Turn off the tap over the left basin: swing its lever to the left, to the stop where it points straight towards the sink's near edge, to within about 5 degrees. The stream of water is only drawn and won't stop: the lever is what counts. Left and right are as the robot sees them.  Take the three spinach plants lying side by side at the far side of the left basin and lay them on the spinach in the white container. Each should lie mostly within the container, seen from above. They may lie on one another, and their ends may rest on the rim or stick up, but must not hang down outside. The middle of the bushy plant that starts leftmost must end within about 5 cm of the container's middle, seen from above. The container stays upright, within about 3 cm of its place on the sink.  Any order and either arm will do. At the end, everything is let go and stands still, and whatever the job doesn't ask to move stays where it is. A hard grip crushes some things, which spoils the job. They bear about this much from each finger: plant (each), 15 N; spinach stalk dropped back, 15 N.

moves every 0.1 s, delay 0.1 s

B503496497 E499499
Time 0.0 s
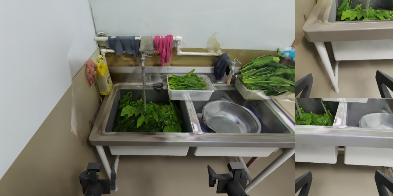C539 R576653327498535594600498503089e574642168 L453656327500538592600503499089e460642169 E500540

L498498501 B506493499
L498498501 B509489500
L499499501 B512486500
L499498501 B513485501
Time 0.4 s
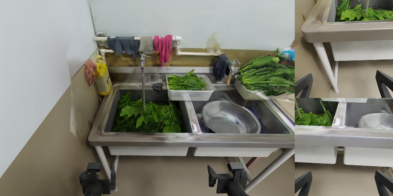C539 R578653329498535594600498503089e575642169 L454656328500538592600503499089e461642170 E500540

L499498500 B514485501
B514485500
B514485500
B514485500
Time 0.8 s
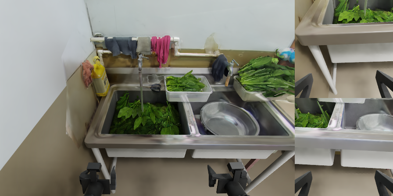C540 R576655325499535594600498502089e572645165 L453659326501538592600503498089e457645167 E500540

B514484501
B514484501
B514484501
B514485500
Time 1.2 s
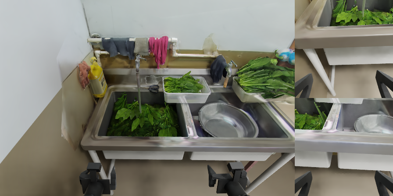C540 R577655324498535594600498503089e574644165 L453658324500538592600503499089e460644165 E500540

B514485500
B513485500
B513485500
B513485501
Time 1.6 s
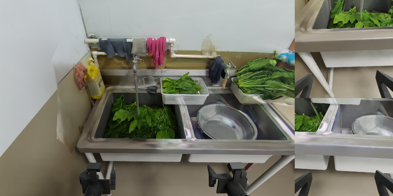C540 R578660324498535594600498503089e575649164 L455663324500538592600503499089e461649165 E500540

B514485501
B514485500
B514484500
B514484500
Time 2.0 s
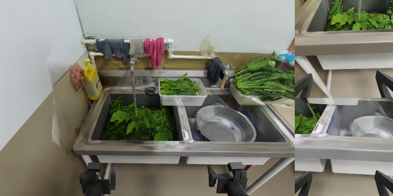C539 R573655323499535594600498502089e570644164 L450658324501538592600503498089e455644165 E500540

B514484501
B514485501
B513485500
B513485500
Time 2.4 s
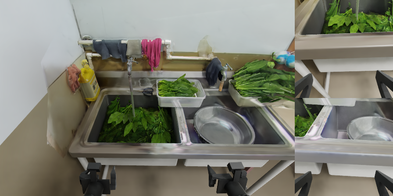C539 R575656325498535594600498503089e572646166 L451660325500538592600503499089e457646166 E500540

B513485501
B514485501
B514485501
B514484500
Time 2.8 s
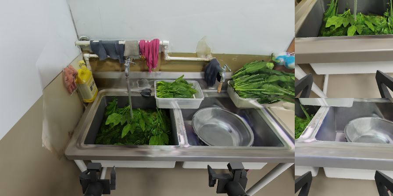C540 R576660328498535594600498503089e573649168 L452663328500538592600503499089e458649169 E500540

B514484500
B514484501
B514485501
B513485501
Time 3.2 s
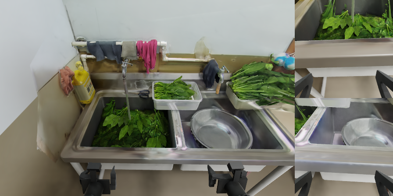C539 R576654325498535594600498503089e572643166 L452657326500538592600503498089e458643167 E500540

B513485500
B513485500
B514485501
B514485501
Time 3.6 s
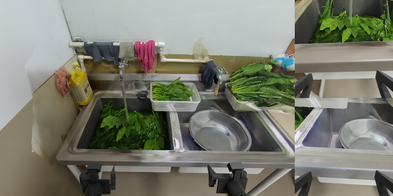C540 R577658324497535594600498504089e575647165 L453661323499538592600503500089e461647164 E500540

B514485501
B514484501
B514484500
B514484500
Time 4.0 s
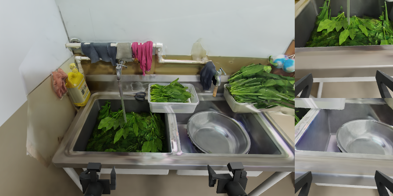C540 R576656325499535594600498502089e572645165 L452659326501538592600503498089e457645167 E500540

B514485501
B513485501
B513485500
B513485500
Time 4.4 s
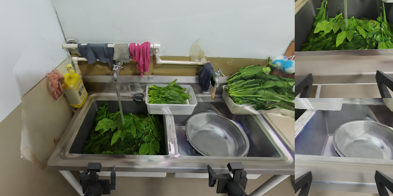C539 R574656328498535594600498503089e571645169 L450659328500538592600503499089e456645170 E500540

B514485501
B514485501
B514485500
B514484500
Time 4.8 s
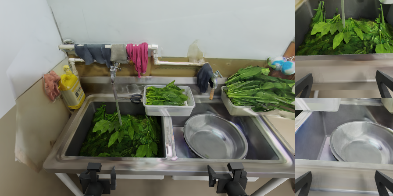C540 R578652325498535594600498503089e575641165 L455655325500538592600503498089e460641166 E500540

B513484501
B513484501
B514485501
B514485501
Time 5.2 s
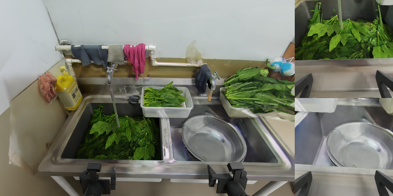C540 R577656324497535594600498504089e576645165 L453659323499538592600503500089e462645164 E500540

B514485500
B514485500
B514485501
B513485501
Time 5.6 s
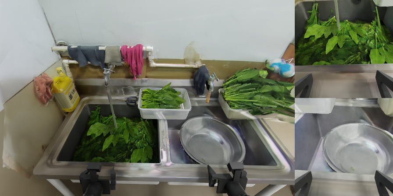C540 R577655325498535594600498503089e574644165 L453658325500538592600503499089e459644166 E500540

B513485500
B513484500
B514484501
B514484501
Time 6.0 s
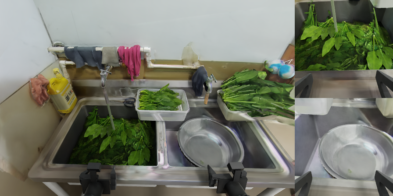C540 R577654324498535594600498503089e574643165 L453657324500538592600503499089e460643165 E500540

B514485501
B514485501
B514485500
B514485500
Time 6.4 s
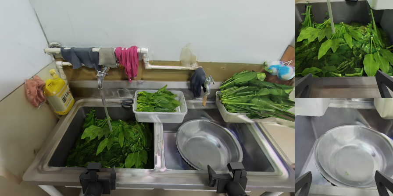C540 R572653325499535594600498502089e567642166 L448657327501538592600503498089e452643168 E500540

B514485501
B513484501
B513484501
B513484501
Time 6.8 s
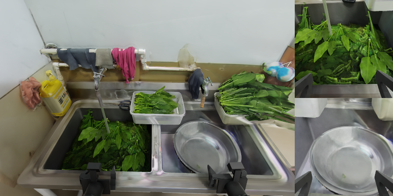C540 R576655324498535594600498503089e574644165 L452659324500538592600503499089e459645165 E500540

B514485500
B514485500
B514485501
B514485501
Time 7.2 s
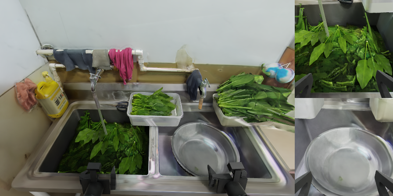C540 R580656325497535594600498504089e580645166 L457659323499538592600503500089e465645165 E500540

B510488500
B507492500
B504496500
hold
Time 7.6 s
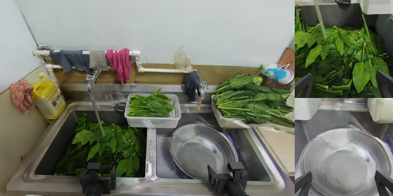C540 R578656325497535594600498504089e576645166 L454659324499538592600503500089e461645165 E500540

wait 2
R491496504499498500500
R483491508498496500500
R474484513498494499486
R471476517500493499486
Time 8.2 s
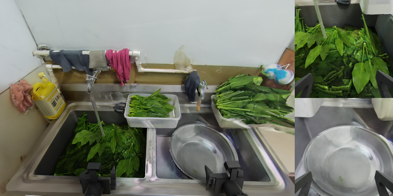C540 R570654327493539592600499509078e576647170 L454659324499538592600503500089e461645165 E500540

R471477518500493499493
R473479517499493499491
R471479517498493499491
R471477517499493499494
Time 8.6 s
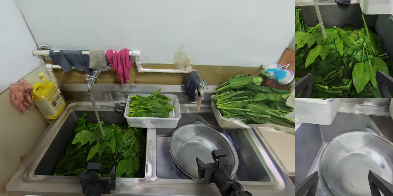C540 R560648332485542589599498517064e577650178 L454659324499538592600503500089e461645165 E500540

R481482512500495499500
R481483512500495499490
R476484513498494499490
R472481516498493499495
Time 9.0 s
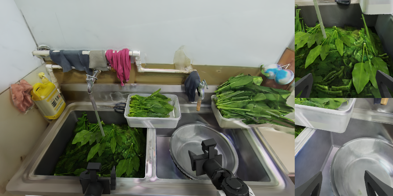C540 R551643336479545587597498525053e577653187 L454659324499538592600503500089e461645165 E500540

R479482514500495499500
R482483513500496499490
R477486512498494499490
R472483515497493499494
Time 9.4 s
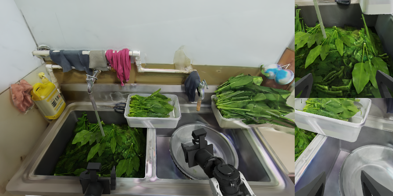C540 R539635341471547583594498534043e577654199 L454659324499538592600503500089e461644165 E500540

R480483514500495499500
R482482513499496499490
R476483512498494499490 L500498500
R471480515497493498494e539469539 L500497500
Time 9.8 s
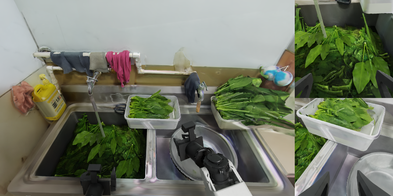C540 R527634346466549580592499540032e578653210 L451662325500538592600503499089e457643166 E500540

R480478512498495499500e566470547
R483481515498495497491e579470562 Le500487500
R479482519497494496491e573467573 L500503501e500490500
R473478523497492496495e562464582
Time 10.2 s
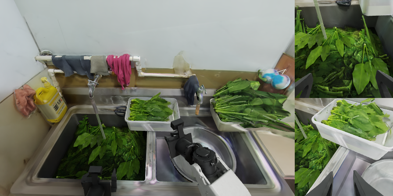C539 R521628348460550577589500546022e594646223 L453662323499539592600503500089e461640164 E500540

R477483519498493497500e546471568
R476482522499494497493e532473565
R473479524499494498493e520474564
R470476527500494498500e509474563
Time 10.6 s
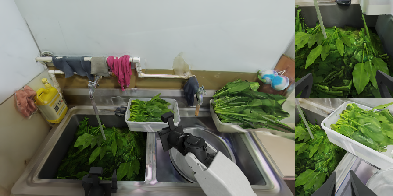C540 R513634348456553573586500552015e603649235 L453671320500538592600503499089e460648161 E500540

R478479522501496499500e508478549
R476479522501496500495e502479545
R476479523501496500495
R474479524501496501500
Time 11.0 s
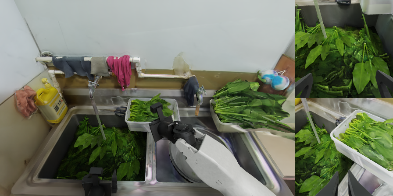C540 R503627357452553570582499557010e604641253 L453671320500538592600503499089e460648161 E500540

R481485516501497501500e499482530
R477485514502496502491e501479532
R474485518502496501491
R477482527502498501500
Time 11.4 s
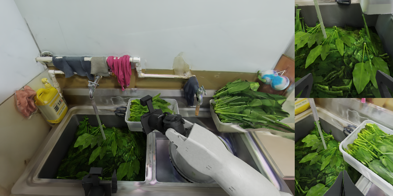C540 R493625361447553566578500562000e602635265 L453671320500538592600503499089e460648161 E500540

R484484520e499478529
R476483515502497503500e500475530
R473483517503496502500
R478482529504498502500
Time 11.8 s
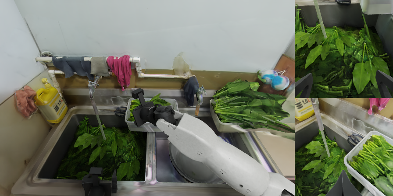C540 R484620366443550564575502566000e600629274 L453671320500538592600503499089e460648161 E500540

R485486521503500501500e495479523
R478485516503498503500e494478524
R474484518503497503500
R474483527504499503500
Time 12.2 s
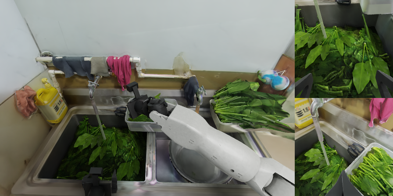C540 R476617376441546566574501567000e595622282 L453671320500538592600503499089e460648161 E500540

R482486520503500502500
R478486516503498503500e487483517
R475487520504498504500e484482518
R473487527505499503500
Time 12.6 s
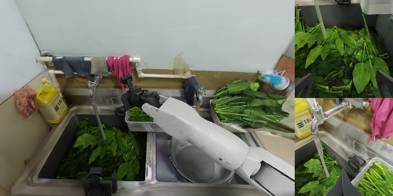C540 R468614384438541567574500568000e589618288 L453671320500538592600503499089e460648161 E500540

R480487518503499503500
R480486515503499503500
R481489515503499503500
R483491518503500502500
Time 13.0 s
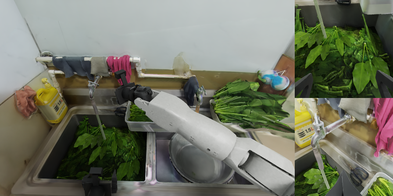C540 R462609391436536568573501568000e582614292 L453671320500538592600503499089e460648161 E500540

R483492512
R485491509502499502500
R490492506
R493495506
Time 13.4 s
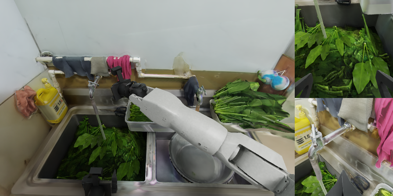C540 R457607395435533568573501569000e578612294 L453671320500538592600503499089e460648161 E500540

R494497506501499500500
R492495505
R492494505502499501500
R493493505
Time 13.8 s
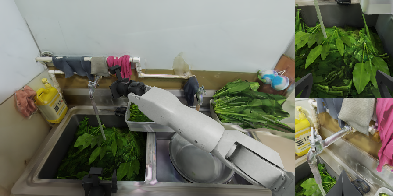C540 R455607397434532568572501569000e576611295 L453671320500538592600503499089e460648161 E500540

R493495505501500501500
R495496503
R496497501
R498497500
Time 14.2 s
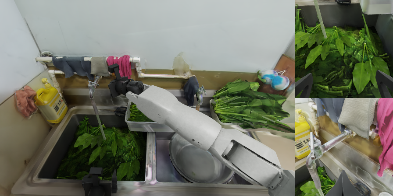C540 R454606398434532568572501569000e574610296 L453671320500538592600503499089e460648161 E500540

R499497500
R499497500
R499498500
R499497500
R499498500
R499498500
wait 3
R490500502
R479501504
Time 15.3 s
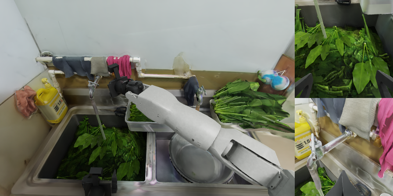C540 R452607399435532569573501569000e571609296 L453671320500538592600503499089e460648161 E500540

R466501503
R459499501
R466498500
R476497490
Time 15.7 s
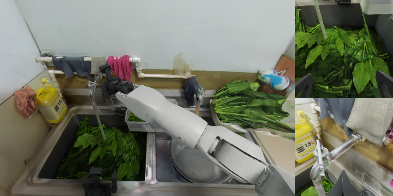C540 R439608399434531568572501569000e562608296 L453671320500538592600503499089e460648161 E500540

R483497481
R483500478
R480501476
R478502482
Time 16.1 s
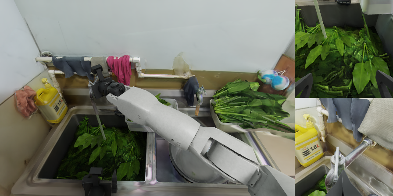C540 R436607395435530570574500568000e558608296 L453671320500538592600503499089e460648161 E500540

R470501482
R471500488
R474498493
R483498496
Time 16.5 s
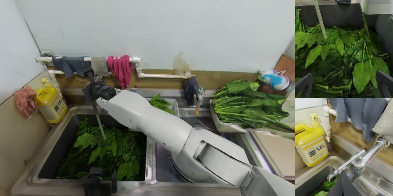C540 R428607391436531570574498568000e553609295 L453671320500538592600503499089e460648161 E500540

R500500500500500500500 B500500500
R500500500 B500500500
R494499496
R498500498
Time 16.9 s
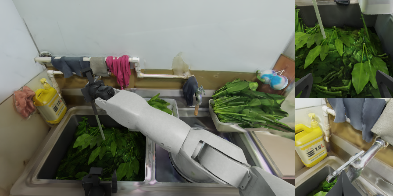C540 R428607391436531570574499568000e553609294 L453671320500538592600503499089e459648162 E500540

hold
R508498494 L493500507499501501500
R517497489 L487502515497502501500
R524494482 L481502524496504502485
R533497482 L474500530496504503485
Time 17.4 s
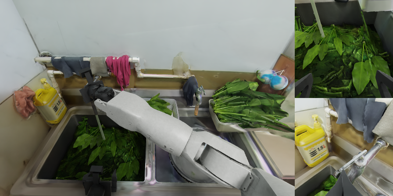C540 R430605384434530569572498569000e558612293 L449673325503542591600504495077e454650167 E500540

R536500484 L474500530496504503493
R537501485499502500500 L475501529496504502490
R536502483499503500500 L476502529495504502490
R536503481499504500500 L474502530495504503494
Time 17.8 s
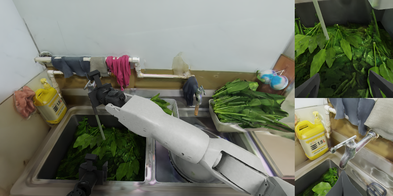C540 R444604378437530571574498567000e569617290 L440676336507549587599507488062e444653179 E500540

R524504488 L482499521497502502500
R524505488499502500500 L482499521497502502489
R529504485499503500500 L480504523496503501489
R534500480499503501500 L476504528495504501494
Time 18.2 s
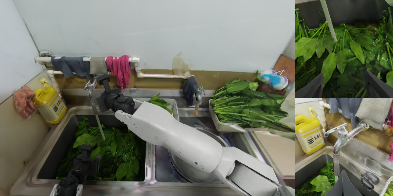C540 R451604373438530573576499565000e577622286 L434678343509552585599508485051e437653188 E500540

R526505489 L481498521497502502500
R526507489499503499500 L481497521497502502489
R530504486500503499500 L480500524496504502489
R534501480500503500500 L476506528494504502493
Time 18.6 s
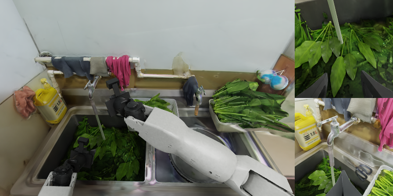C540 R463605367442529576579499561000e586626281 L425680353512558580597510479039e428652200 E500540

R525504488 L480497521498502502500
R526506489499503499500 L480496521498502502489
R530504486499503500500 L480501523496504502489
R534501480499503501500 L475505529494504502494
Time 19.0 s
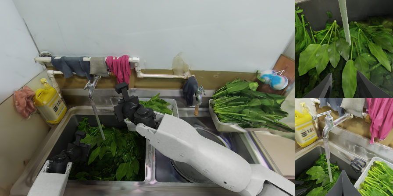C540 R471606363444530577581500559000e593629277 L419681360514561578596511475028e421650209 E500540

R526504488 L479496522497502502500
R525506488499503499500 L478494522498501502489
R529503485499503499500 L479499524497503502489
R534501480500503500500 L474505528495504503494
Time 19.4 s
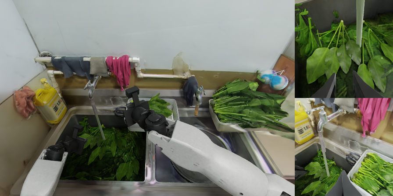C540 R481606358447530579583500556000e601631271 L411683368515566574595511471016e415646220 E500540

R525503487 L482497521497502502500
R526506488499503499500 L479494523498502503492
R530504485499504499500 L480499527496503503492
R535501481500504500500 L476505531494503504500
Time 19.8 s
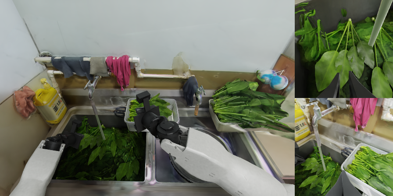C540 R491607352450530581585500552000e609632264 L404686377516571568593512465006e410641231 E500540

R523503486 L481494523498501503500
R526506488499503499500 L489495524497501505494
R530503485499503500500 L496504526494502508493
R535500480500503500500 L497511531492502510500
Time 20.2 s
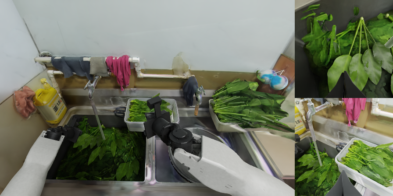C540 R501608347453530583587500550000e618633257 L398688385511577563591518462000e409636244 E500540

R537504479499504499500 L501505531493500509500
R538506480499505499500e525501465 L505502528494499508500
R536504479499504500500e524501463 L510504524494499508500
R521505485 L508502515497500505500
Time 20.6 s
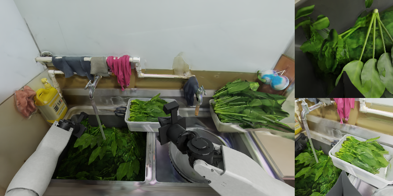C540 R515608340458530585590501544000e627632248 L400692395502583555587526459000e413631257 E500540

R519506487 L506500510498500503500
R520501488500502500500 L503503505498500502500
R522501488e514498476 L500503505498499503500
R519502488e510500477 L501500505498499502500
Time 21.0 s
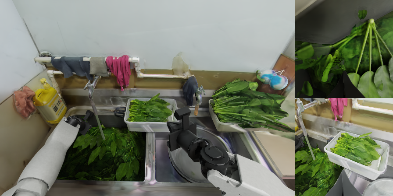C540 R523609336460530586591502542000e632632239 L401694398498585553586528458000e416629263 E500540

R514504490499502499500 L502499505
R508502492 L503499504499500501500
R507501494 L502498501
R508499495 L501498500
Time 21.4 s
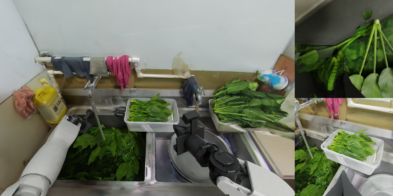C540 R526610333460531586591501541000e635632234 L402694399497585552586529458000e417629265 E500540

R509499495e503500488
R509500495499501500500e501502487
R508501494
R506501493
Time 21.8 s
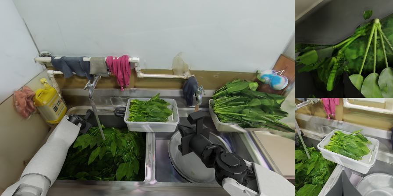C540 R530610332462530587592501540000e636632231 L401694399497585552586529458000e417629265 E500540

R504500495
R503501497
Re498501497
Re498501497
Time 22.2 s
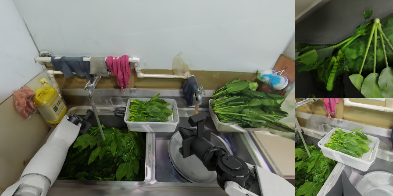C540 R530611331462531587592501540000e637632230 L401694399497585552586529458000e417629265 E500540

hold
R500498499
R500497500
R500498501
hold
L501508501
L502516503
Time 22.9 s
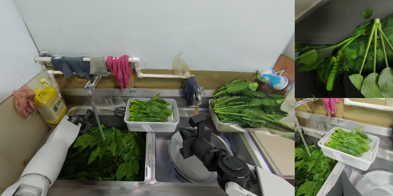C540 R531611331462532587592501540000e637632229 L401696399496586552586529458000e419629266 E500540

L506525504
L508529505
L507524504
L504517502
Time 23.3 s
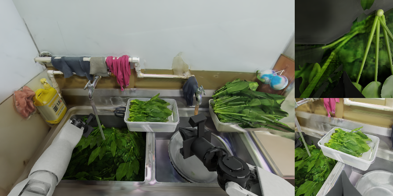C540 R531611331462532587592501540000e637632229 L402706399496586551586528458000e422629269 E500540

L499510498
L499506497
L495504494
L492502492
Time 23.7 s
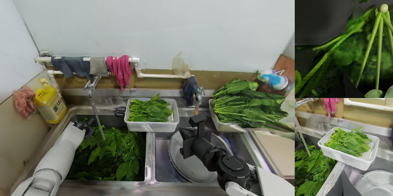C540 R531611331462532587592501540000e637632229 L403708400496585552586529458000e424629269 E500540

L491504488
L488504486
L490503490
L491502491
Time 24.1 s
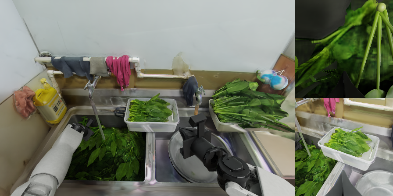C540 R531611331462532587592501540000e637632229 L400709396497585552585530457000e421630266 E500540

L494500493
L493501493
L494501494
L495499496
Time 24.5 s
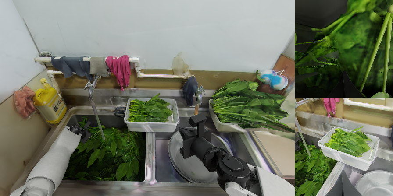C540 R531611331462532587592501540000e637632229 L398710394497585552585530457000e420631264 E500540

L494500494
L493501493
L494501494
L496499497
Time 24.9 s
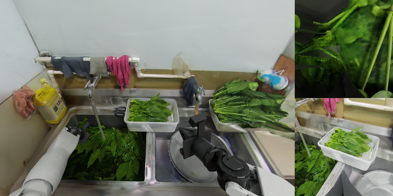C540 R531611331462532587592501540000e637632229 L396710393496585552585530457000e419631263 E500540

L498499498
hold
hold
hold
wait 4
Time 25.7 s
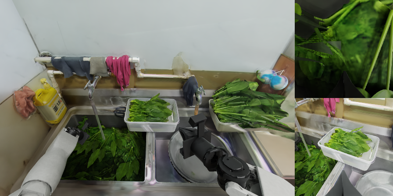C540 R531611331462532587592501540000e637632229 L396710392497586552586529457000e417632261 E500540

hold
L502489496500500500514
L503480492499500500506
L508476490494497497522
L511476492488495494515
L516479499486494492535
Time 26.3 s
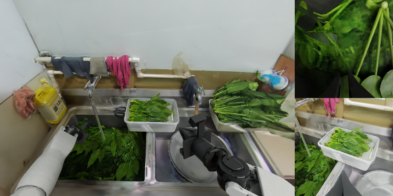C540 R530611331462532587592501540000e637632229 L398706386499591542589520459021e415631260 E500540

L514479507489495493525
L511483510493497495514
L511490506493497496523
L509495501493497496522
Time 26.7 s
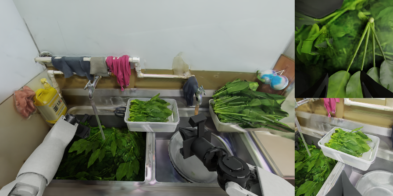C540 R531611331462532587592501540000e637632229 L402698389504595531592508462054e415627266 E500540

L510496501493497496513
L509494503494498497500
L506493504496498498500
L506491505497498498511
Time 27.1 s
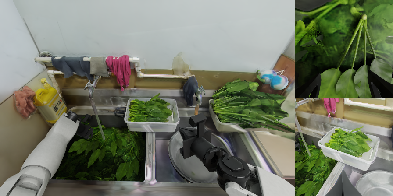C540 R531611331462532587592501540000e637632229 L405699387508597522594500465066e417624271 E500540

L507494502495498498511
L506496502496499499506
L504496503
L502496503
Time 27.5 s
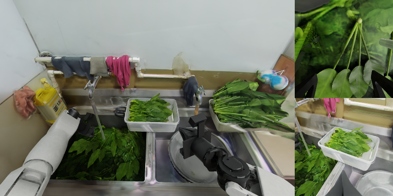C540 R531611331462532587592501540000e637632229 L406697388510598518594497466076e418622273 E500540

L502498501
L502498501
L501498501
L501498501
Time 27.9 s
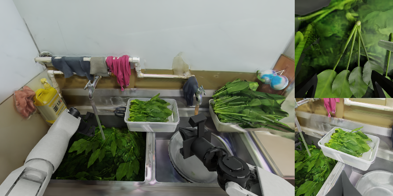C540 R531611331462532587592501540000e637632229 L407697388510598518594497466076e419622274 E500540

L501498501
hold
hold
hold
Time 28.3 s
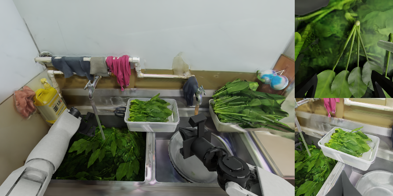C540 R531611331462532587592501540000e637632229 L407697388509598518594497466076e419622274 E500540

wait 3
L502500502503500498494
L503502505506500496494
L506506509510500493500
L511510511512500491500
L514511513513500490494
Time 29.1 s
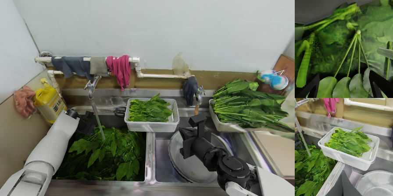C540 R531611331462532587592501540000e637632229 L409698393519593532594493466069e421625272 E500540

L513511512513500490494
L509507507509500493500
L506508502506499495500
L505508502506499496500
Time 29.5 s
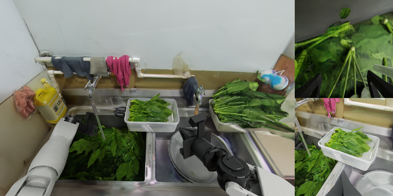C540 R531611331462532587592501540000e637632229 L412701396527587542593488466064e423627271 E500540

L506508502506500496500
L505509497503501498500
L504507496
L501505496
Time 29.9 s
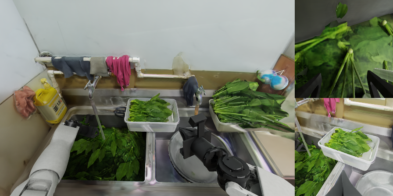C540 R531611331462532587592501540000e637632229 L413705395529584546593487465064e425629270 E500540

L501504497
L501503497
L501501498
hold
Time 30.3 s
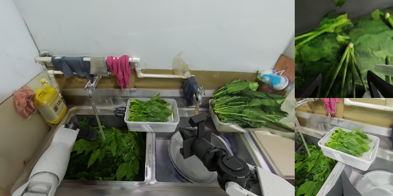C540 R531611331462532587592501540000e637632229 L413707393529584545593486465064e425630269 E500540

L500497502
L500497502
L500497502
L500498501
hold
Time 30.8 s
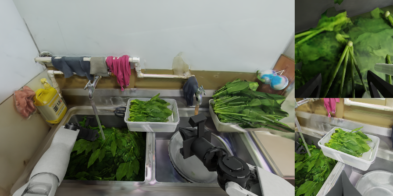C540 R531611331462532587592501540000e637632229 L413707394529584546593487465064e425630269 E500540

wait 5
L502504501
L504508502
L505509502
L505508501
L500505500497501503500
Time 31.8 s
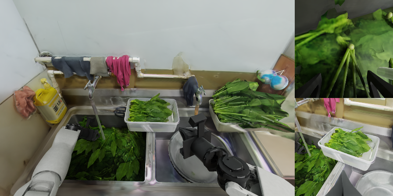C540 R531611331462532587592501540000e637632229 L413709395529583547593487465064e426629270 E500540

L496503500495501505500
L496502499496501505500
L493502499494501507500
L490502499491502509500
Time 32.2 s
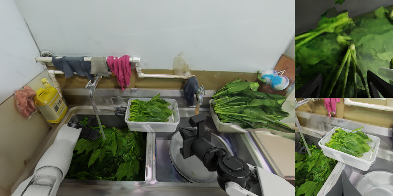C540 R530611331462532587592501540000e637632229 L414709395527587541592489463064e427625275 E500540

L490502498491501508500
L487501499491500510500
L491502498490501511500
L488502497490501511500
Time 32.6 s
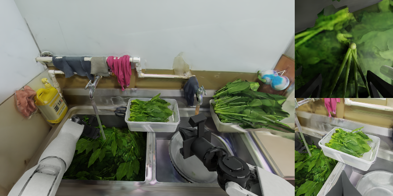C540 R531611331462532587592501540000e637632229 L413710395518594528592494462063e430620281 E500540

L488500499493500509500
L490500499497500505500
L491500499499499504500
L491501499
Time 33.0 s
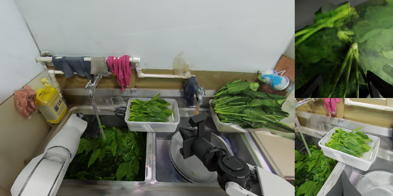C540 R531611331462532587592501540000e637632229 L413710395515596524592495462063e432617286 E500540

L491501498
L491501498
L492501498
L492501498
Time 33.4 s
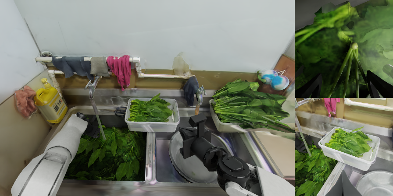C540 R531611331462532587592501540000e637632229 L413710395514596524593496462063e432617285 E500540

L492501498
L492501498
L492501498
L492501498
L492501498
L492501498
L495500499
L498500499
L499500499
L499501495500502502500
L498502493
L496504491
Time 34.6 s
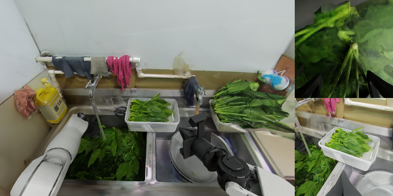C540 R531611331462532587592501540000e637632229 L413710395512596525592499461063e432618284 E500540

L499502495
L500500497
L501500498
L501500497
L501500498
L500501497
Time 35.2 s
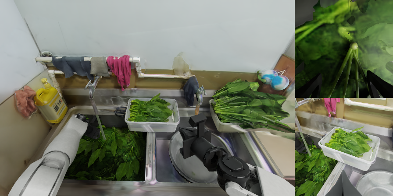C540 R531611331462532587592501540000e637632229 L412710394512596524592499461063e430620282 E500540

hold
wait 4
L502499499
L503499497
L501501494
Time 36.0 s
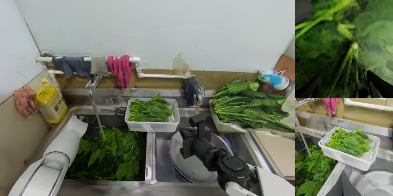C540 R531611331462532587592501540000e637632229 L412711393511596524592500461063e430621281 E500540

L499503493
L500503494500500499494
L501501498500500499494
L501501498
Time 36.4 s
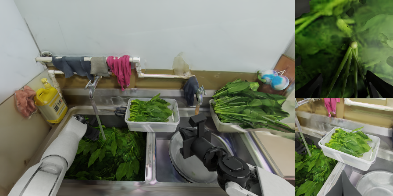C540 R531611331462532587592501540000e637632229 L412711392511596524592499460058e429622279 E500540

L502499500
L501498501
L502498501
L501498501500500500494
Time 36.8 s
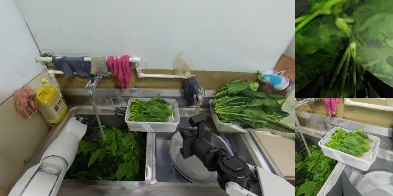C540 R531611331462532587592501540000e637632229 L412711392511596524592499461057e429622279 E500540

L501498501500500500494
L501498501
hold
hold
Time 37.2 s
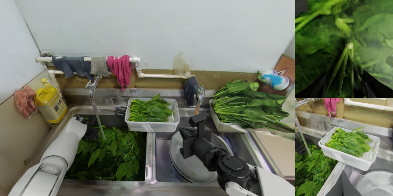C540 R531611331462532587592501540000e637632229 L412711392511596524592499461052e429622279 E500540

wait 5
L500499500500500500506
L499498500500500500506
hold
hold
hold
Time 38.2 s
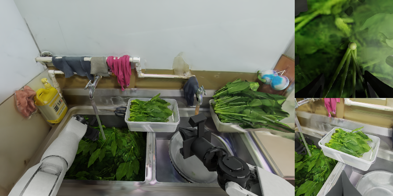C540 R531611331462532587592501540000e637632229 L412711392511596524592499461056e429622279 E500540

hold
L499499499
L498499497
L499499497500500500493
L499501496500500500493
L499500498
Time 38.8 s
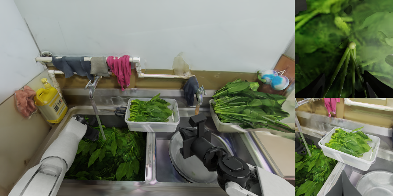C540 R531611331462532587592501540000e637632229 L412711391511596524592499460051e428623278 E500540

hold
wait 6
L500499500500500500495
L500499500500500500495
L500499500500500500495
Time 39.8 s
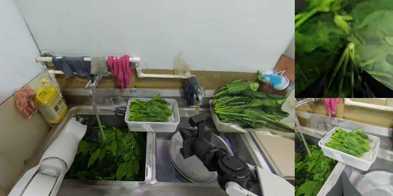C540 R531611331462532587592501540000e637632229 L412712391511596524592499460049e428623278 E500540

L501499500500500500506
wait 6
L499490499500498500500
L499481497500496500500
L496469492503493499500
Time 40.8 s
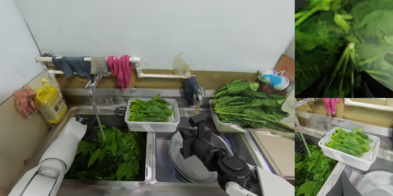C540 R531611331462532587592501540000e637632229 L412709390510597524593499463049e426625274 E500540

L494462487505491498500
L494468485504493498500
L495478485503495499500
R500497499 L496488491501497500500
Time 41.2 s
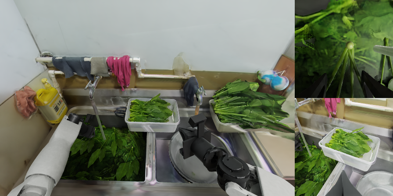C540 R530610331462530587592501540000e637631229 L408699386510595530596499473048e421630265 E500540

R500498499 L503492497
L505494502
L506496503e498497501
L504497502e495497500
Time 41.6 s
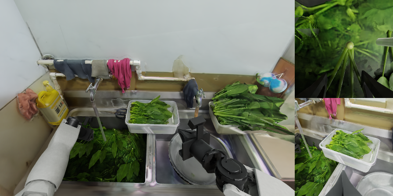C539 R530612337462531587592501540000e636631233 L410700391511595531596497474048e422632269 E500540

L499496501
L495495501
L501498501e496498499
L504500500e494497499
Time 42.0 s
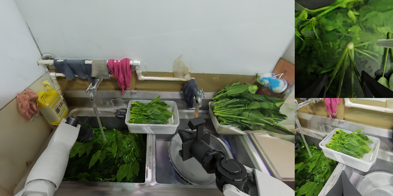C539 R530612337462531587592502540000e637631233 L408699391510595531597498474048e422632269 E500540

hold
L497497500
hold
L502500500e495498498
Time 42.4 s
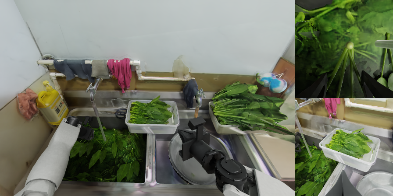C539 R530612337462531587592502540000e637631233 L409699392510595531597498474048e422632269 E500540

L503499500e494497499
hold
L496497500
Le494497499
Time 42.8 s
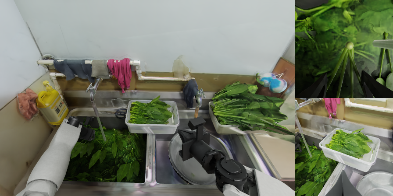C539 R530612337462531587592502540000e637631233 L408699391510595531597499474048e423632269 E500540

L503499500e492497498
Le491496498
Le491496498
Le491496498
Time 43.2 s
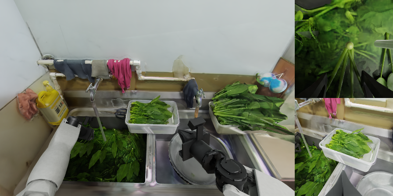C539 R530612337462531587592501540000e637631233 L409699391510595531596498474048e423632269 E500540

Le491496498
Le491496498
Le491496498
Le490496498
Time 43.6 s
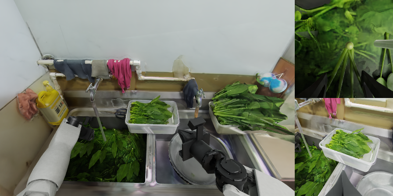C539 R530612337462531587592501540000e637631233 L409699391510594531596498473048e423633267 E500540

Le490496498
L500494497504501499500
L501489494507501498500
L502485487512502496500
L504485480514503495500
L504482476516504495500
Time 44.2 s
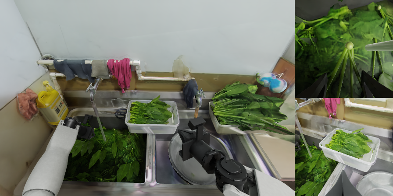C539 R530612337462531587592501539000e637631233 L412691388517587546595497470048e422638256 E500540

L506479476517504495500
L512474478518505495500
L516473478518505495500
L527470479517506494500
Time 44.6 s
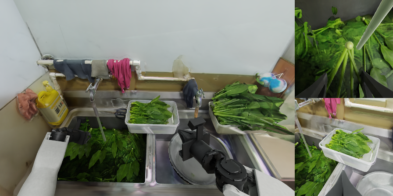C539 R530612337462531587592501540000e637631233 L414679381526571565593499464048e422645240 E500540

L534467480516507494500
L543466484513508495500
L548466487510508495500e516508482
L550465492507508496500
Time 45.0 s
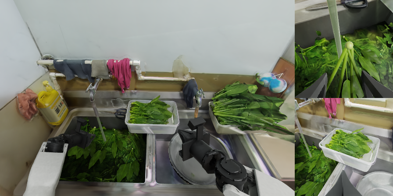C539 R530612337462531587592501540000e637631233 L428669375536559572590499456048e425649230 E500540

L552465495506508497500
L550466497505508498500
L551467497504508498500
L543472500502507498500
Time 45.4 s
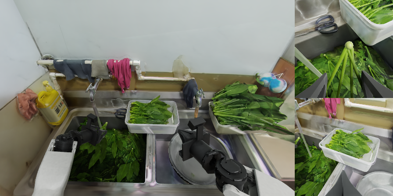C539 R530612337462531587592501540000e637631233 L447656373546553572585500447048e430650229 E500540

L539475503501506499500
L533477504501505500500
L520484503502503500500
L521485504501503500500
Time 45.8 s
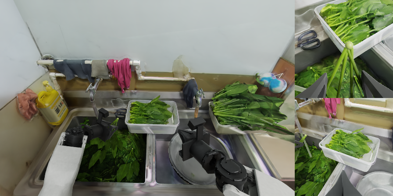C539 R530612337462531587592501540000e637631233 L461647374552551569580500440048e432650233 E500540

L528485505500504501500
L534481506499505501500
L524482506500504500500
L521482508500503501500
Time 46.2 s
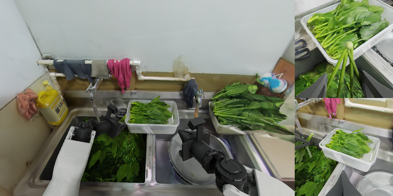C539 R530612337462531587592501540000e637631233 L472643376555552565576499436048e433650238 E500540

L525485509499504502500
L532483510499505502500
L522484508500504501500
L520485510499503501500
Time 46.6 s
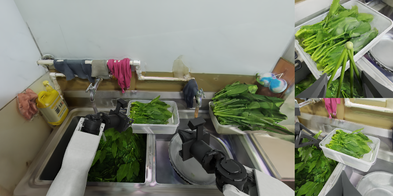C539 R530612337462531587592501540000e637631233 L482638378557555561573500431048e435648245 E500540

L526486511498504502500
L533484513498505503500
L522484511499503502500
L520487513499502502500
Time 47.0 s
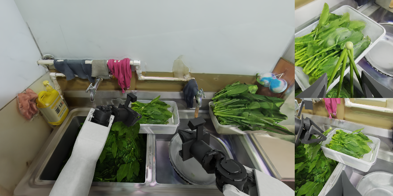C539 R530612337462531587592501540000e637631233 L492634382559558556569500428048e437645254 E500540

L525491515497504504500
L533491518496505505500
L522488514498503502500e525492523
L520491518498502503500e543495521
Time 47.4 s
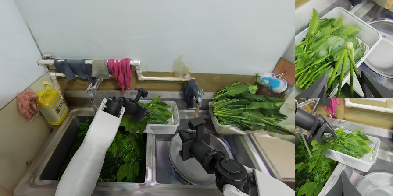C539 R530612337462531587592501539000e637631233 L501632387558564551566501424048e443641264 E500540

L526499520495503505500
L534504524494504506500
L529494516497504501500
L520497518497503504500e521483523
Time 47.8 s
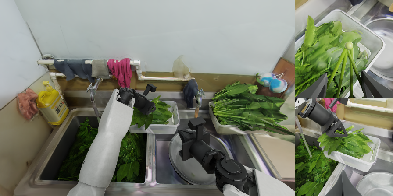C539 R530612337462531587592501539000e637631232 L513634393556571543561499421048e457638273 E500540

L511507526495501507500e520479527
L517516531493501509500
L518503519496503505500
L515504518496502506500
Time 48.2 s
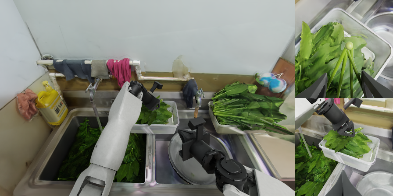C539 R530612337462531587592501540000e637631233 L518638402549579536560499420048e465629284 E500540

L514512522494502507500e522474525
L512521527492502510500e527468528
L514509516496502505500
L514505510497502503500
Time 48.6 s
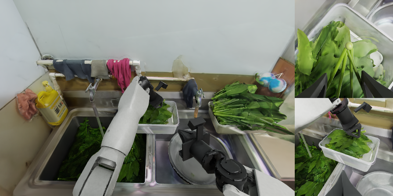C539 R530612337462531587592501540000e637631233 L520646409541587529560498420048e470622291 E500540

L509511509497502504500
L506520508495502505500
L504514507496501505500
L504509506497501504500
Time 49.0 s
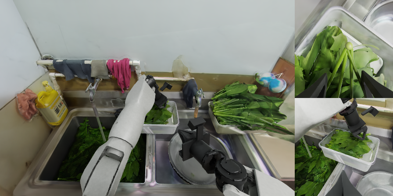C539 R530612337462531587592501540000e637631233 L523652412537590523558496419048e475616295 E500540

L503505505499501503500
L504503503499501502500
L503504502
L502505503499501502500
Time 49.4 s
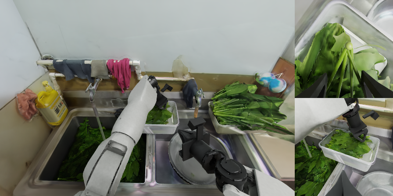C539 R530612337462531587592501540000e637631233 L524654413535591521558497419048e477613297 E500540

L501507503e509491504
L502506503498501502500
L505502501
L502497501
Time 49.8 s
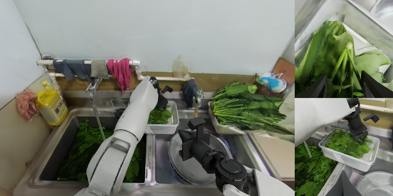C539 R530612337462531587592501540000e637631233 L524658413532593518558496418048e479611299 E500540

L500497501
hold
hold
hold
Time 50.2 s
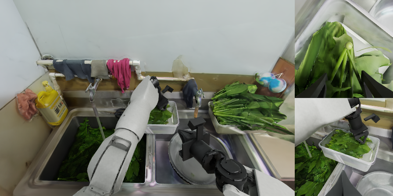C539 R530612337462531587592501540000e637631233 L524657414532593518557496418048e479610299 E500540

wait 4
L501499500500500500526
L501499500500500500526
L500498500500500500517
hold
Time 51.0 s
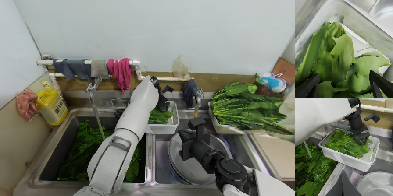C539 R530612337462531587592501540000e637631233 L524657414532593518557496418072e479610299 E500540

hold
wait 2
L500495499502500498500
L500491499504499496500
L499483497507499493500
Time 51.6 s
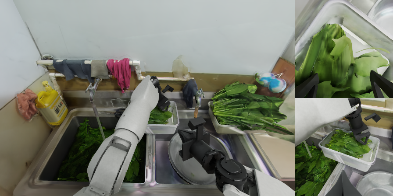C539 R530612337462531587592501540000e637631233 L526653414536591522557498418073e478614296 E500540

L495483495509498491500
L492481493510497489500
L492480492510496488500
L494479490509497488500
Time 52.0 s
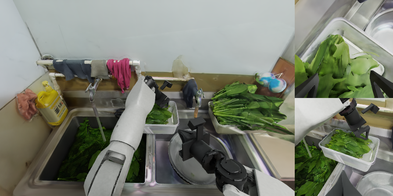C539 R530612337462531587592501540000e637631233 L524645412547582534559500420073e476621291 E500540

L495478489508497489500
L496484491506498492500
L497489494504498494500
L500495496502499497500
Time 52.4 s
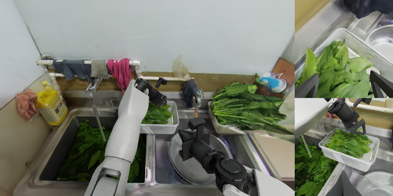C539 R530612337462531587592501540000e637631233 L522638410555572543562499422073e476628284 E500540

L502498498
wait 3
L499500500e499500499
L496500501501499500500e497501498
L492500503503497499500e495503496
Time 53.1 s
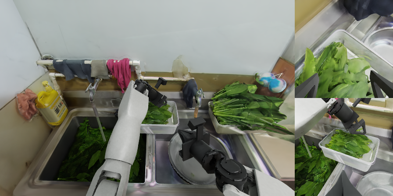C539 R530612337462531587592501540000e637631233 L522637410555570545563500422073e476630282 E500540

L488500504504495499500e492506493
L483503503505494499500e488509490
L478504504506492499500e485511488
L475504503507491498500e483513485
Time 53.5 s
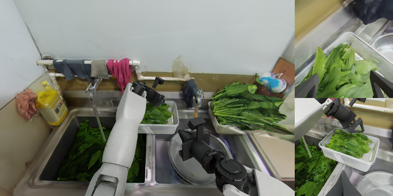C539 R530612337462531587592501540000e637631233 L516636412552565555570504428073e473632280 E500540

L474504501507490498500e482514483
L471503500507488498500e480514481
L467503499507487497500e478514480
L465503496507487497500e477514478
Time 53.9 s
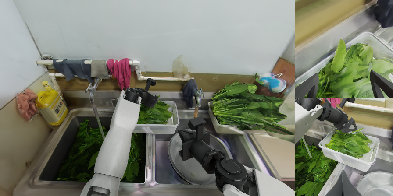C539 R530612337462531587592501540000e637631233 L506636414545556570581508442073e466638273 E500540

L463505493506486497500e476514476
L463505490506485497500e475514474
L463505486505485497500e474513473
L461506483504485497500e474512472
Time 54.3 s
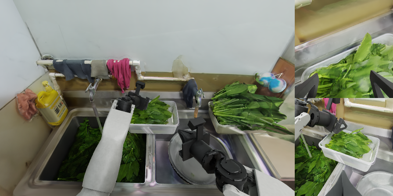C539 R530612337462531587592501540000e637631233 L489637411529546584593507464073e456644263 E500540

L461508480502485497500e473510472
L462510477501485497500e474509472
L465511474500485497500e474508471
L466512472499485498500e475506471
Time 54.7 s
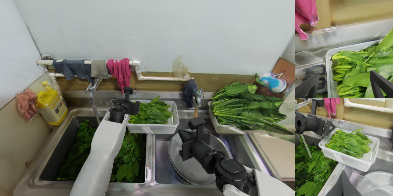C539 R530613337462531587592501540000e637631233 L476639404513544589599504484073e447647254 E500540

L469514470497486498500e475505472
L471514469497487498500e477503473
L473514468496488498500e478502474
L476515468495489499500e479501475
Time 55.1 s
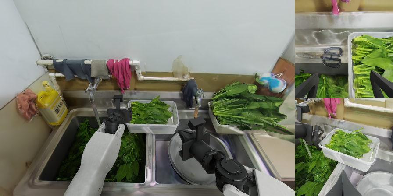C539 R530613337462531587592501540000e637631233 L464644393497547588600500504073e439649244 E500540

L480515469495491499500e481500478
L483513471495492499500e482499480
L484512473495492500500e484499482
L488510476495494500500e487498485
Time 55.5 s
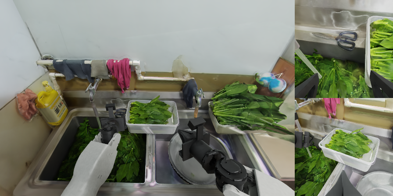C539 R530613337462531587592501540000e637631233 L456650380485554583598499518073e432650236 E500540

L492508481496496500500e490498488
L494506485497497500500e492498491
L496503491e495498494
L499501496e498498497
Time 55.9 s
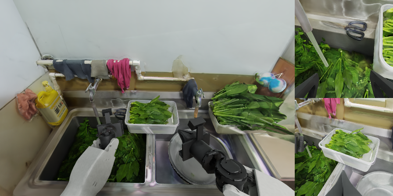C539 R530613337462531587592501540000e637631233 L454652375482557580598500522073e429650233 E500540

hold
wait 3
L498508503499499500500
L497518506
L497528510497499500490
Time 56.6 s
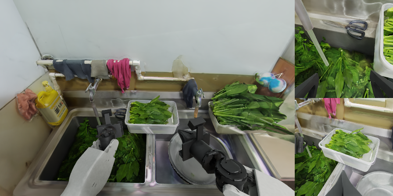C539 R530613337462531587592501540000e637631233 L453657376482557580597500523071e429650233 E500540

L496534512496499500490
L496531512497498500494
L495528514498498499494e512500508
L498532513497499499493e513501509
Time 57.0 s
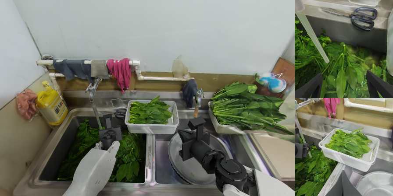C539 R530613337462531587592501540000e637631233 L451668380480560577597501524060e431650235 E500540

L499534513497498499500
L498520509
L498519510498499499493
L497525512496500499493
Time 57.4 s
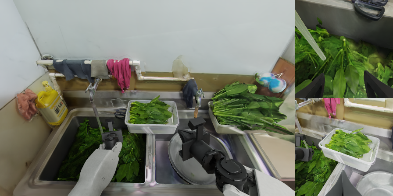C539 R530613337462531587592501540000e637631233 L451680383479564574596500526053e435650239 E500540

L496531516495499499500
L498520510497499500500
L502516509496500499500
L501516510495500498500
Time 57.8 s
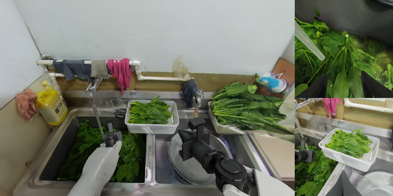C539 R530613337462531587592501540000e637631233 L449690387479568571596501527048e436649244 E500540

L500518511495500498500
L500514509496500499500
L500512507496500499500
L502507505497500499500
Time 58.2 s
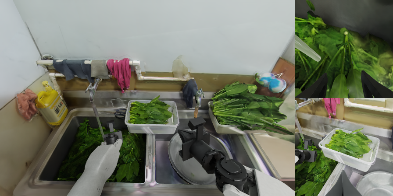C539 R530613337462531587592501540000e637631233 L447697391479572566596501528048e438648248 E500540

L502505504497500499500
L502505503
L502505504497501499500
L501506504497501499500
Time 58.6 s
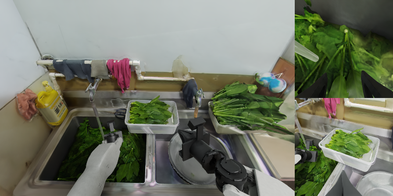C539 R530613337462531587592501540000e637631233 L447700392480574564596502528048e439647251 E500540

L500506504497500499500
L501504504
L503502502e497496505
L503500501e496496503
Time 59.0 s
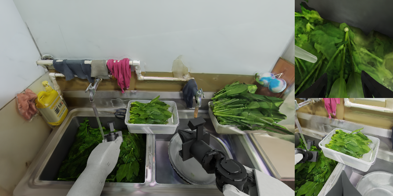C539 R530613337462531587592501540000e637631233 L449702393482576562596501527048e440646253 E500540

L501498501
L498497501
L497497501
L498497501
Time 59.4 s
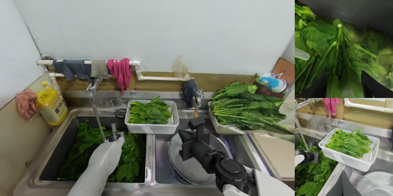C539 R530613337462531587592501540000e637631233 L450702392482576562596501527048e439646253 E500540

L498497501
L499498501
hold
hold
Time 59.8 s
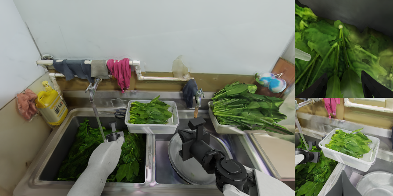C539 R530613337462531587592501540000e637631233 L450702393482576562596501527048e439646254 E500540

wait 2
L497504506500500500494
L494509513500500500494
L491512518
L493510518502500500500
L495509515
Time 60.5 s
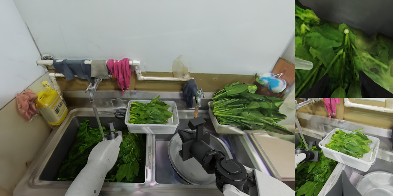C539 R530613337462531587592501540000e637631233 L444707399481575563596501529042e440644259 E500540

L496508511
L499507508
L501506505
L502505504
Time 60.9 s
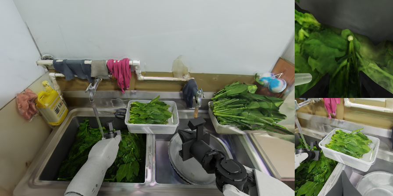C539 R530613337462531587592501540000e637631233 L443710402481575563596501529042e441642263 E500540

L502505503
L502506503
L502506503
L502504502
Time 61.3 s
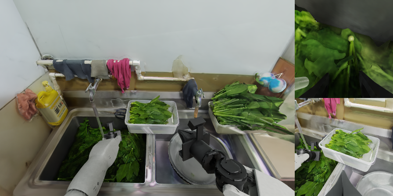C539 R530613337462531587592501540000e637631233 L443713403481575563596501529042e442641264 E500540

L502501501
hold
L502499500
L502499500
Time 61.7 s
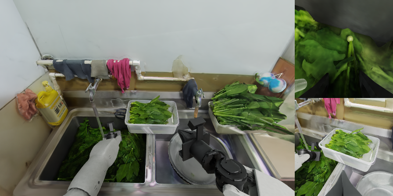C539 R530613337462531587592501540000e637631233 L443714403481575563596501528042e442641265 E500540

L502499500
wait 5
L505499499
L509499497
L508499498501500500482
L505500498500500500482
L501501498500500500491
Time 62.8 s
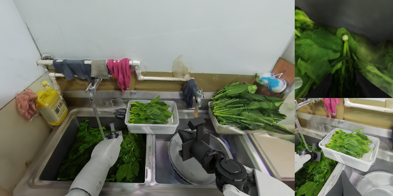C539 R530613337462531587592501540000e637631233 L445714403481575563596501528022e443641265 E500540

L499501498
hold
hold
L499500499500500500493
L500500499500500500493
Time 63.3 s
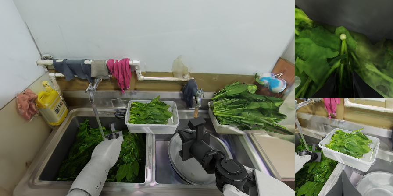C539 R530613337462531587592501540000e637631233 L445714402481575563596501529022e443641265 E500540

hold
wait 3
L501489498500500500507
L501480497
L503468491502500500500
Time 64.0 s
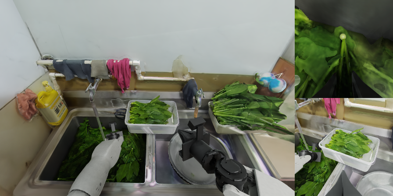C539 R530613337462531587592501540000e637631233 L448710401481574564596501527021e442643261 E500540

L503461487505500501500
L500467486505500502500
L501478486503500501500
L499489492
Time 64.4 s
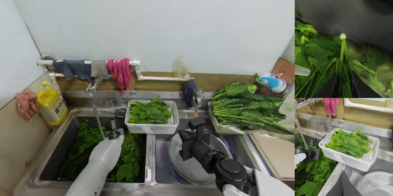C539 R530613337462531587592501540000e637631233 L449698397480570569596500527021e439645255 E500540

L499496497
L499498500
L499496502
L499496502
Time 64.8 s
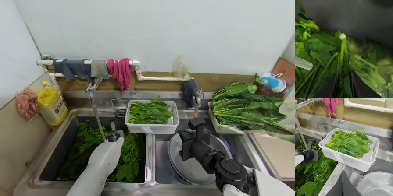C539 R530613337462531587592501540000e637631233 L449699396480570568596500527021e439646253 E500540

L499496502
L499496501
L499497501
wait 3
L500490494502502501500
L501482487503504501500
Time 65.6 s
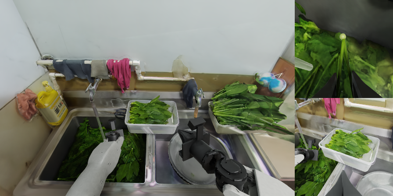C539 R530613337462531587592501540000e637631233 L449695396481569570597500526021e435646250 E500540

L501468476506508501500
L501464465507511501500
L501459460508513502500
L501458460508514502500
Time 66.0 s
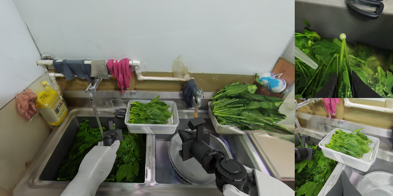C539 R530613337462531587592501540000e637631233 L450682386490562578599499514021e426646241 E500540

L508456467507516502500
L511456473506517502500
L516459482505519501500
L519461487504519500500
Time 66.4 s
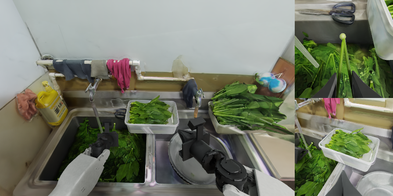C539 R530613337462531587592501540000e637631233 L456663375512554583599498487021e408640231 E500540

L519466493503519501500
L523468496503519500500
L524469501503519500500
L524469504502519501500e477474524
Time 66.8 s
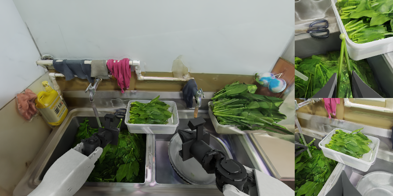C539 R530613337462531587592501540000e637631233 L466653373535552578592498461021e398632235 E500540

L526470509502519501500e482474531
L526469514502519501500
L527472518501517502500
L527477522501515503500
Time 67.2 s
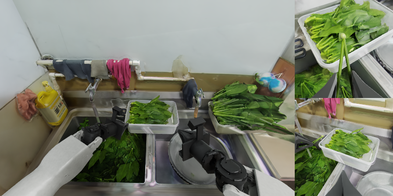C539 R530613337462531587592501540000e637631233 L476644376552552568580499440021e394626245 E500540

L525482518501512501500
L526486520500510501500
L528491523499510502500
L531493525499510503500
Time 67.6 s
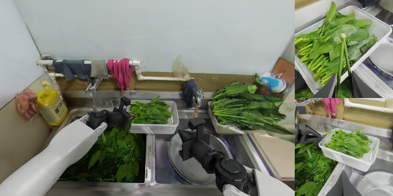C539 R530613337462531587592501540000e637631233 L488641384561555556568499427021e398621260 E500540

L521488520500507501500e510487530
L519491520500505501500e511486529
L521494524499506502500
L526498529498507503500
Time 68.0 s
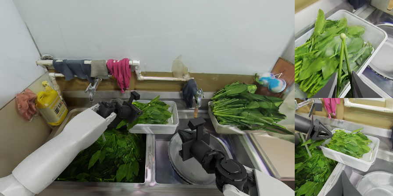C539 R530613337462531587592501540000e637631233 L495641392564558550562499421021e404617272 E500540

L523493521500505502500
L524493520500505502500
L527499521498507502500
L526504528498507504500
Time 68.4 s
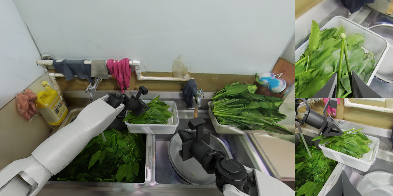C539 R530613337462531587592501540000e637631233 L503641398566561543555499417021e411614281 E500540

L520496521500504502500
L521500519500504502500
L524512517498506504500
L520521520497505506500
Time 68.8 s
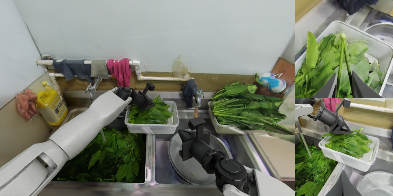C539 R530613337462531587592501540000e637631233 L510644406565566538550499414021e421610291 E500540

L520516516498504504500
L516512512499503503500
L512512508499503503500
L510511505499503503500
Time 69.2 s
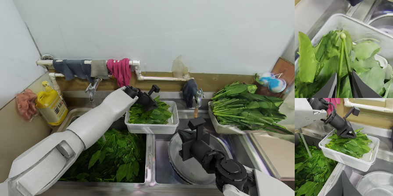C539 R530613337462531587592501540000e637631233 L517652411563570532546499411021e431607297 E500540

L505508504
L505506503
L505506502500501501500
L504507502499501502500
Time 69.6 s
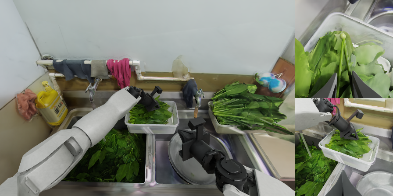C539 R530613337462531587592501540000e637631233 L517654413562571532546499411021e434607299 E500540

L504507502
L507505502500502501500
L507505501500502502500
L504503500
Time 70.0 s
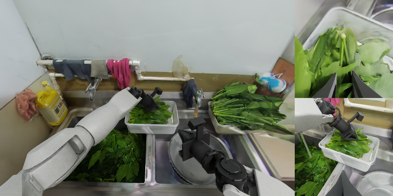C539 R530613337462531587592501540000e637631233 L518657413561573530545499411021e437606300 E500540

L503500500
hold
hold
hold
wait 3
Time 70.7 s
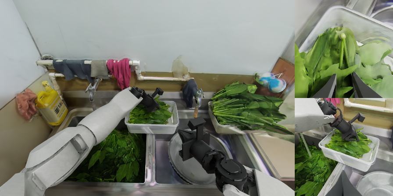C539 R530613337462531587592501540000e637631233 L519658413561574530545499411021e438606300 E500540

hold
hold
hold
L500499500500501500526
L500499500500500500526
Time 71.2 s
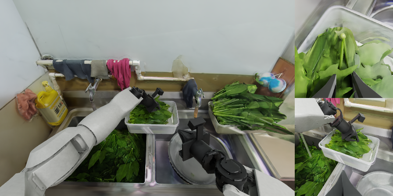C539 R530613337462531587592501540000e637631233 L519658413561574529544499410029e438606300 E500540

L500498500500500500517
hold
hold
hold
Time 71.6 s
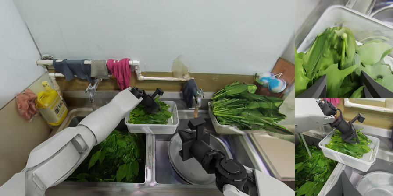C539 R530613337462531587592501540000e637631233 L519658413561574530544500410045e436606300 E500540

hold
L497488498501498498500
L496478496502496496500
L489468489503491494500
L476469485504486495500
L469482477503483496500
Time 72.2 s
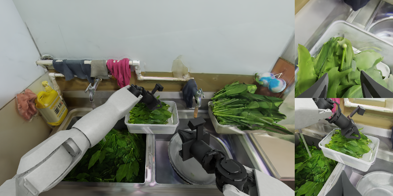C539 R530613337462531587592501540000e637631233 L517644412562567541554501416045e430610295 E500540

L468496473502483497500
L469505471502482498500
L470510470502482498500
L471509470501481498500e481526458
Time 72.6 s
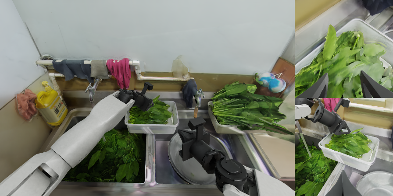C539 R530613337462531587592501540000e637631233 L503642405550563559574504433045e419620281 E500540

L472507469501481498500e482523459
L472504470502482498500
L468503475503482498500
L470506473502482498506
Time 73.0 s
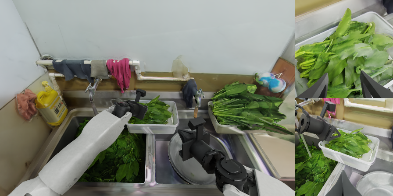C539 R530613337462531587592501540000e637631233 L489641395532557575591505458047e415630265 E500540

L472510470501482498506e492516463
L486509478500490498500e488504479
L488507481501492498500
L473500484503487499500
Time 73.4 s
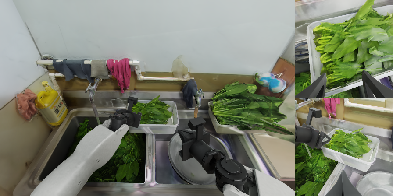C539 R530613337462531587592501540000e637631233 L481643388518556581597503476051e412635254 E500540

L471502484502487499500e490503477
L480514478499492498500e485500477
L477515478499492498500
L465510480502489499500
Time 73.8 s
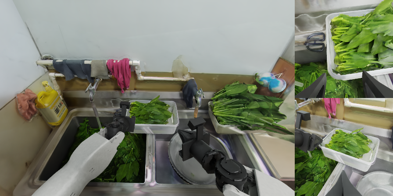C539 R530613337462531587592501540000e637631233 L473646381509555583599502488051e409636247 E500540

L478509485501494500500
L482514484499497500506
L477516484499497500506
L471516482499496499500
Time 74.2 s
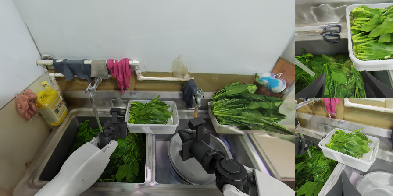C539 R530613337462531587592501540000e637631233 L464650376503553585600501496056e405637239 E500540

L478515486498497500500
L480516487498499500508
L477518487498501500508
L473523485498502500505
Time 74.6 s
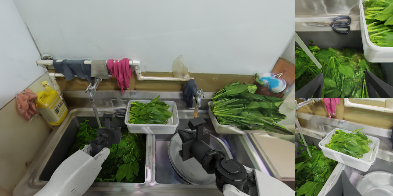C539 R530613337462531587592501540000e637631233 L456656371503555584600500497063e400635232 E500540

L477518488
L478518489498501501509
L478519488498502500509
L473523486497503500505
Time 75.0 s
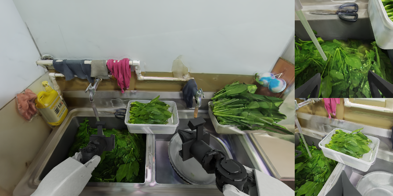C539 R530613337462531587592501540000e637631233 L448664367505557582600500494071e393631226 E500540

L478518488497501501500
L478518489498501501508
L477519489498502500508
L473523486497503500505
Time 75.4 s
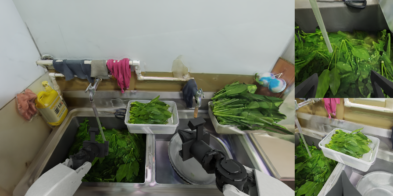C539 R530613337462531587592501540000e637631233 L440671362508559580600499491078e388626221 E500540

L477516489
L477518490497502502511
L478522490496505501511
L475525489496506501507
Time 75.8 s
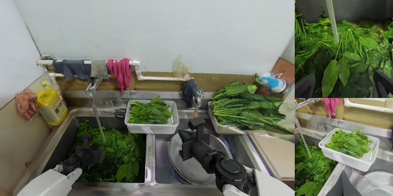C539 R530613337462531587592501540000e637631233 L431680358512563577599499485089e383621218 E500540

L479514493498503502500
L481520495493506503500
L487524498490510503500
L491516502492508503500
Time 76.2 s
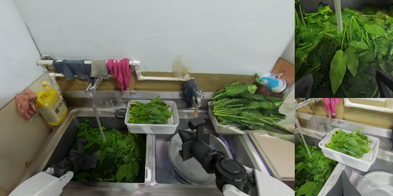C539 R530613337462531587592501540000e637631233 L425691354518571568597500475089e380617220 E500540

L487509508494507504500
L491511507492509503500
L493508508493508503500
L493506509494506503500
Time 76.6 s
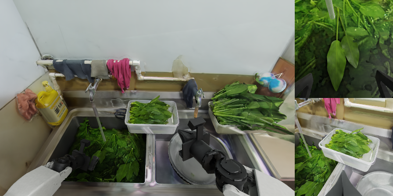C539 R530613337462531587592501540000e637631233 L422695357522578559594501465089e379616226 E500540

L496506507495506503500
L498506505495505502500
L497503506496504502500
L498502505496504501500
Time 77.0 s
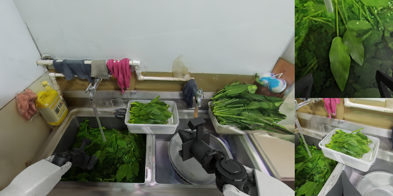C539 R530613337462531587592501540000e637631233 L421698358523582552591501458089e380615232 E500540

L500503505496504501500
L499504505496504502500
L499503504497503502500
L500500503
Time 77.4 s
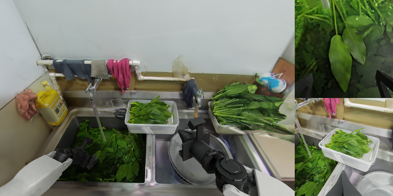C539 R530613337462531587592501540000e637631233 L421700359524585547589500454089e380615235 E500540

L500498502
hold
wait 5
L503504502
L506510505500501500500
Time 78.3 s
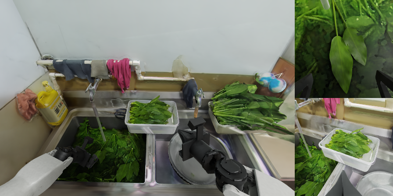C539 R530613337462531587592501540000e637631233 L420701359524586546589501453089e382616237 E500540

L509514507
L510512507
L509508508501501499500
L506506507
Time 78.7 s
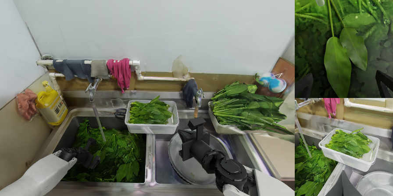C539 R530613337462531587592501540000e637631233 L424707361525586545588500452089e385619239 E500540

L503503506
L503502505
L504503504
L504504504
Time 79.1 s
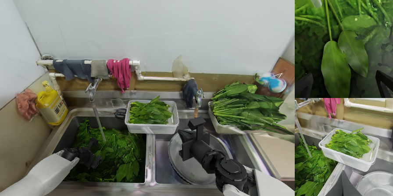C539 R530613337462531587592501540000e637631233 L425709363524586545588500452089e387621240 E500540

L505505504
L504502503
L502499502
L500497501
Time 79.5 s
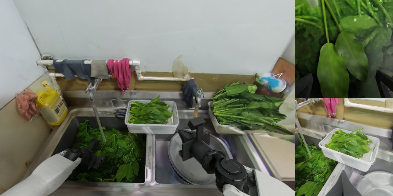C539 R530613337462531587592501540000e637631233 L426710363525586545588500452089e388622241 E500540

L500498501
L500498501
L500498501
L500498501
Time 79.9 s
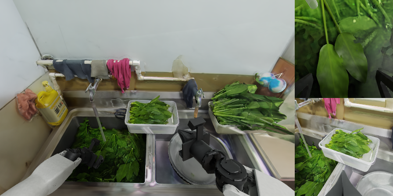C539 R530613337462531587592501540000e637631233 L426710363525585546588500452089e388622241 E500540

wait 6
L500503501
L500506502
L500507502
L503504501
L502503502
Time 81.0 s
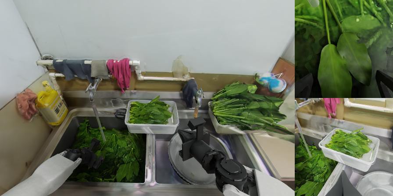C539 R530613337462531587592501540000e637631233 L426713364525585546588500452089e389622242 E500540

L501505503
L501506503
L502505501
L503502500
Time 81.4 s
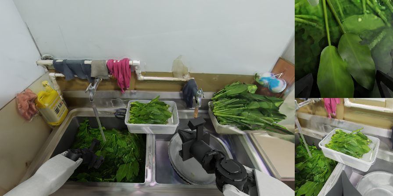C539 R530613337462531587592501540000e637631233 L426715365525585546588500452089e390623243 E500540

hold
hold
hold
L500499500500501500486
L500499500500501500486
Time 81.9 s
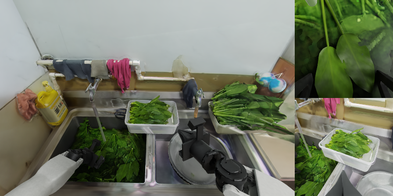C539 R530613337462531587592501540000e637631233 L426715365526585546587500451079e391623243 E500540

L499499500500500500491
hold
hold
hold
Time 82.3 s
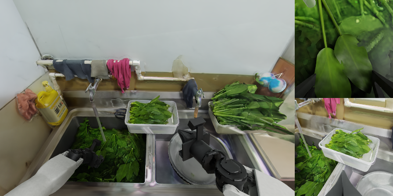C539 R530613337462531587592501540000e637631233 L426715365525585546587500451074e391623244 E500540

L500499500500500500494
L500499500500500500494
hold
hold
hold
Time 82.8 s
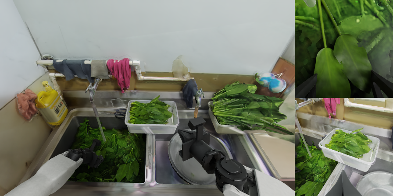C539 R530613337462531587592501540000e637631233 L426715365525585546587500452072e390623243 E500540

hold
L500489498
L498480497
L496469490503500499500
L489460487505500498500
L488467485504500498500
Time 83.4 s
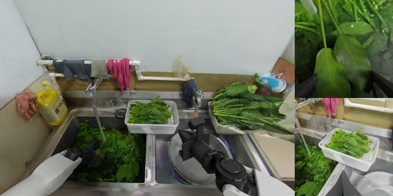C539 R530613337462531587592501540000e637631233 L426703362528582549587500451072e385619239 E500540

L490478486502500499500
L494490492
L500496495
L503498499
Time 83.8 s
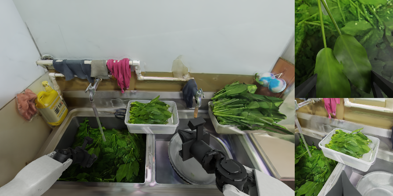C539 R530613337462531587592501540000e637631233 L422699360527582550588501452072e380615235 E500540

L502498500
L501498500
L501498500
L501498500
L501498500
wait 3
L503490504503501498500
L506481508506501496500
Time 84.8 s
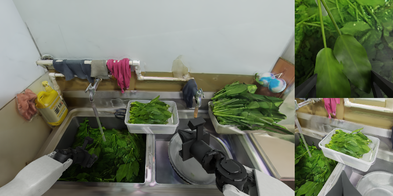C539 R530613337462531587592501540000e637631233 L423699360528581551588500452072e380615234 E500540

L512467513511501494500
L513456517514501493500
L518451518515503492500
L522451517514504492500
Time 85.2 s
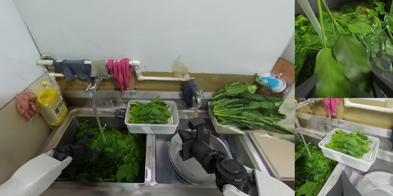C539 R530613337462531587592501540000e637631233 L430683367538567564586500449071e379614233 E500540

L529453515511505493500
L534454513509507494500
L539456511506509496500
L542455512505509497500
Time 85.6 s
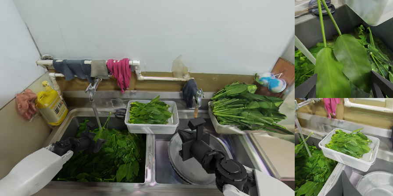C539 R530613337462531587592501540000e637631233 L442667372549555567581499442071e379613236 E500540

L546456512503510499500
L547460511502512500500
L542468512501511500500
L535472515501509500500
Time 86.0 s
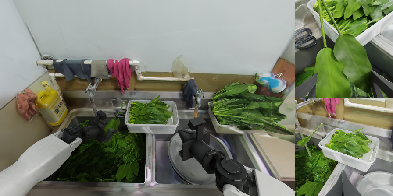C539 R530613337462531587592501540000e637631233 L460652375560552561571499430071e382614244 E500540

L531476515500508501500
L520484511500505501500
L518487515500506502500
L523489517499508503500
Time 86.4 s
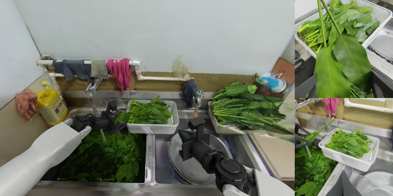C539 R530613337462531587592501540000e637631233 L471646380567553552562499422071e388614255 E500540

L527487522499509503500
L521483519501506501500
L520484521500506501500
L522492524499508503500
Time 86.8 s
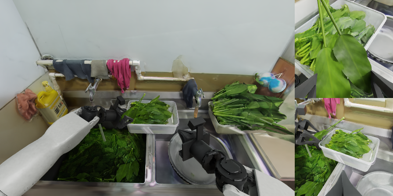C539 R530613337462531587592501540000e637631233 L480641385571554545554499416071e394613264 E500540

L523495530498509504500
L519489523500506502500
L519489524500506503500
L523497524498509505500
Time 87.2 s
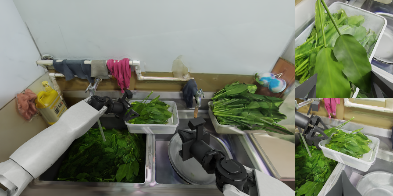C539 R530613337462531587592501540000e637631233 L488642394573560534543499410071e403610279 E500540

L521502532498509507500
L525500532498508509500
L523504526497507511500
L518504521497505510500
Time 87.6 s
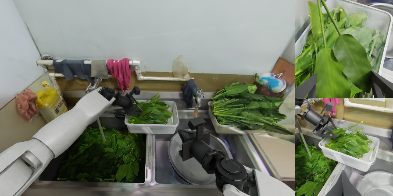C539 R530613337462531587592501540000e637631233 L494646403568569524533499406071e413605289 E500540

L512506516498503508500
L507510511498502508500
L503512508498501508500
L503509507498501507500
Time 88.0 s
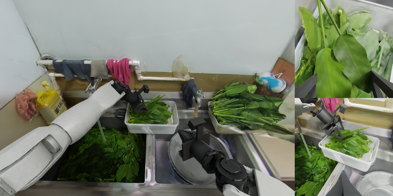C539 R530613337462531587592501540000e637631233 L499650407562577518529500404071e422601297 E500540

L503506506498501505500
L502500505499500503500
L503500504500500503500
L501505503499500504500
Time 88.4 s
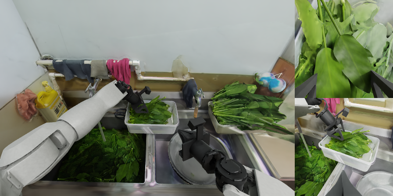C539 R530613337462531587592501540000e637631233 L499652409558580517528500404071e426600300 E500540

L501507503498500505500
L502505504499500504500
L502500503
L500498502
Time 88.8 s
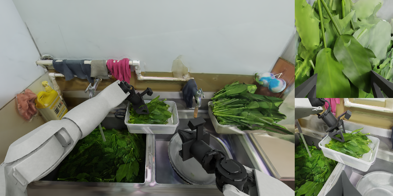C539 R530613337462531587592501540000e637631233 L501655409555582515527499404071e428599301 E500540

L499499501
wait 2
L498499501
L499499501
hold
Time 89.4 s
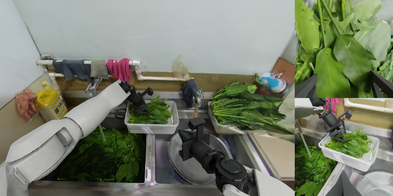C539 R530613337462531587592501540000e637631233 L500655409554583515527500404071e429599302 E500540

hold
hold
L500499500500500500519
L499499500500500500519
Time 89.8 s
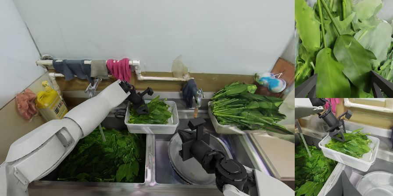C539 R530613337462531587592501540000e637631233 L500655409554583515527500404082e429599302 E500540

L500499500499500500513
hold
hold
L501498499
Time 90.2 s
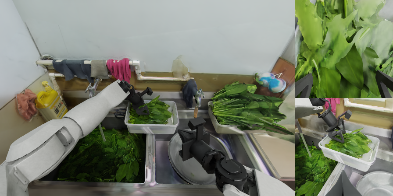C539 R530613337462531587592501540000e637631233 L500655410554583515528499404089e429598302 E500540

hold
L499495499501499498500
L499491498502497495500
L499483496504495490500
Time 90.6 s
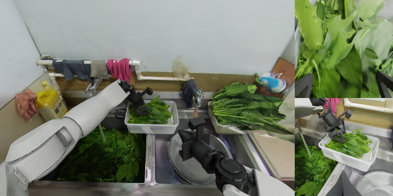C539 R530613337462531587592501540000e637631233 L502652410557580518530500404089e426600299 E500540

L494482493504492487500
L490480489505491486500
L492480485505491486500
L498474476505491486500
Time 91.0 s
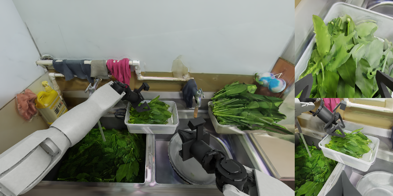C539 R530613337462531587592501540000e637631233 L500642408568567531540501408089e418606292 E500540

L502470470504490487500
L507469463504491490500
L507471461503492493500
L507478466502494495500
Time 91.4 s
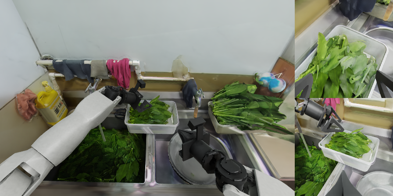C539 R530613337462531587592501540000e637631233 L503627395571553546554501416089e409614280 E500540

L506484475501496496500
L503494487
L500498496
L498499500
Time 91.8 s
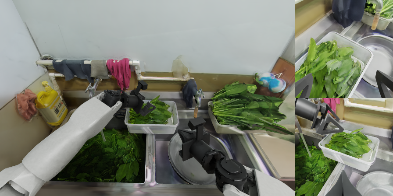C539 R530613337462531587592501540000e637631233 L505625390572551547555500417089e407617275 E500540

L498498500
L498498500
L499498500
hold
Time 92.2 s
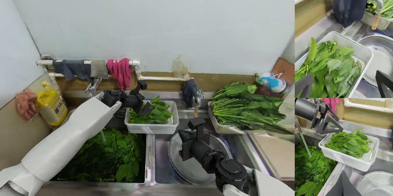C539 R530613337462531587592501540000e637631233 L504625390572551548556499417089e406617275 E500540

hold
hold
hold
hold
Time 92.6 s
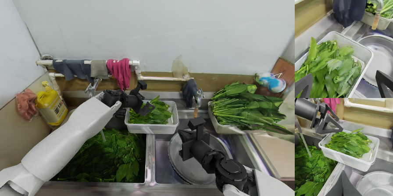C539 R530613337462531587592501540000e637631233 L504625390572551548556499417089e406617275 E500540

hold
hold
hold
hold
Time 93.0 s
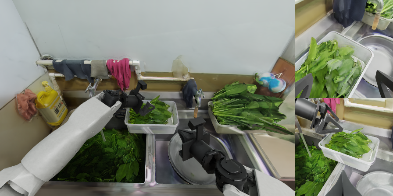C539 R530613337462531587592501540000e637631233 L504625390572551548556499417089e406617275 E500540

hold
hold
hold
hold
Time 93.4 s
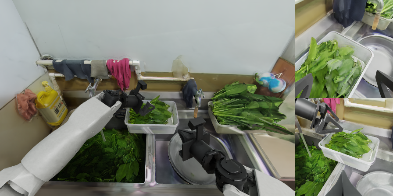C539 R530613337462531587592501540000e637631233 L504625390572551548556499417089e406617275 E500540

done
